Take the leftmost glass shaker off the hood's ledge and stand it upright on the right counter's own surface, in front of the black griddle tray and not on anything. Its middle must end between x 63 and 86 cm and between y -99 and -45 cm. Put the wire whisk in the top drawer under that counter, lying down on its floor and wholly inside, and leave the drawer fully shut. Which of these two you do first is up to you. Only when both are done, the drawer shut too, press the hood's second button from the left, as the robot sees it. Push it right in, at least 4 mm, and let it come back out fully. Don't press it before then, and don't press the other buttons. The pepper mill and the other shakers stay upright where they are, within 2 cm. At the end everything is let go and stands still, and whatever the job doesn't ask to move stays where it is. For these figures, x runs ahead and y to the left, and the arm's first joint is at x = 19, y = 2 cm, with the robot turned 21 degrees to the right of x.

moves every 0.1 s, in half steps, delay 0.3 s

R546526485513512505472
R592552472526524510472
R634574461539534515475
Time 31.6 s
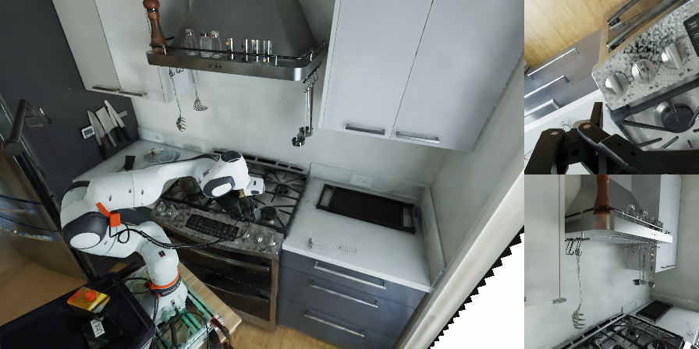C536 R487706464515597517436497577087e370637399

R658590455542538518486
R669592454542538518500
R677586460540538517500
R681582461539538515500
R686582459537538514500
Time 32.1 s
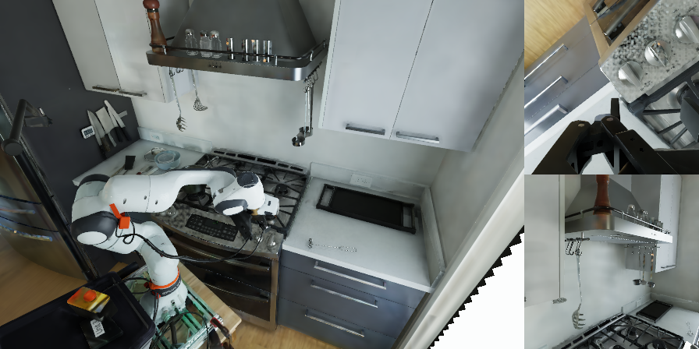C536 R502716458512593534451476584059e381633402

R687584457534536513500
R686586454532534512500
R680592459526530512490
R672604462521528512490
R653626468518524513492
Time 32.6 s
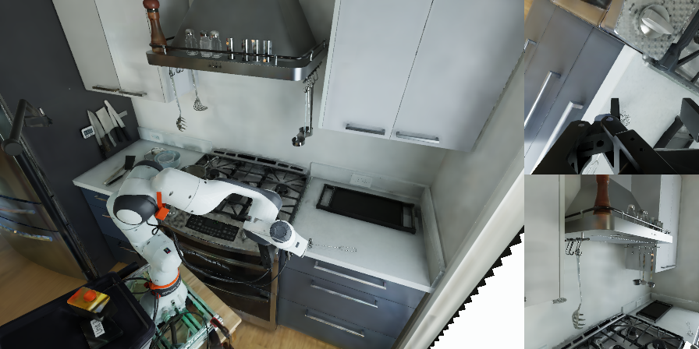C536 R528731451514579560480443579059e411630418

R636634474520522514500
R617632484523520513500
R604622490526520510500
R595614497527518508500
R589608501527520508500
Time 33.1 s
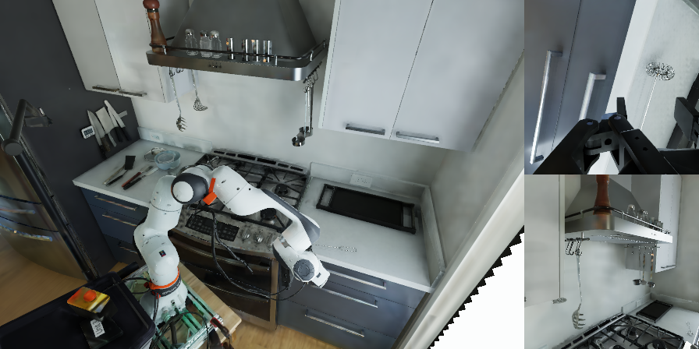C536 R552746445522569569500429571049e442643443

R586606505527520508500
R585606506528520511500
R564574505521514508500
R546540502515508506500
R532508501510504502500
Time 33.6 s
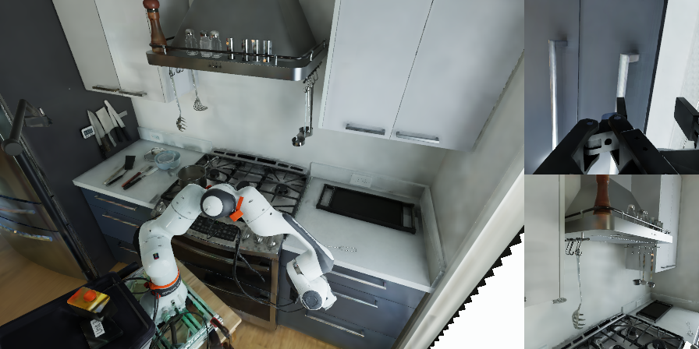C536 R567771444529558576515419557049e462663443

R526486505506502500500
R521480506506502500500
R517484506
R510490502
R504496500
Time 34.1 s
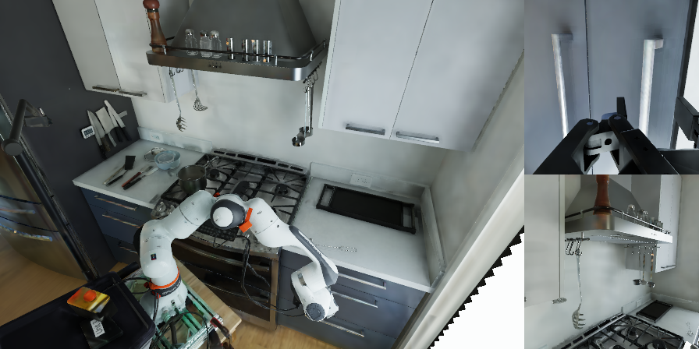C536 R573780444530555578519416552049e469673441

hold
hold
hold
hold
hold
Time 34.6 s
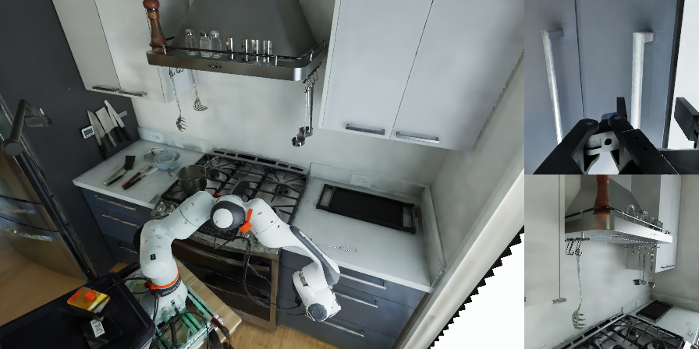C536 R575778444531553579520415549049e469673439

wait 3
R509518522
R516532542
R522546560498500499484
R529558564496500500484
R526554555494500500487
R524546543494502500500
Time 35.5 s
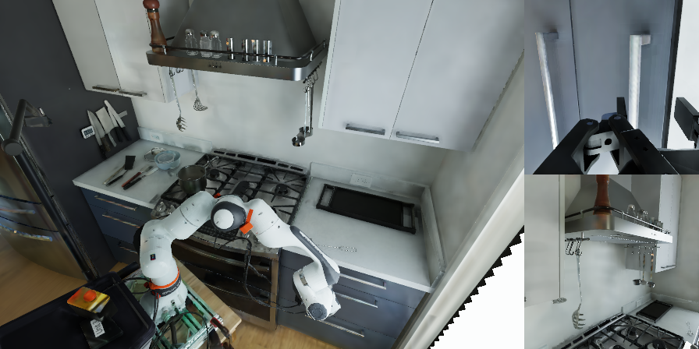C536 R575779448531551580519414548048e469674440

R519530522494502500500
R515518506494502500500
R511510498494504500466
R510508495496504500466
R508506495496504500469
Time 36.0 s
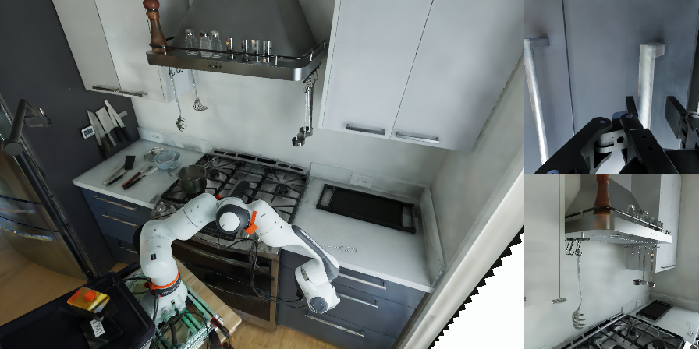C536 R578786458530551581519414548033e471679443

R508506496496502500480
R508500501496502499487
R508500501496502499487
R501500481496502499487
R494500464
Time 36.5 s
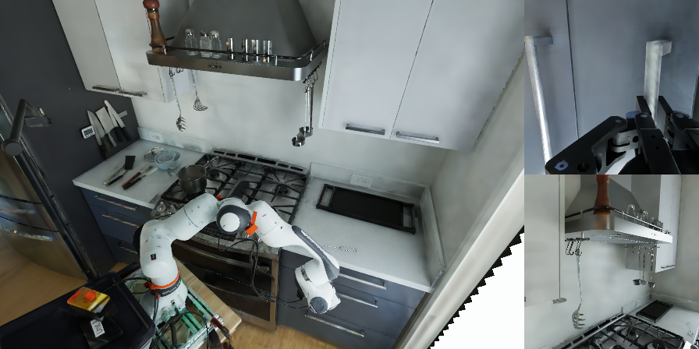C536 R578788457530552580519415548013e472680442

R480500428
R466500391
R452500356
R441500328
R434500313494504500490
R431500308492506499490
R434500313490506498490
R438500323490506498490
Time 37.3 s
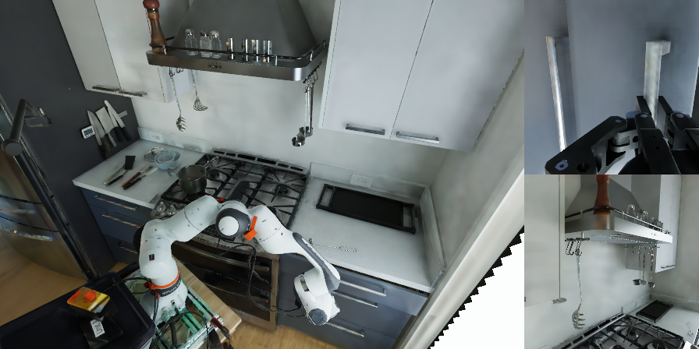C536 R574787446529550582519413546013e472680437

R442500335490506498490
R447500345490506498490
R457500371492504499490
R464500390492504499490
R479500426492502499490
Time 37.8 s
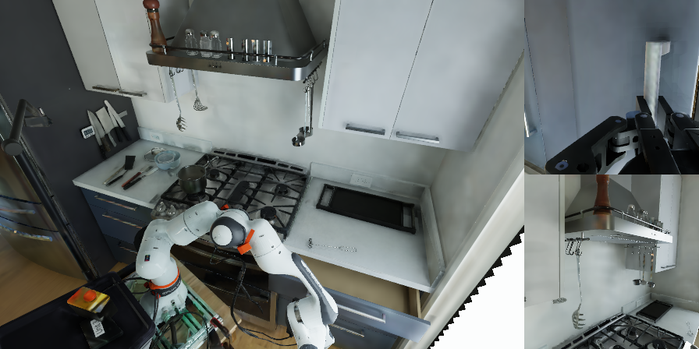C536 R563787418529550581519413546013e473678424

R491500456492502499490
R500500478494500500490
R504500491494500500490
R505500491494500500490
R505500491494500500490
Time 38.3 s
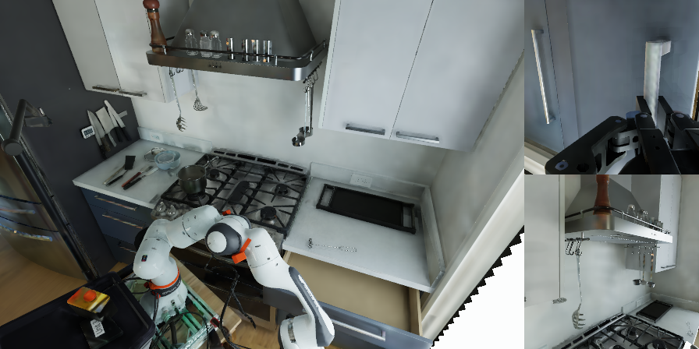C536 R557787403531551580520414547013e472678417

R505500491494500500490
R505500493494500500490
R505500493
R505500493
R505500493
R505500493
R505500493
R505500493
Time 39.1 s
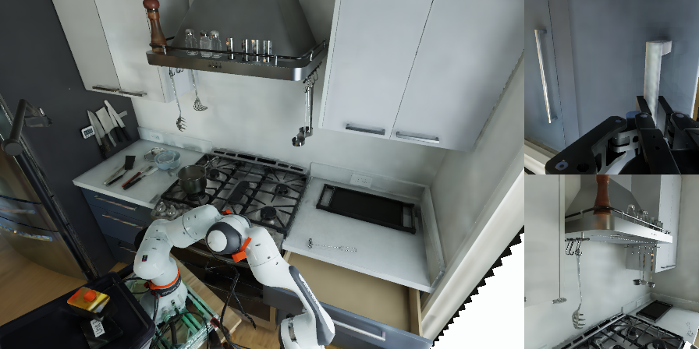C536 R557787403530552580520415549013e472678418

R504500491498502499527
R504498491498502499527
R496482471498502499527
R481466461502500501517
R469424475497498503508
R462384494492496505500
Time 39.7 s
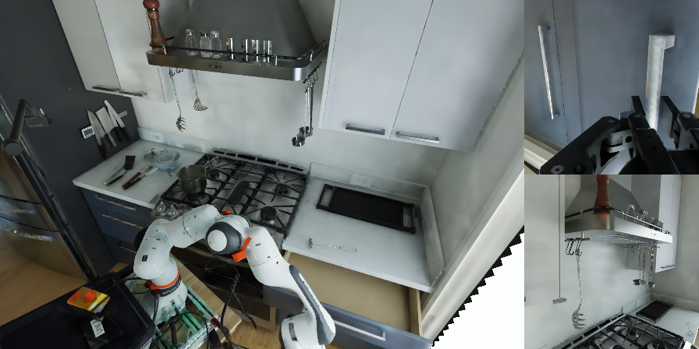C536 R558787401531554578519416550027e472677418

R460346526486492508500
R458324550481494510500
R463338582475494510500
R465360604472494511500
R473398633467492513500
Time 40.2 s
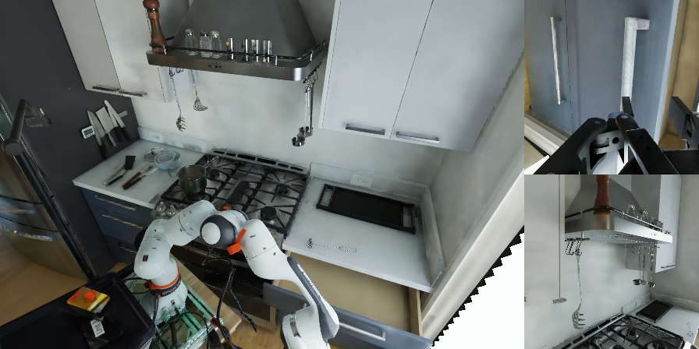C536 R558773394530562573518421559040e468670420

R482432649462492516500
R494460664458490516500
R500478671455490517500
R504488670452488518500
R509492664451488518500
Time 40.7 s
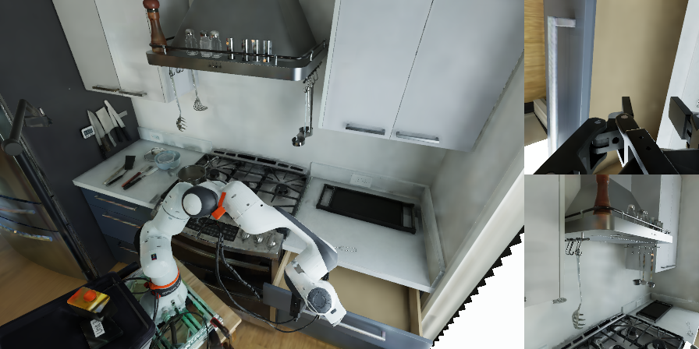C536 R562747411524579556518440578040e453651435

R513494652449490517500
R519498642449490517500
R521514625453492517500
R524532612455494517500
R520552599459494517500
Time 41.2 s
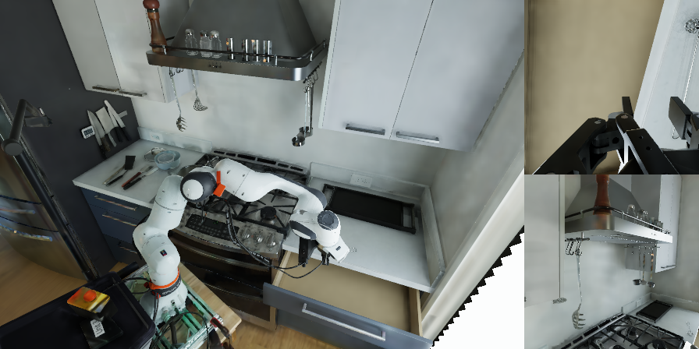C536 R568740445515594530515468594040e445648451

R514564593461496518500
R504558557472498517500
R495548524481498516500
R488536493490500515500
R481524478494502515500
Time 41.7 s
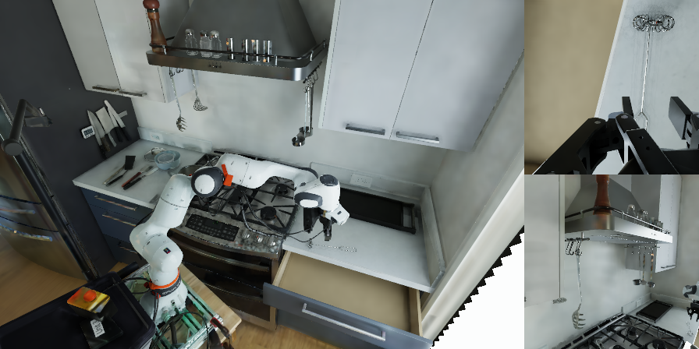C536 R575741469512599507511491599040e447656463

R478518474499502515500
R474518478499502515500
R478518485500500513500
R484516496499500508500
R490512505
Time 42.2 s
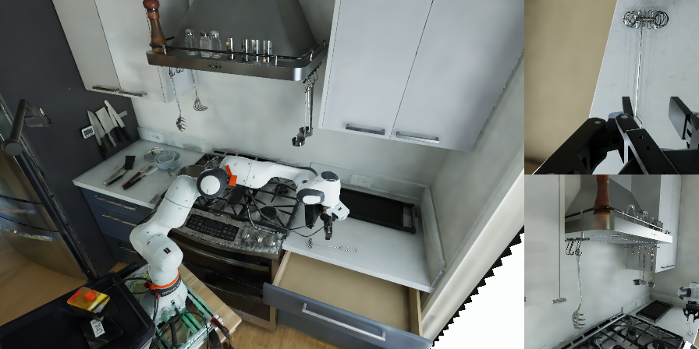C536 R576744471510599501511497599040e450661467

R495508507
R498504506
hold
hold
hold
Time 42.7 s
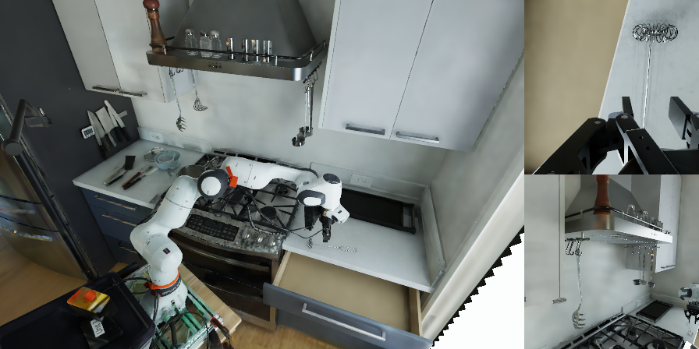C536 R573746470505600501511498599040e451661466

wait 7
R514516503501498498486
R523536507501496498486
R534554511501496496489
R542570514501494496500
R539574515501494496492
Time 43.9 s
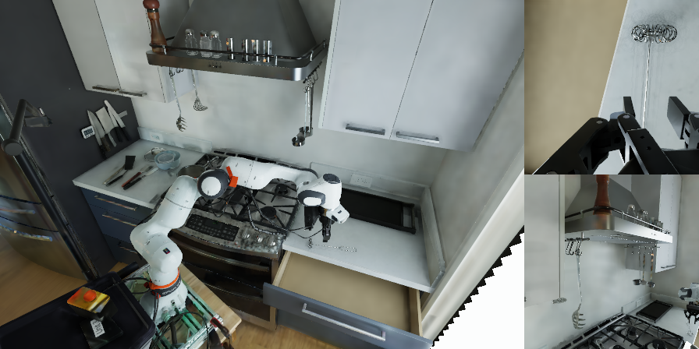C536 R573746470505600501512498599032e451662466

R535572515503494497492
R529566515503496497492
R523560513503496497500
R519548511505496498500
R515538512505496498500
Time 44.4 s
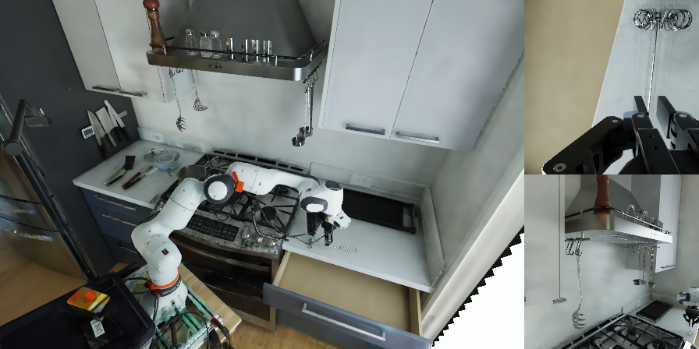C536 R578757471506600500511500599017e456668466

R511526511505496498500
R509526510505496498500
R507526509505496498500
R507526509504496500500
R505526508504496500500
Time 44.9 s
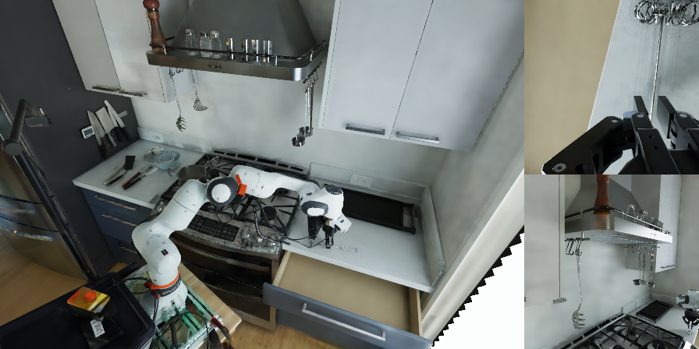C536 R579762472507600499510500599018e458671466

R505526508504496500500
R504524506504496500482
R506512502503496499482
R504496501503498499485
R501496503501498498495
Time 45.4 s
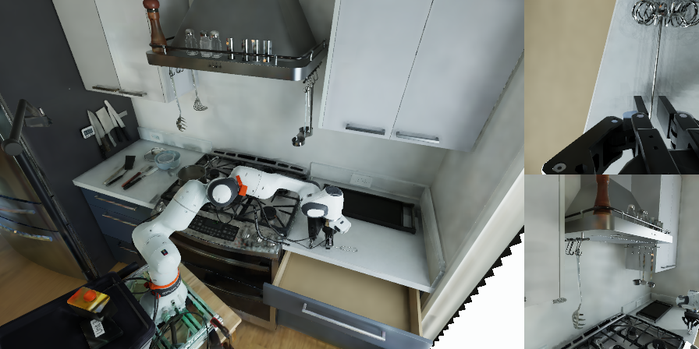C536 R580765472507600501510499600016e458672467

R501496503
R499496502
R498468499
R497442497
R503418480
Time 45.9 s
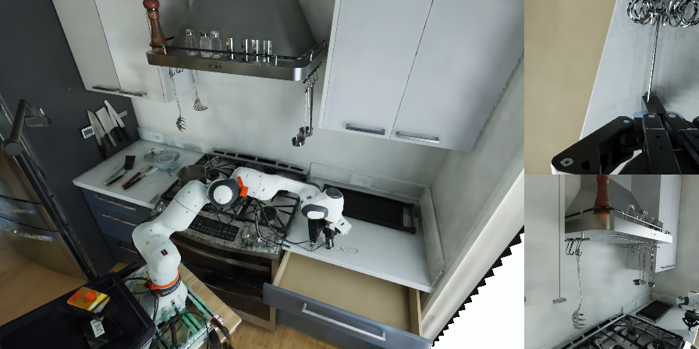C536 R580766472507600502508498600003e459673466

R507402460
R509394437
R511394425500502506497
R504422439497502507497
R496448460497500507497
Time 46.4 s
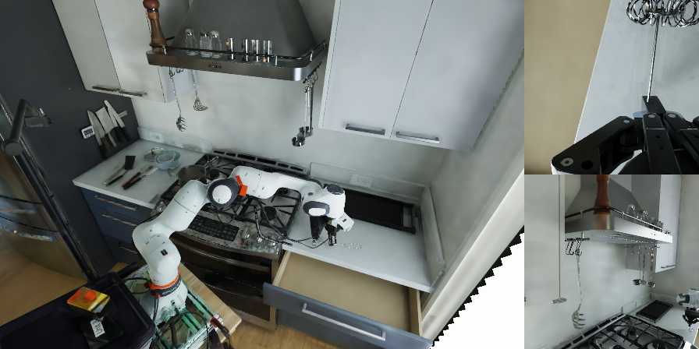C536 R584758471510599502508497600003e459671465

R487474482495500507497
R482486496495500507497
R482490497493500506497
R482490496493500506497
R486490497496500505497
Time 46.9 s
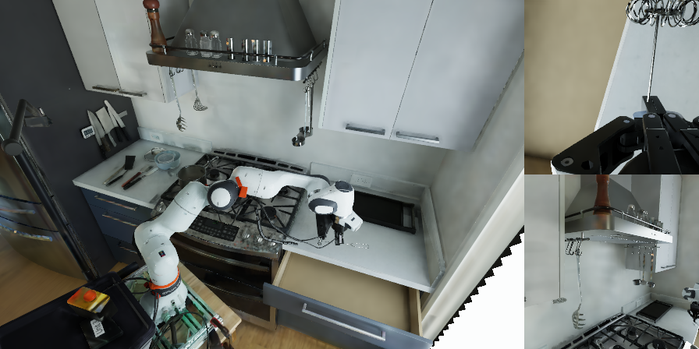C536 R587748463510599504509495599003e461669459

R490492498
R493494497
R494494498
R496494499
R496496499
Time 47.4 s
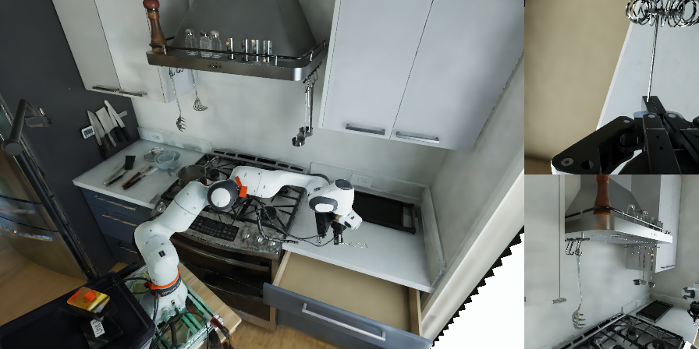C536 R585747463507600502507498600003e461669459

R496498499
hold
hold
R496502499
R496502499
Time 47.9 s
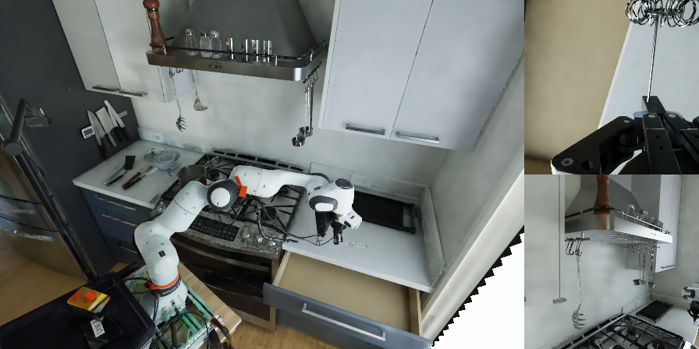C536 R585746463507600502508498600003e461669459

hold
hold
hold
hold
hold
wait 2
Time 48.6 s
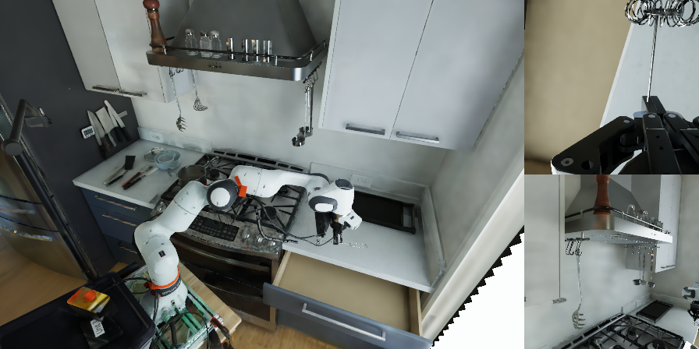C536 R584747463506600502509497600002e460669459

R503500497
R503502497
R474506462498512499498
R442510427496524499498
R416514400496536499498
R396514390498540499498
R397524404502536501498
R408536421503532499498
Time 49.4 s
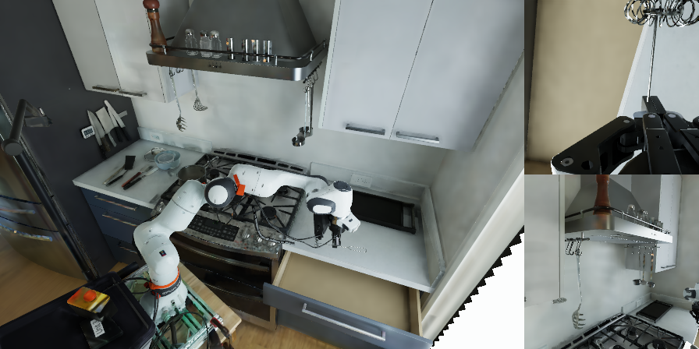C536 R581748456507600499515500599002e458666460

R434558448503522497498
R458574465503514497498
R479588481501508496498
R495596492501506496498
R509608499504504495498
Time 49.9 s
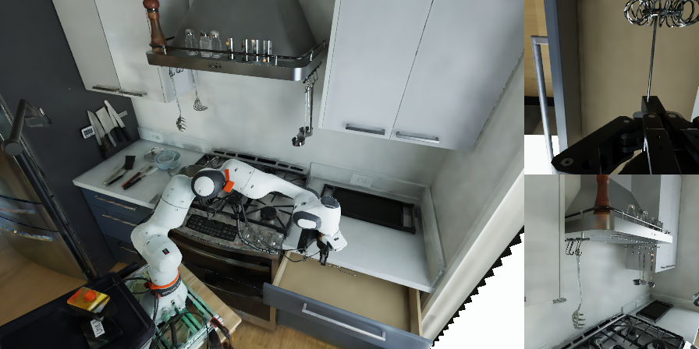C536 R566754439505600497534502594002e449655460

R520618499504502495498
R527628497502500494498
R530632494502498494498
R532634495502498494498
R532634495502498494498
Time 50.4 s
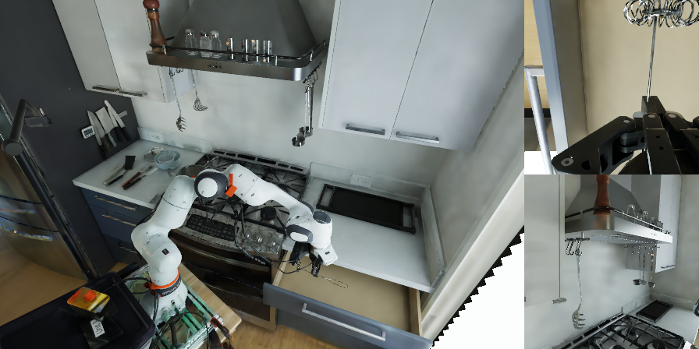C536 R560773437504600496537502593002e451658461

R534628496502500494498
R538622495504500495498
R539598498504498495498
R542576497505498493498
R541558498505498493498
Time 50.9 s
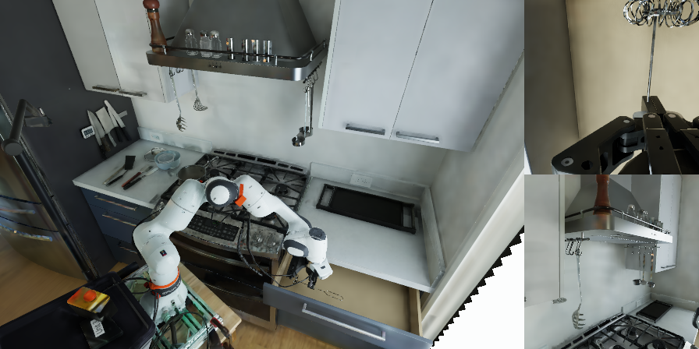C536 R559794437504600495537503593002e457667463

R540550500507498494498
R538536501507500494498
R538526501507500494498
R537520499507500494498
R534516500506500496498
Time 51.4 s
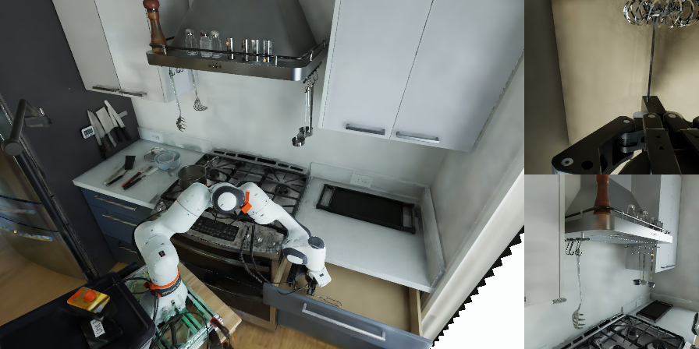C536 R559807436504600495537503593002e462675463

R534514500506500496498
R532516499506498496498
R528514500504498495498
R520512499
R513506500
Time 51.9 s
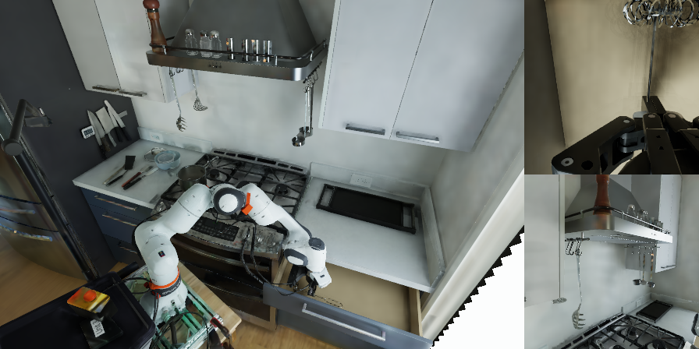C536 R560808437505600495537503593002e463677463

R507502505
R502498505
R499496504
R496496500
R494496498
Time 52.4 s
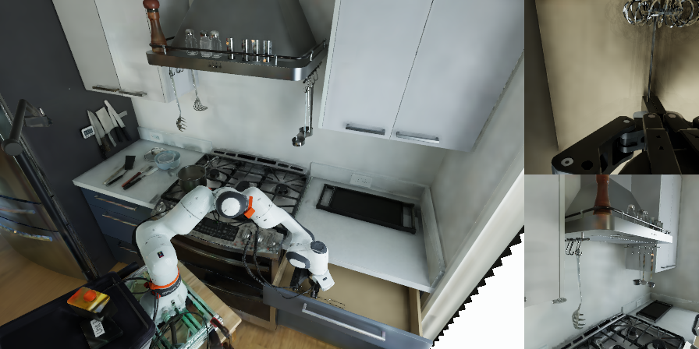C536 R564811436507600497536500593002e465680461

R494496500
R494496500
R494496500
R494496500
R494496500
R494496500499502502523
R494494500499502502523
R490442498499502502521
R487392495499502502511
R482344496
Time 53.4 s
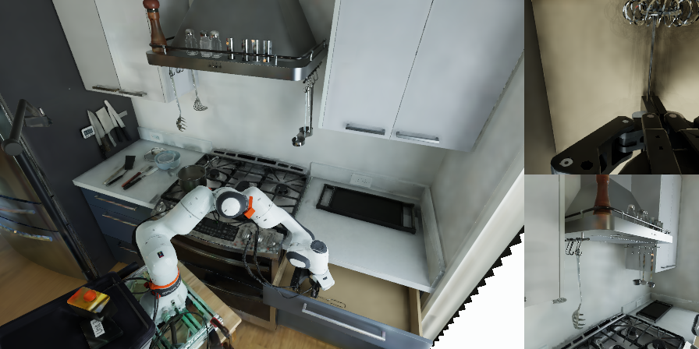C536 R564811437507600497536500593009e465679461

R473318498
R464312499504502506500
R458318497504502506500
R438352479514502503475
R423382460524502498475
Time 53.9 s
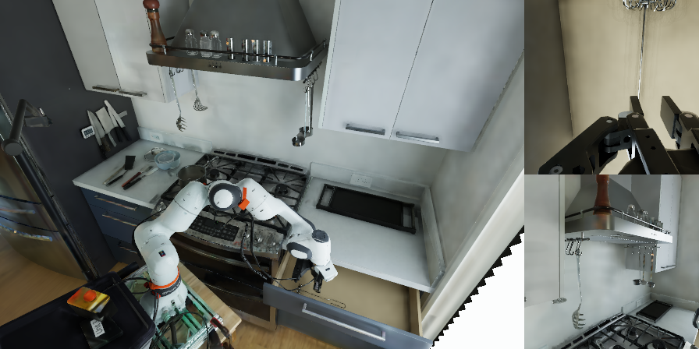C536 R566791435509599496535501594025e459669461

R394430430543500495478
R372462407555496489488
R364482396566496482500
R364486391572496478500
R377490407571496475500
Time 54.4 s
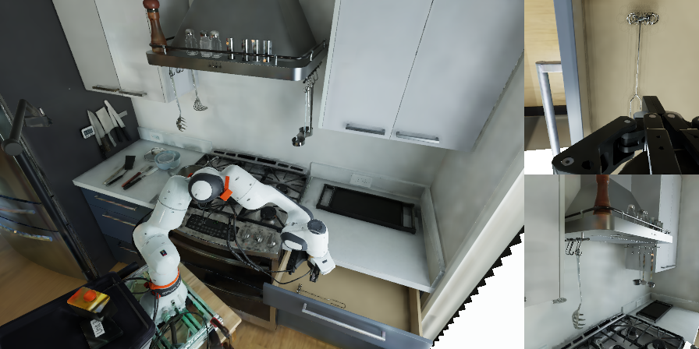C536 R556768429511599509536488592001e447650451

R392492423569494475500
R434522460558496477500
R470556489548496480500
R501592513538496484500
R519624524532494489500
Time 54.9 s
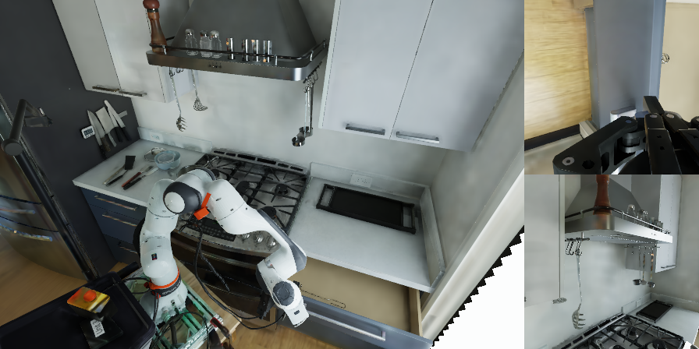C536 R531770408521585549532447578000e442641430

R529624526526494493500
R535612522521494495500
R540572517514496497500
R544538519508496496500
R545510521504498495500
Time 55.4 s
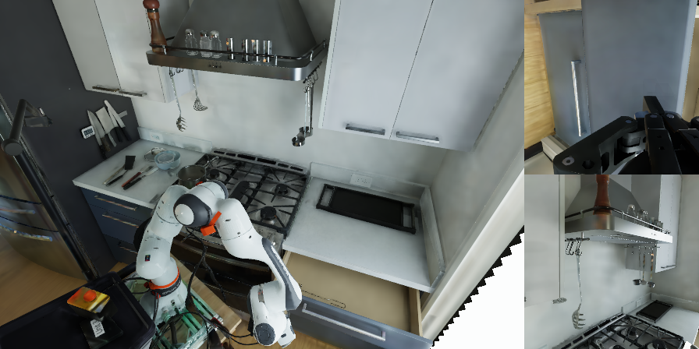C536 R527784412528568568526427563000e451648424

R544496525504498495500
R542496531
R540498536
R545500557
R555500581
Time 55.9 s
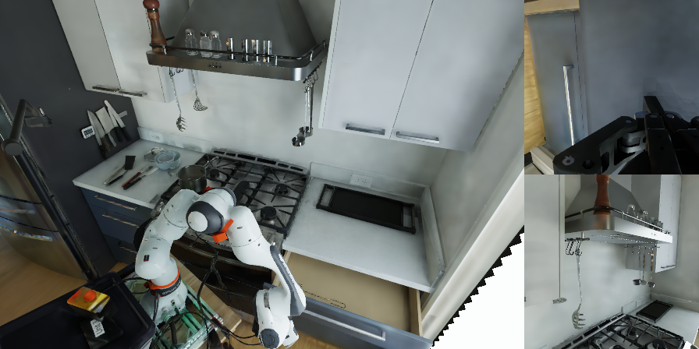C536 R530791418528565571524424560000e458655424

R564498607
R571496629
R574494643
R576492646
R574492643
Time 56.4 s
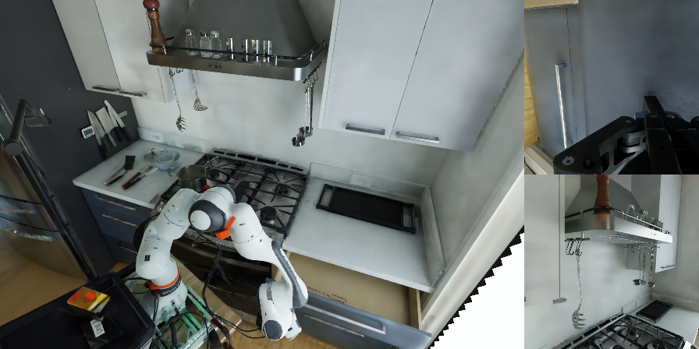C536 R534792426528565571523424561000e458655427

R572492638
R570494631
R570496627
R565498610
R560502595
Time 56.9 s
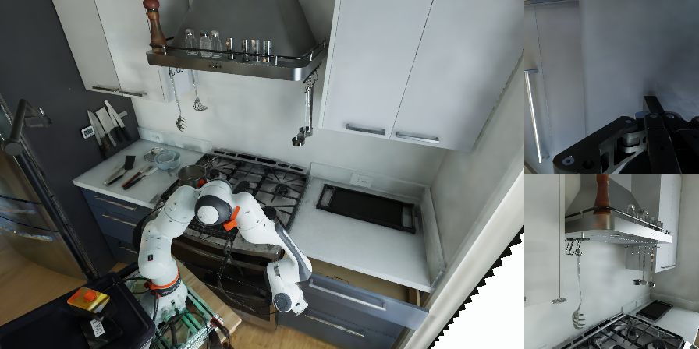C536 R543791450528565571522424561000e458656436

R554504574
R548506554
R546508543
R544510536
R540510526
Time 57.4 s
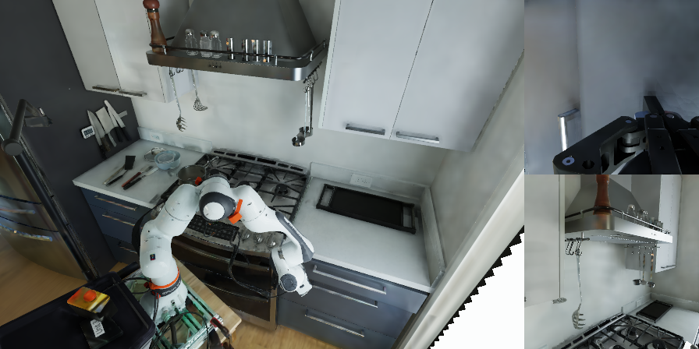C536 R549790468527565571522424561000e458657442

R537508520
R533508515
R532508512
R532508512
R532508512
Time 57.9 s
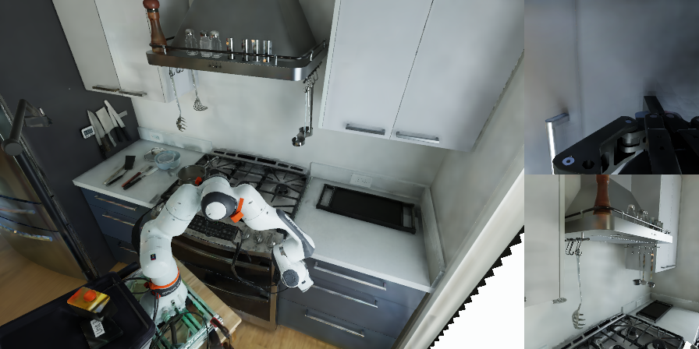C536 R551790472527564571522424561000e459658443

R529508513
R523504513
R515502512
R508496514
R505494515
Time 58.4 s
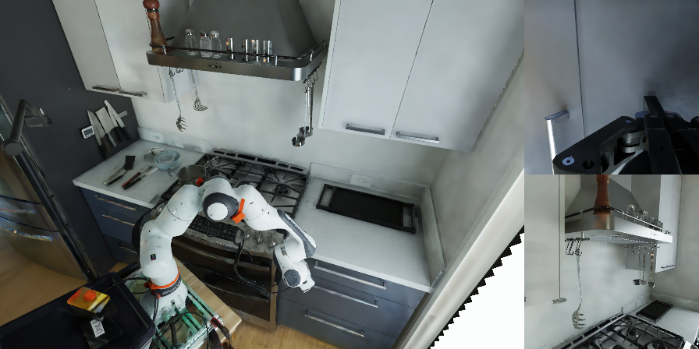C536 R554791472528565571524424560000e460660444

R505492515
R503492516
R503492516
R503492516
R503492516
R503492516
R503492516
R496470483
R487450450
R478426421
R465408395
R445380402504496495500
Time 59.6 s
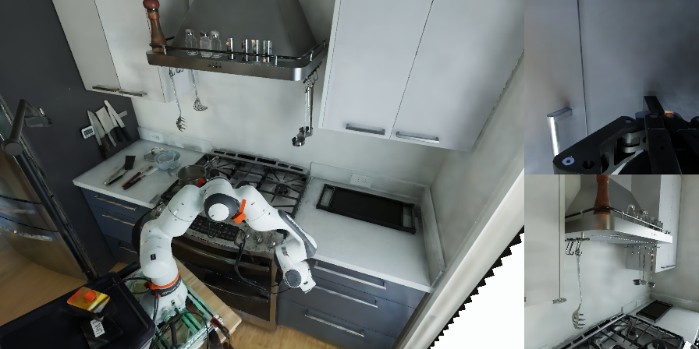C536 R555792472529565570524424561000e460660444

R424360422503494493500
R404332466503490486500
R390310502503486480500
R382296524503484475500
R375294530500484472500
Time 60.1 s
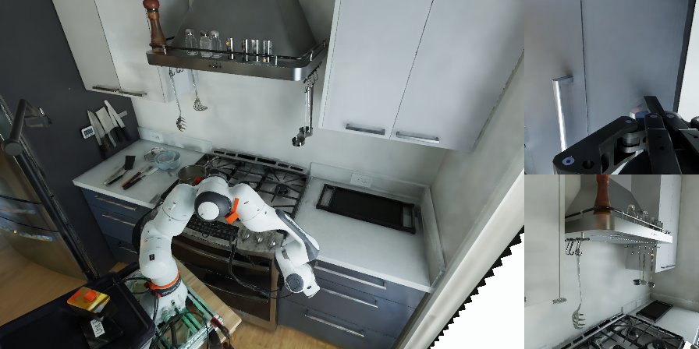C536 R556778458531564570521424561000e454652438

R371300531498484471500
R368306527496486471500
R365314528496486471500
R365320530497486473500
R363328536497486473540
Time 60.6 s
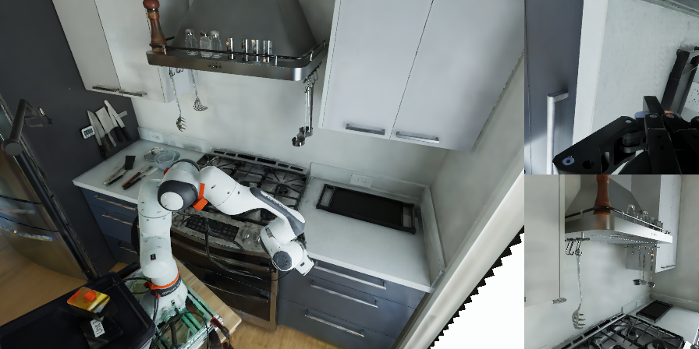C536 R547742465536558573505421561000e429635432

R361334540498486471540
R358342543496486471540
R355350544496486471537
R352358547494488470527
R351364549494488470517
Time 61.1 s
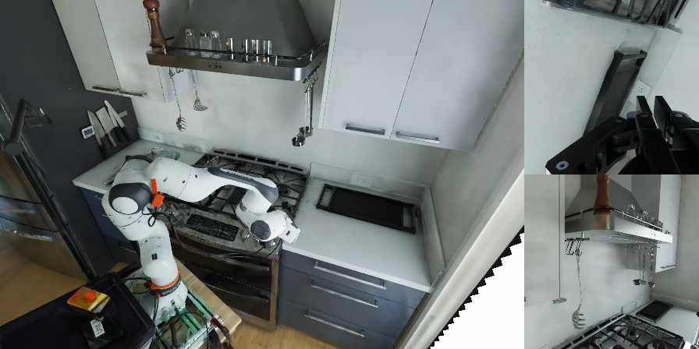C536 R533706474541551575485422561017e397628422

R351372551495488468508
R352378551495488468500
R356384548493488467500
R360386548493488467500
R365388547493488467500
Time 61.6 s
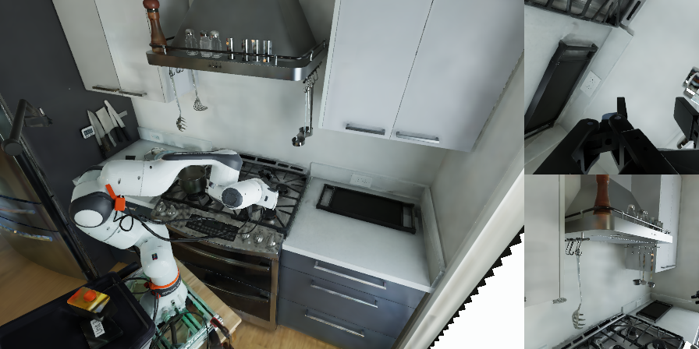C536 R513673487545542579466427559049e370634414

R368390549493488467500
R375388549491490467500
R382384552491490467500
R389380552491490467500
R392380554490490469500
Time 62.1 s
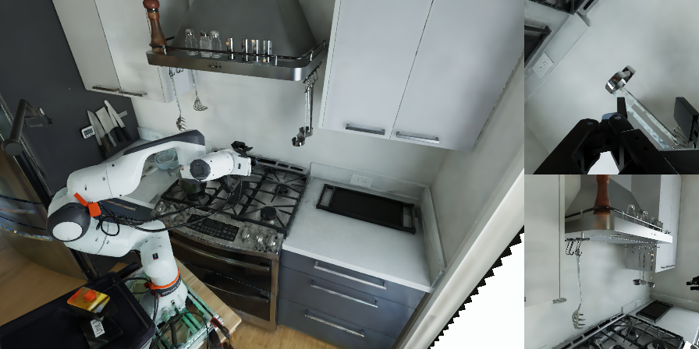C536 R490645500546533582447436555049e351644408

R399380554492490469500
R402378555493492467500
R406378557491492467500
R408378557491492467500
R412376559491492467500
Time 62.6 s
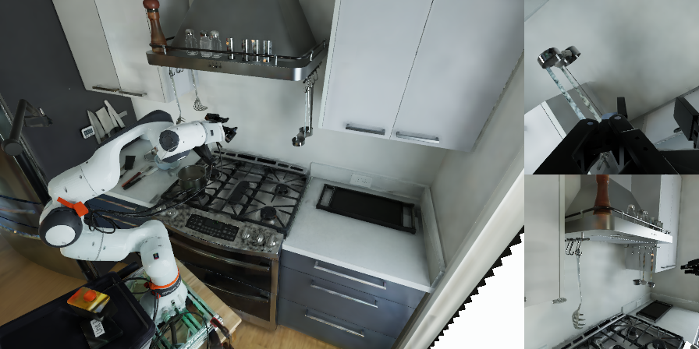C536 R467617514546523586431449551049e344650407

R415376562491492467500
R424378565490492469500
R432378568490494469500
R439382571492496471500
R447382572492496471500
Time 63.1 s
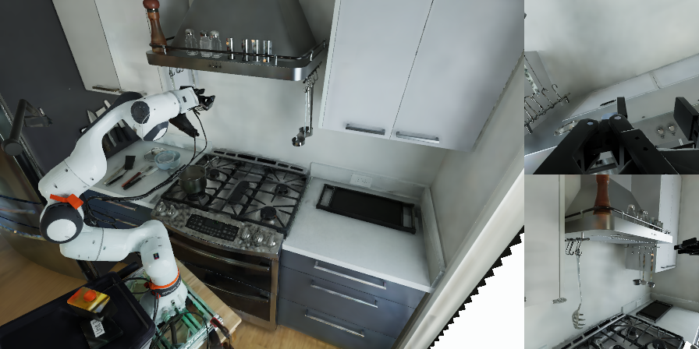C536 R444590526543514589418465545049e343650409

R453386574492498471500
R459388574492500471500
R460390577491500473500
R462392578491500473500
R462392580491500473500
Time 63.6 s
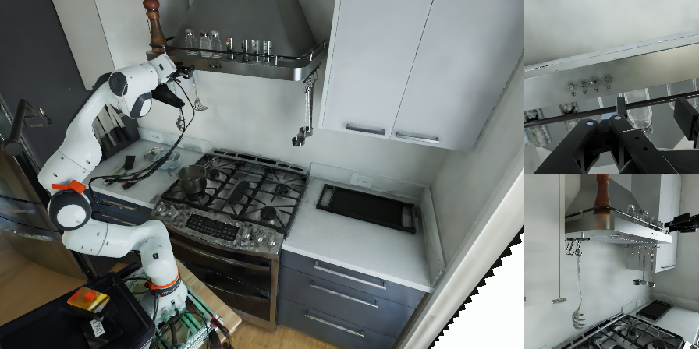C536 R425566540538507592410481539049e348645415

R462394580490498475500
R485426556490500481500
R511458532490504488500
R530486511489506494500
R535504504489508496500
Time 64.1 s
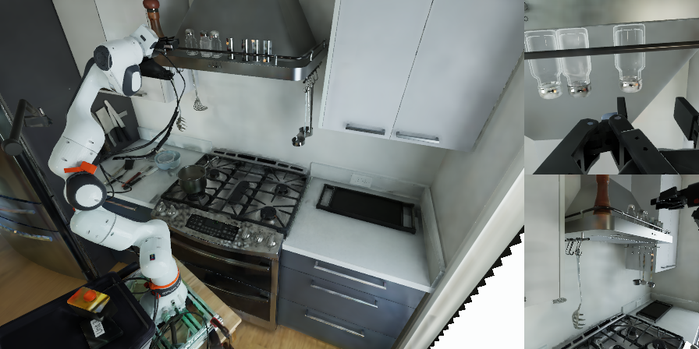C536 R410546554535501594406495535049e356638427

R532514501489508496500
R529518502489510496500
R525518501491508496500
R517512500494506498500
R509508499
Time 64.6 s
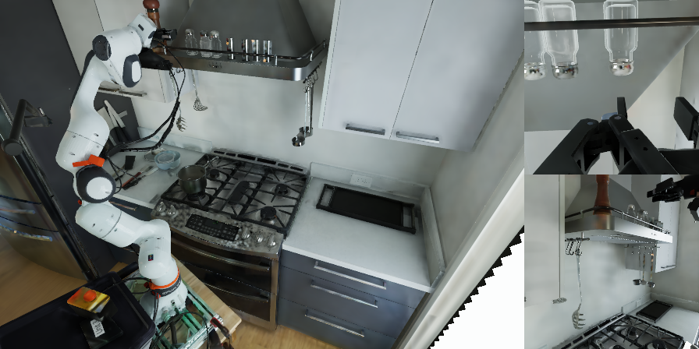C536 R410540557534501594406498534049e361636431

R503504499
hold
hold
hold
R508502518
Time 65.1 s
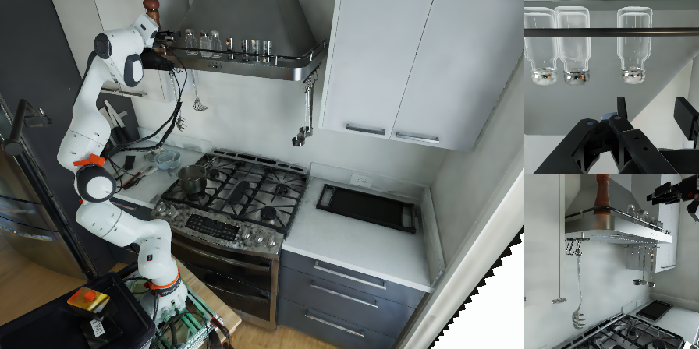C536 R413542557537503593407500537049e362636433

R520504537
R530504556
R537500565
R537492565
R532486561
R526482557506496500500
R519480552506496500500
R515480544506496500500
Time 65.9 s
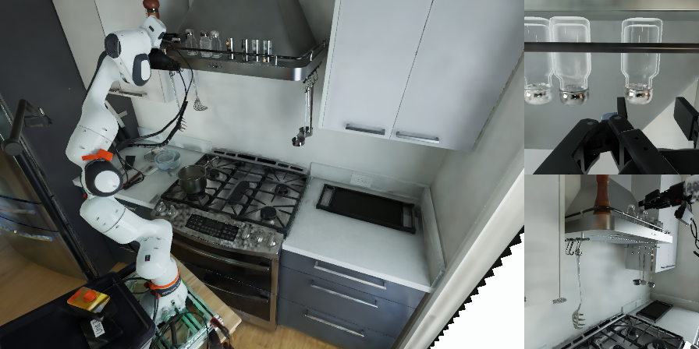C536 R418546567538506592408501538049e365635438

R513480539506496500500
R510480536506496500500
R509480533507496498500
R508482531507498498500
R507484526504498500500
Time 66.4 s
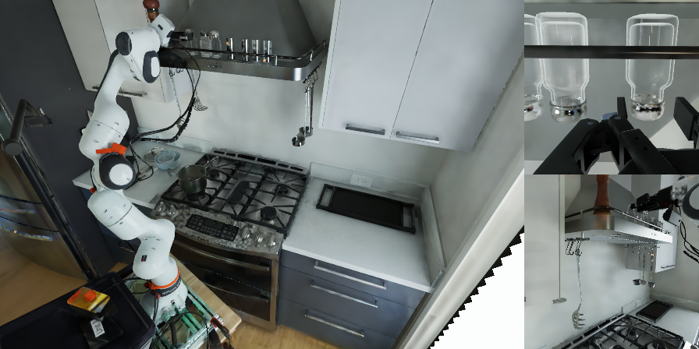C536 R422546575538506592407501538049e372633444

R502486518
R498486510
R496488505
R494490504
R494492504504496500460
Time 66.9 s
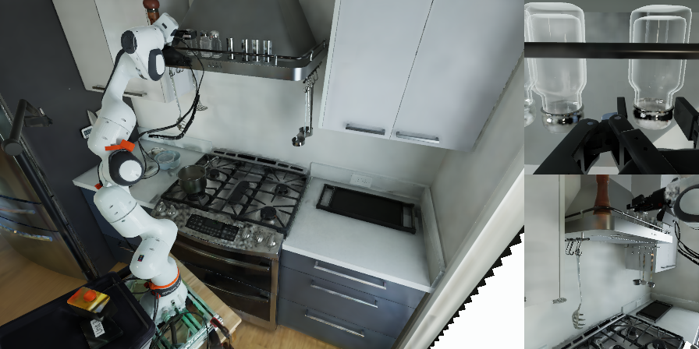C536 R424545580538505592408501538049e376633449

R495494507504498500460
R496496505503498499460
R499496504502498501464
R499496502502498501465
R499496502502500501465
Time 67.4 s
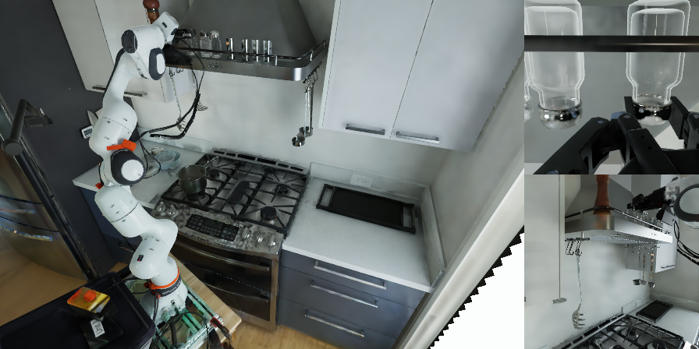C536 R424544580537504593407500537036e378633449

R499480497
R496464494
R494450487
R494442481
R493442472
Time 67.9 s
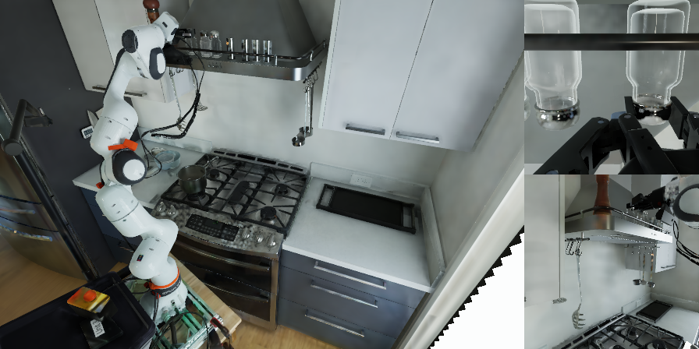C536 R424543581537504593407500537036e379633450

R491444467
R485454454
R478468449
R467486447
R469500456
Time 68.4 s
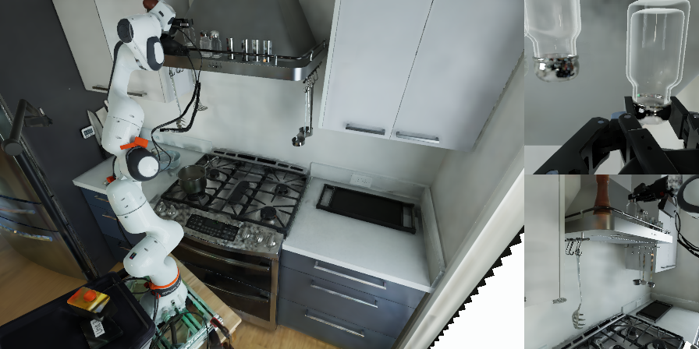C536 R423533578537502593407499537036e387633456

R465512451494498500490
R470520444493498502490
R471524434494500500490
R476522450
R486520469
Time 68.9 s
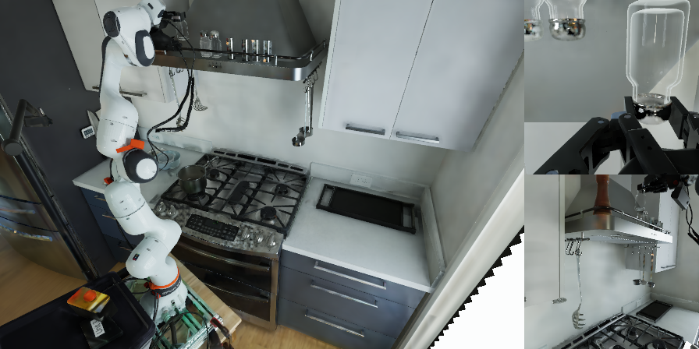C536 R419527567537501593407499537036e386632451

R494520487
R501518496
R503516497
R501512496
R500508496
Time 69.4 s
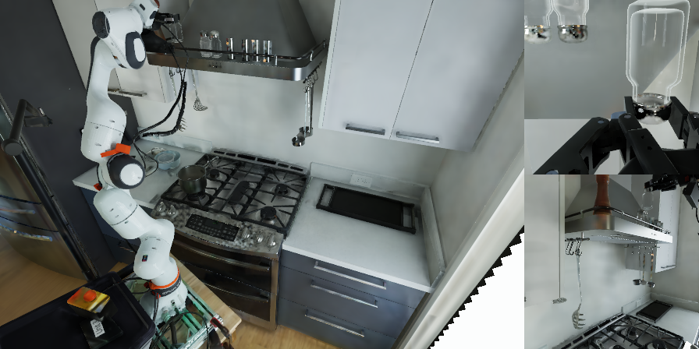C536 R415528560537503593407499537036e379631443

R497504497
hold
hold
hold
hold
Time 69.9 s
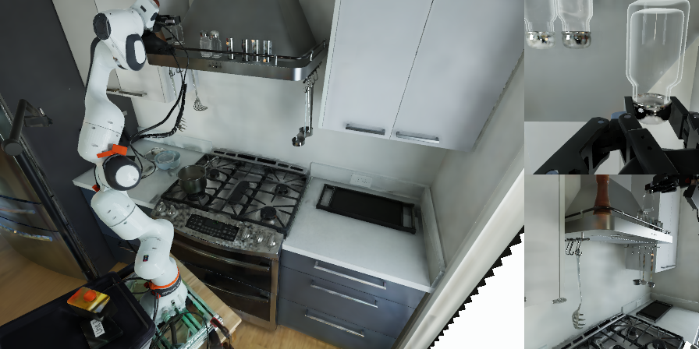C536 R416529560537504593407500537036e377631442

hold
hold
R538520474
R575542447
R609564426
R622580415
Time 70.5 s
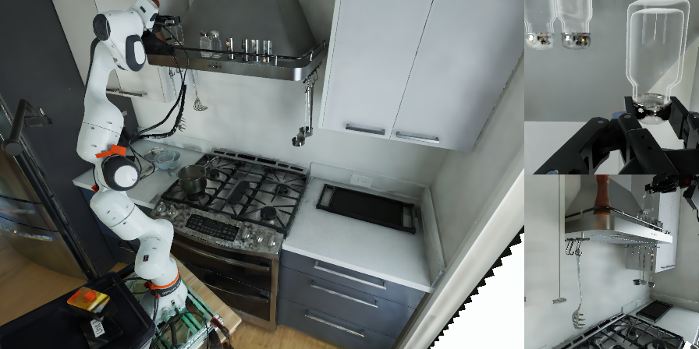C536 R416530559537503593407501537036e376631440

R625596417
R625604419
R624614425
R625618429
R626622436
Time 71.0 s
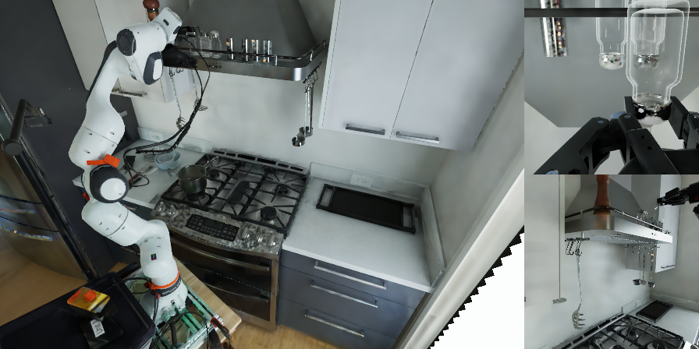C536 R438539546536502593407500536036e372631428

R629624442
R627622445
R626618449
R625614453497494497490
R624608455497494497490
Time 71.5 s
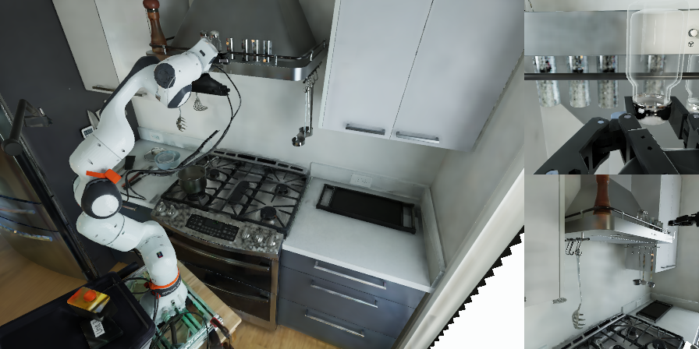C536 R468559531539503592408499539036e373632415

R625602457499494497490
R627596462500494496490
R629592465498494495490
R630590468498492495490
R629588469498490495490
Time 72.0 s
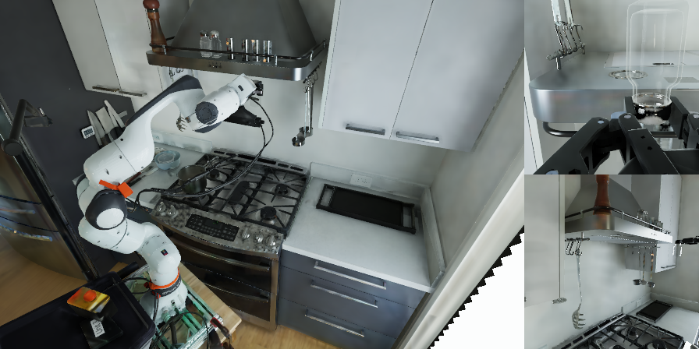C536 R497582517539503592408498540036e381631408

R629584469498490495490
R628584471498490495490
R627580475498490493490
R623580480498492493490
R621582484496492492490
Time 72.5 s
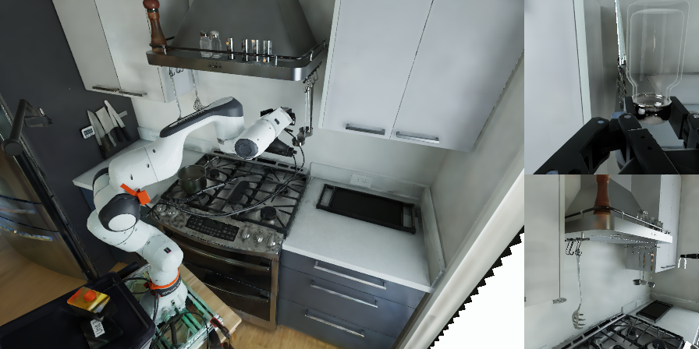C536 R526604505540504591409497540036e393630408

R613590489496492492490
R609596494495492492490
R599608497495492492490
R594616501495492492490
R584628504494490493490
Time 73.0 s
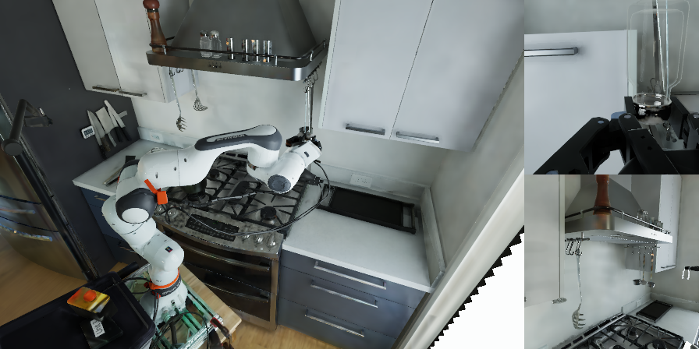C536 R549627494540503592408496540036e406629417

R578636502494490493490
R570648503493490495490
R561658504495490496490
R549668506495490496490
R540676508497490497490
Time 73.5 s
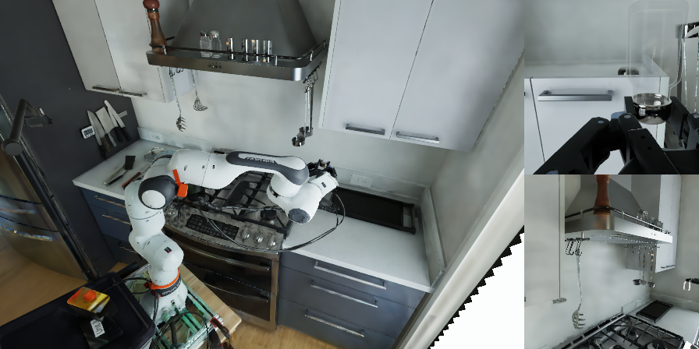C536 R564651488540502591409497540036e419630430

R533680510499490497490
R528680511501488498490
R526680510503488499490
R527680508503488499490
R524666511504488500490
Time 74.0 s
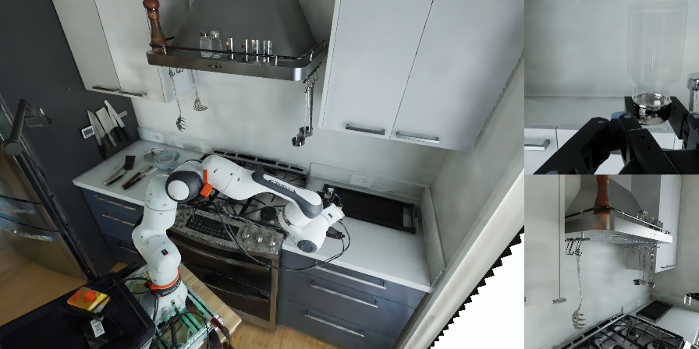C536 R575688483542505591409500542036e438640444

R520650514505488498490
R516622521505486498490
R512600526505486498490
R508582529505486498490
R506572530507488498490
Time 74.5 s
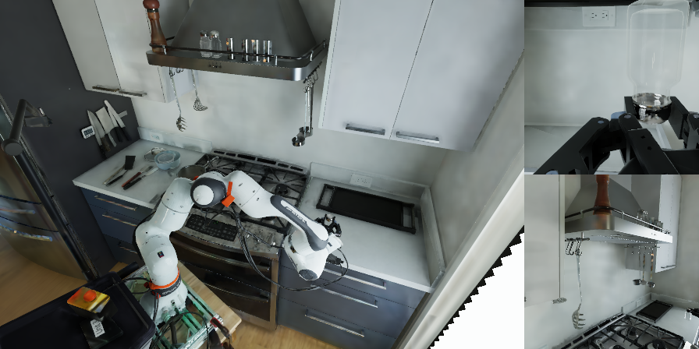C536 R578723480542506591409500542036e453654449

R503556531507488498490
R502544529509488499490
R500528528509488499490
R501516526509488499490
R501504526509490499490
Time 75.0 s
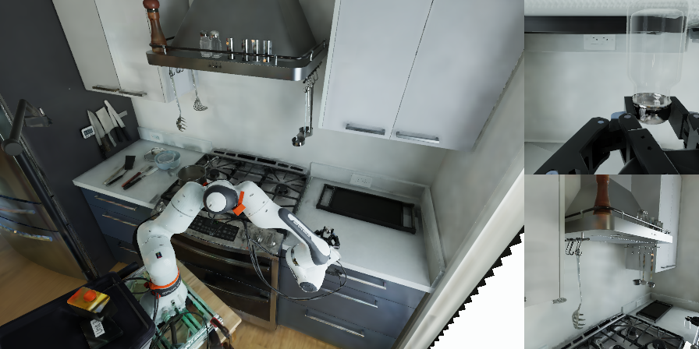C536 R579741480541507591409501541036e461664451

R499502525507490498490
R498500527507490498490
R498500527506490500490
R498500527506490500490
R496502526506490500490
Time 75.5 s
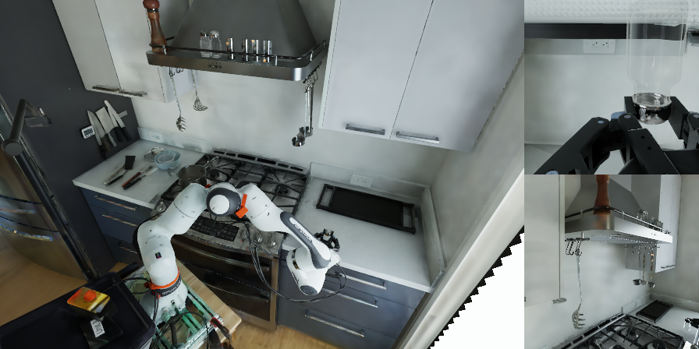C536 R580744480541506591409501541036e463667451

R498500523506490500490
R497500514504492501490
R498502506
R496502500
R496502500
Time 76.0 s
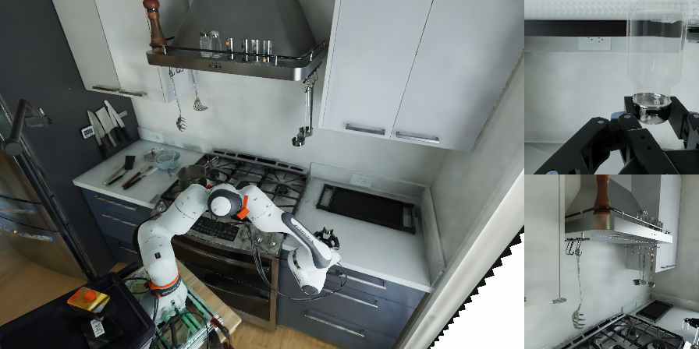C536 R580744483538504592408501538036e464668450

R496502500
R496502500
hold
hold
hold
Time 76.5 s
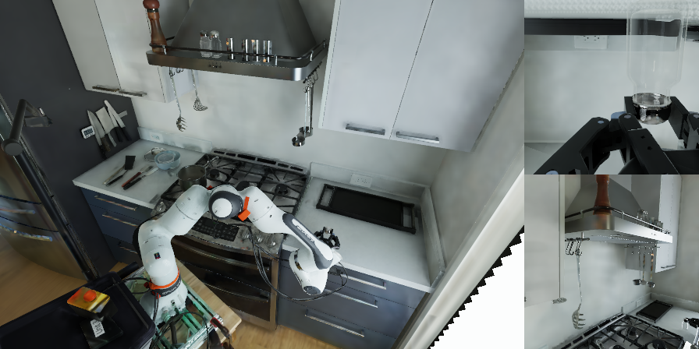C536 R580744483537503593407501536036e464669449

hold
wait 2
R498500499500500500540
R498498499500502500540
R486492469500502500540
R478484440500502500540
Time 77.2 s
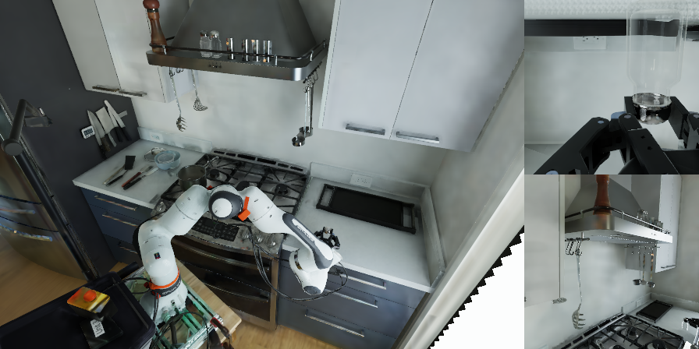C536 R580744483536503593407500536036e464669449

R470470416501502498534
R463456400503502497524
R448414429506502496515
R432382464507502494505
R415342509505502493500
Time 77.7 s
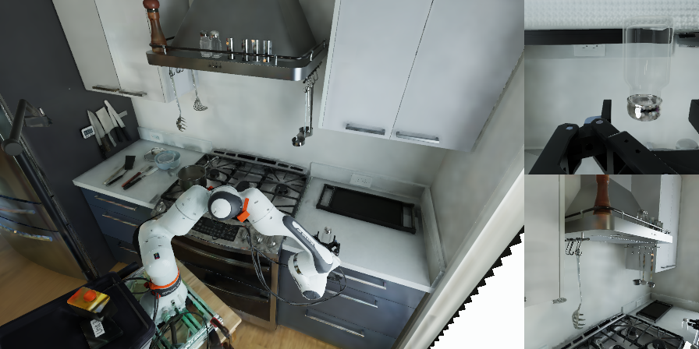C536 R577746476535507593407499536077e464667447

R402316538505504493500
R392304554504504495500
R384304559505506498500
R374310557506506500500
R368318555506508500500
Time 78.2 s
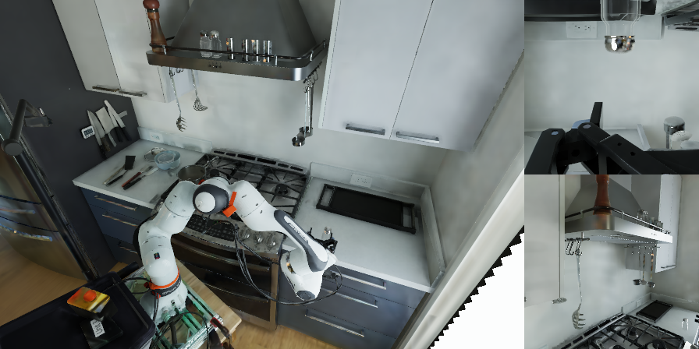C536 R567727471534506594406500534087e453653442

R360328554509506499500
R351334555509506499500
R343340559511504500500
R339346564511502500500
R335348564511500500500
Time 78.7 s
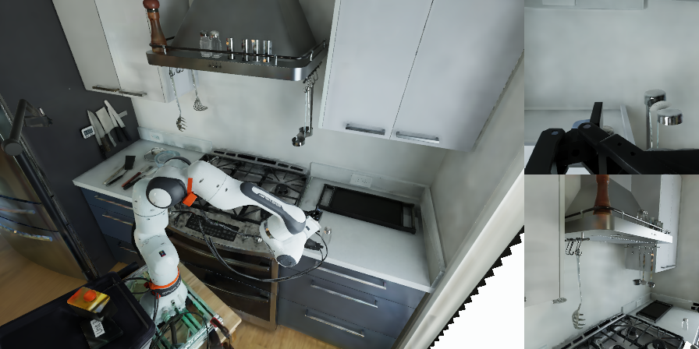C536 R548696482534507594406501534087e422632430

R336354562509500499500
R338358561507500498500
R341362558506500500500
R344364557506500500500
R349368554506498500500
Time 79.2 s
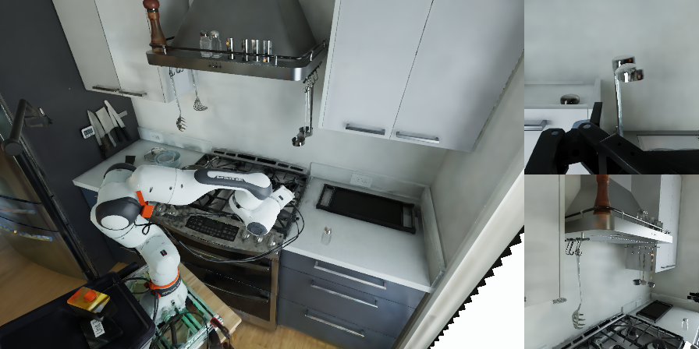C536 R523669495534505594406501534087e391630409

R354372554506498502500
R356374555506498502500
R359376556505500504500
R360376559505500504500
R364374560505498504500
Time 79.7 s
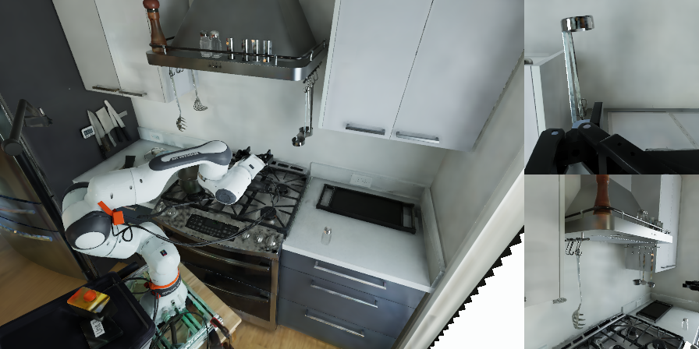C536 R496643508532503595405502532087e370638397

R367368563505498504500
R375366564507498505500
R381364566507498505500
R393368569507500505500
R403370570504500506500
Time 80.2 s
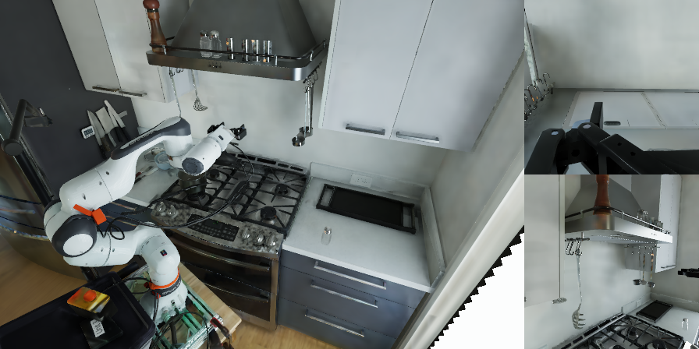C536 R469620520531502595405503531087e358645394

R418372572504500506500
R429372574504500506500
R445374578504500508500
R455374581504500508500
R461374586504500508500
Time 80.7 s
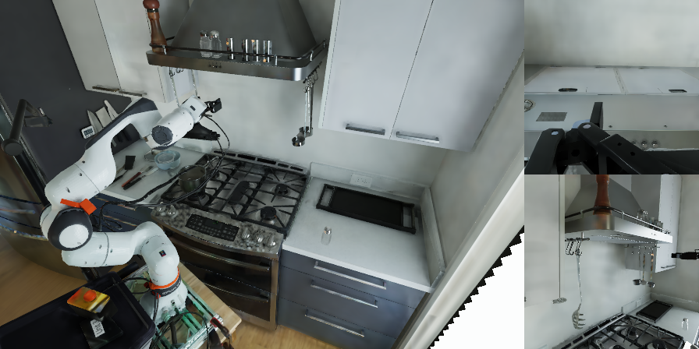C536 R447599530530501595405503530087e352647397

R461374586502498507500
R479406567502496507500
R496438544502496507500
R510466525501496509500
R511482515501496509500
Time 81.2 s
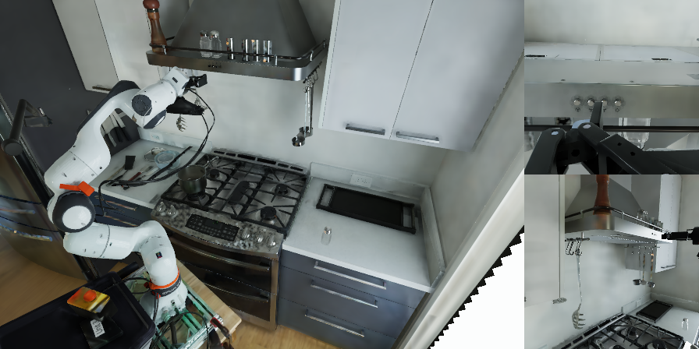C536 R433577543532500595405504532087e351644410

R508488512502496507500
R505490510502496507500
R505492508500496504500
R504492506
R503494503
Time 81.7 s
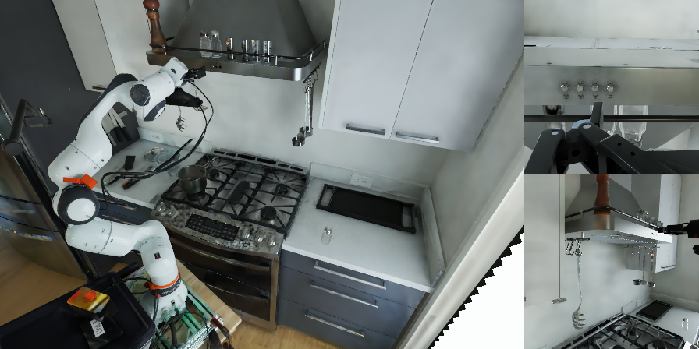C536 R432572547532500595405502532087e353641415

hold
hold
R497500497
R497502497
R497502497
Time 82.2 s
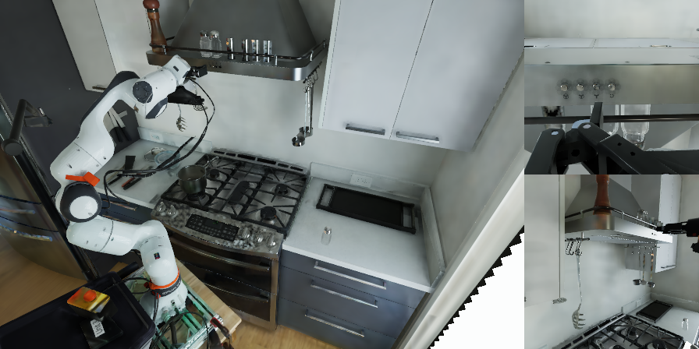C536 R433570548531500595405501531087e354640416

R499504497
R499504497
R499504497
R499504497
R508508514
R517514528
R521514540
R527512548
R527502547
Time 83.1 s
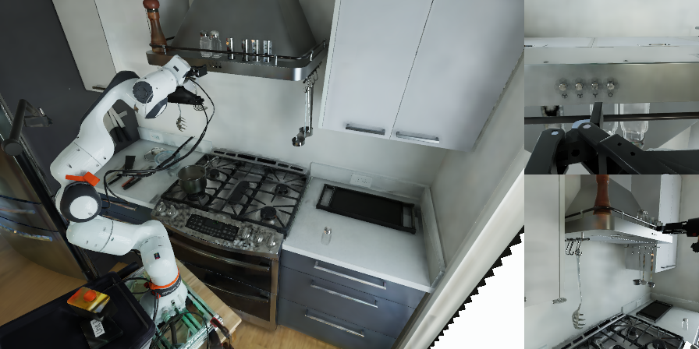C536 R433570548530500595405500530087e355640416

R522494543
R519486535
R515484529
R512484524
R512486519
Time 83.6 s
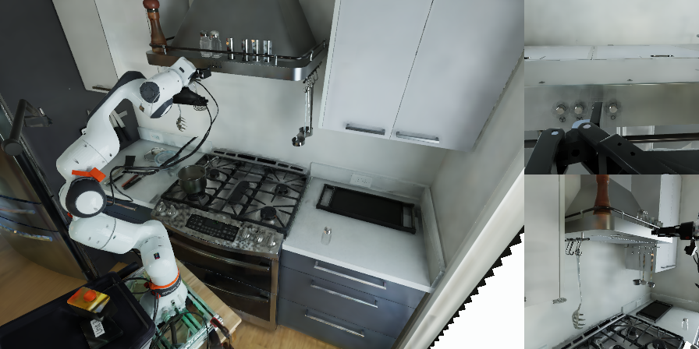C536 R436574554529502596404500529087e357638418

R510486519
R511488517
R511488517
R511488517
R511488517
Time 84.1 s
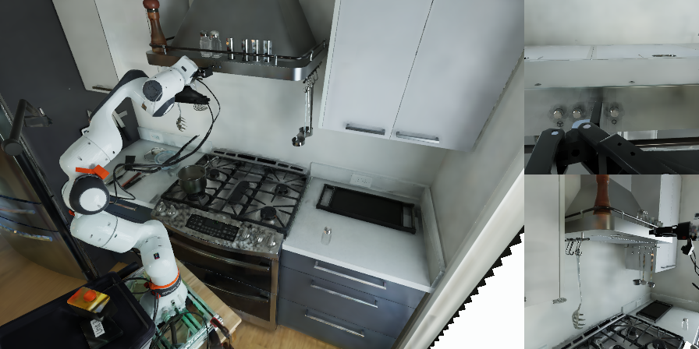C536 R437573557529502596404499529087e359637420

R511488517
R510488519
R510488519
R511488517
R510490514
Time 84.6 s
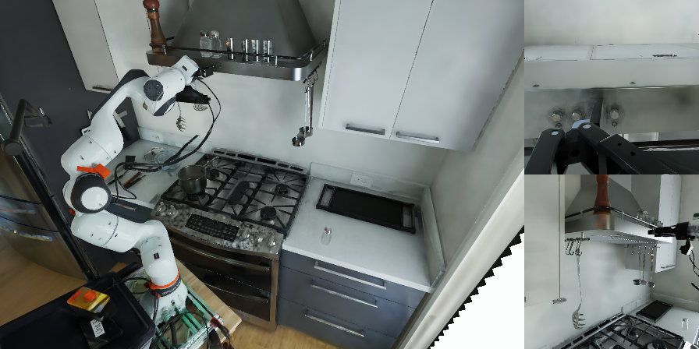C536 R437573558529502596404499529087e360637421

R510490514
R508490512
R508490512
R508492512
R507494509
R506496507
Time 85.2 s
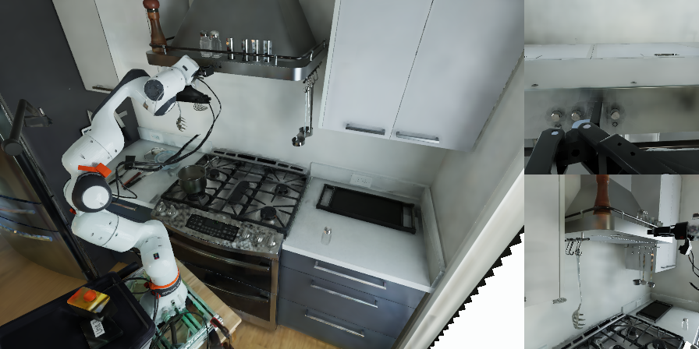C536 R438573558530501596404500530087e360636421

R504498506
R504500508
R504502508
R504502508
R504502508
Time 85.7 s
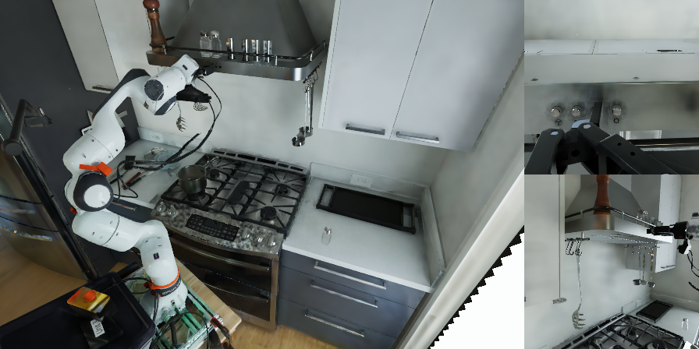C536 R438572559530500595405500530087e361636422

R504502508
R504502508
R504502508
R504502508
R496502488
R489502468
R476502438
R462504407
R449510380
R440520364
R452528390496498505500
R466534421495498507500
R482540452495498509500
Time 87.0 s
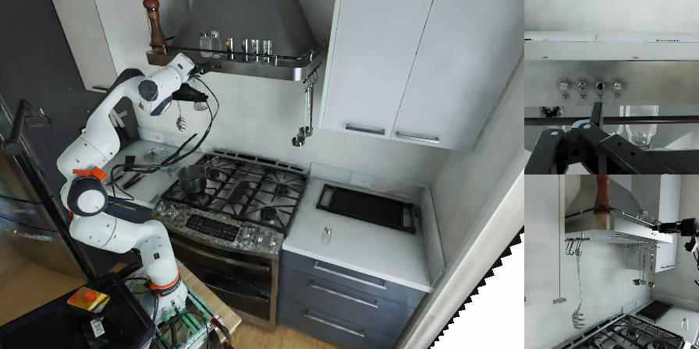C536 R436568551531498595405502531087e357638418

R492538471495498509500
R496534477496498509500
R493528478496498509500
R491522479497498507500
R490514481
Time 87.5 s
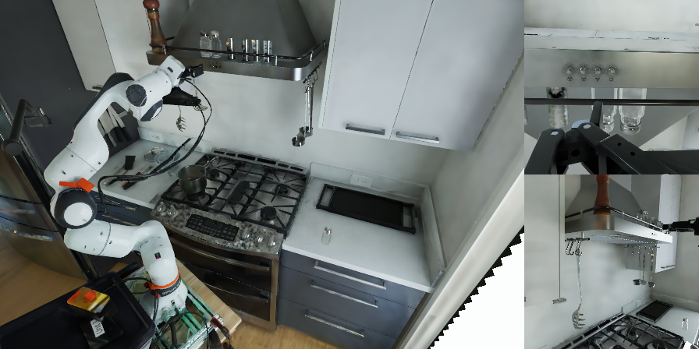C536 R431569542531498595405503531087e352643412

R492506488
R495502496
hold
R502498505
R504498506
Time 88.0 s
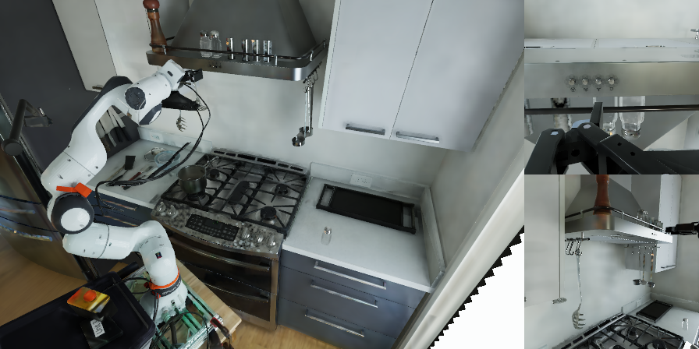C536 R430572538530500595405500530087e351644409

R504498506
R504496506
R502496505
R502496505
R502496505
R500494504
R500494504
R499494502
R499494502
R499494502
R502496501
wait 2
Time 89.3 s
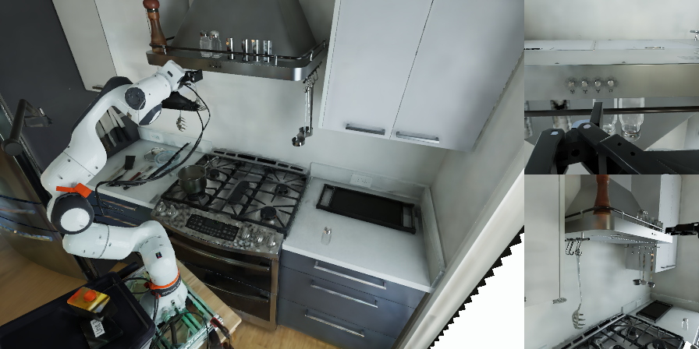C536 R430572539530501595405500530087e351644409

hold
hold
hold
hold
hold
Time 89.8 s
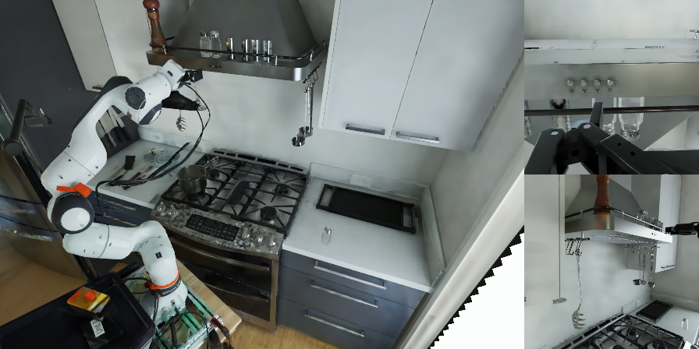C536 R430572539530501595405500530087e351644409

hold
hold
hold
hold
hold
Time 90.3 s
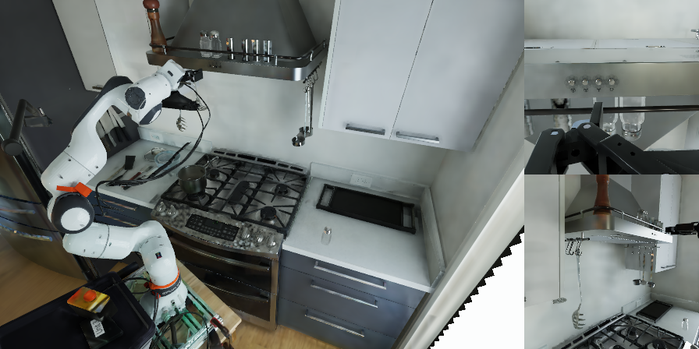C536 R431572539530500595405500530087e351644409

hold
hold
hold
hold
hold
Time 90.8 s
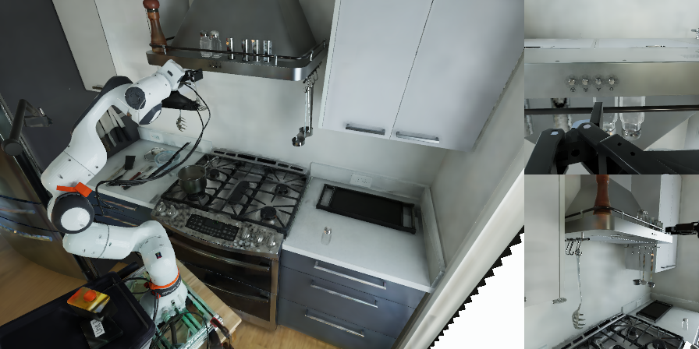C536 R430572539530500595405500530087e351644409

done
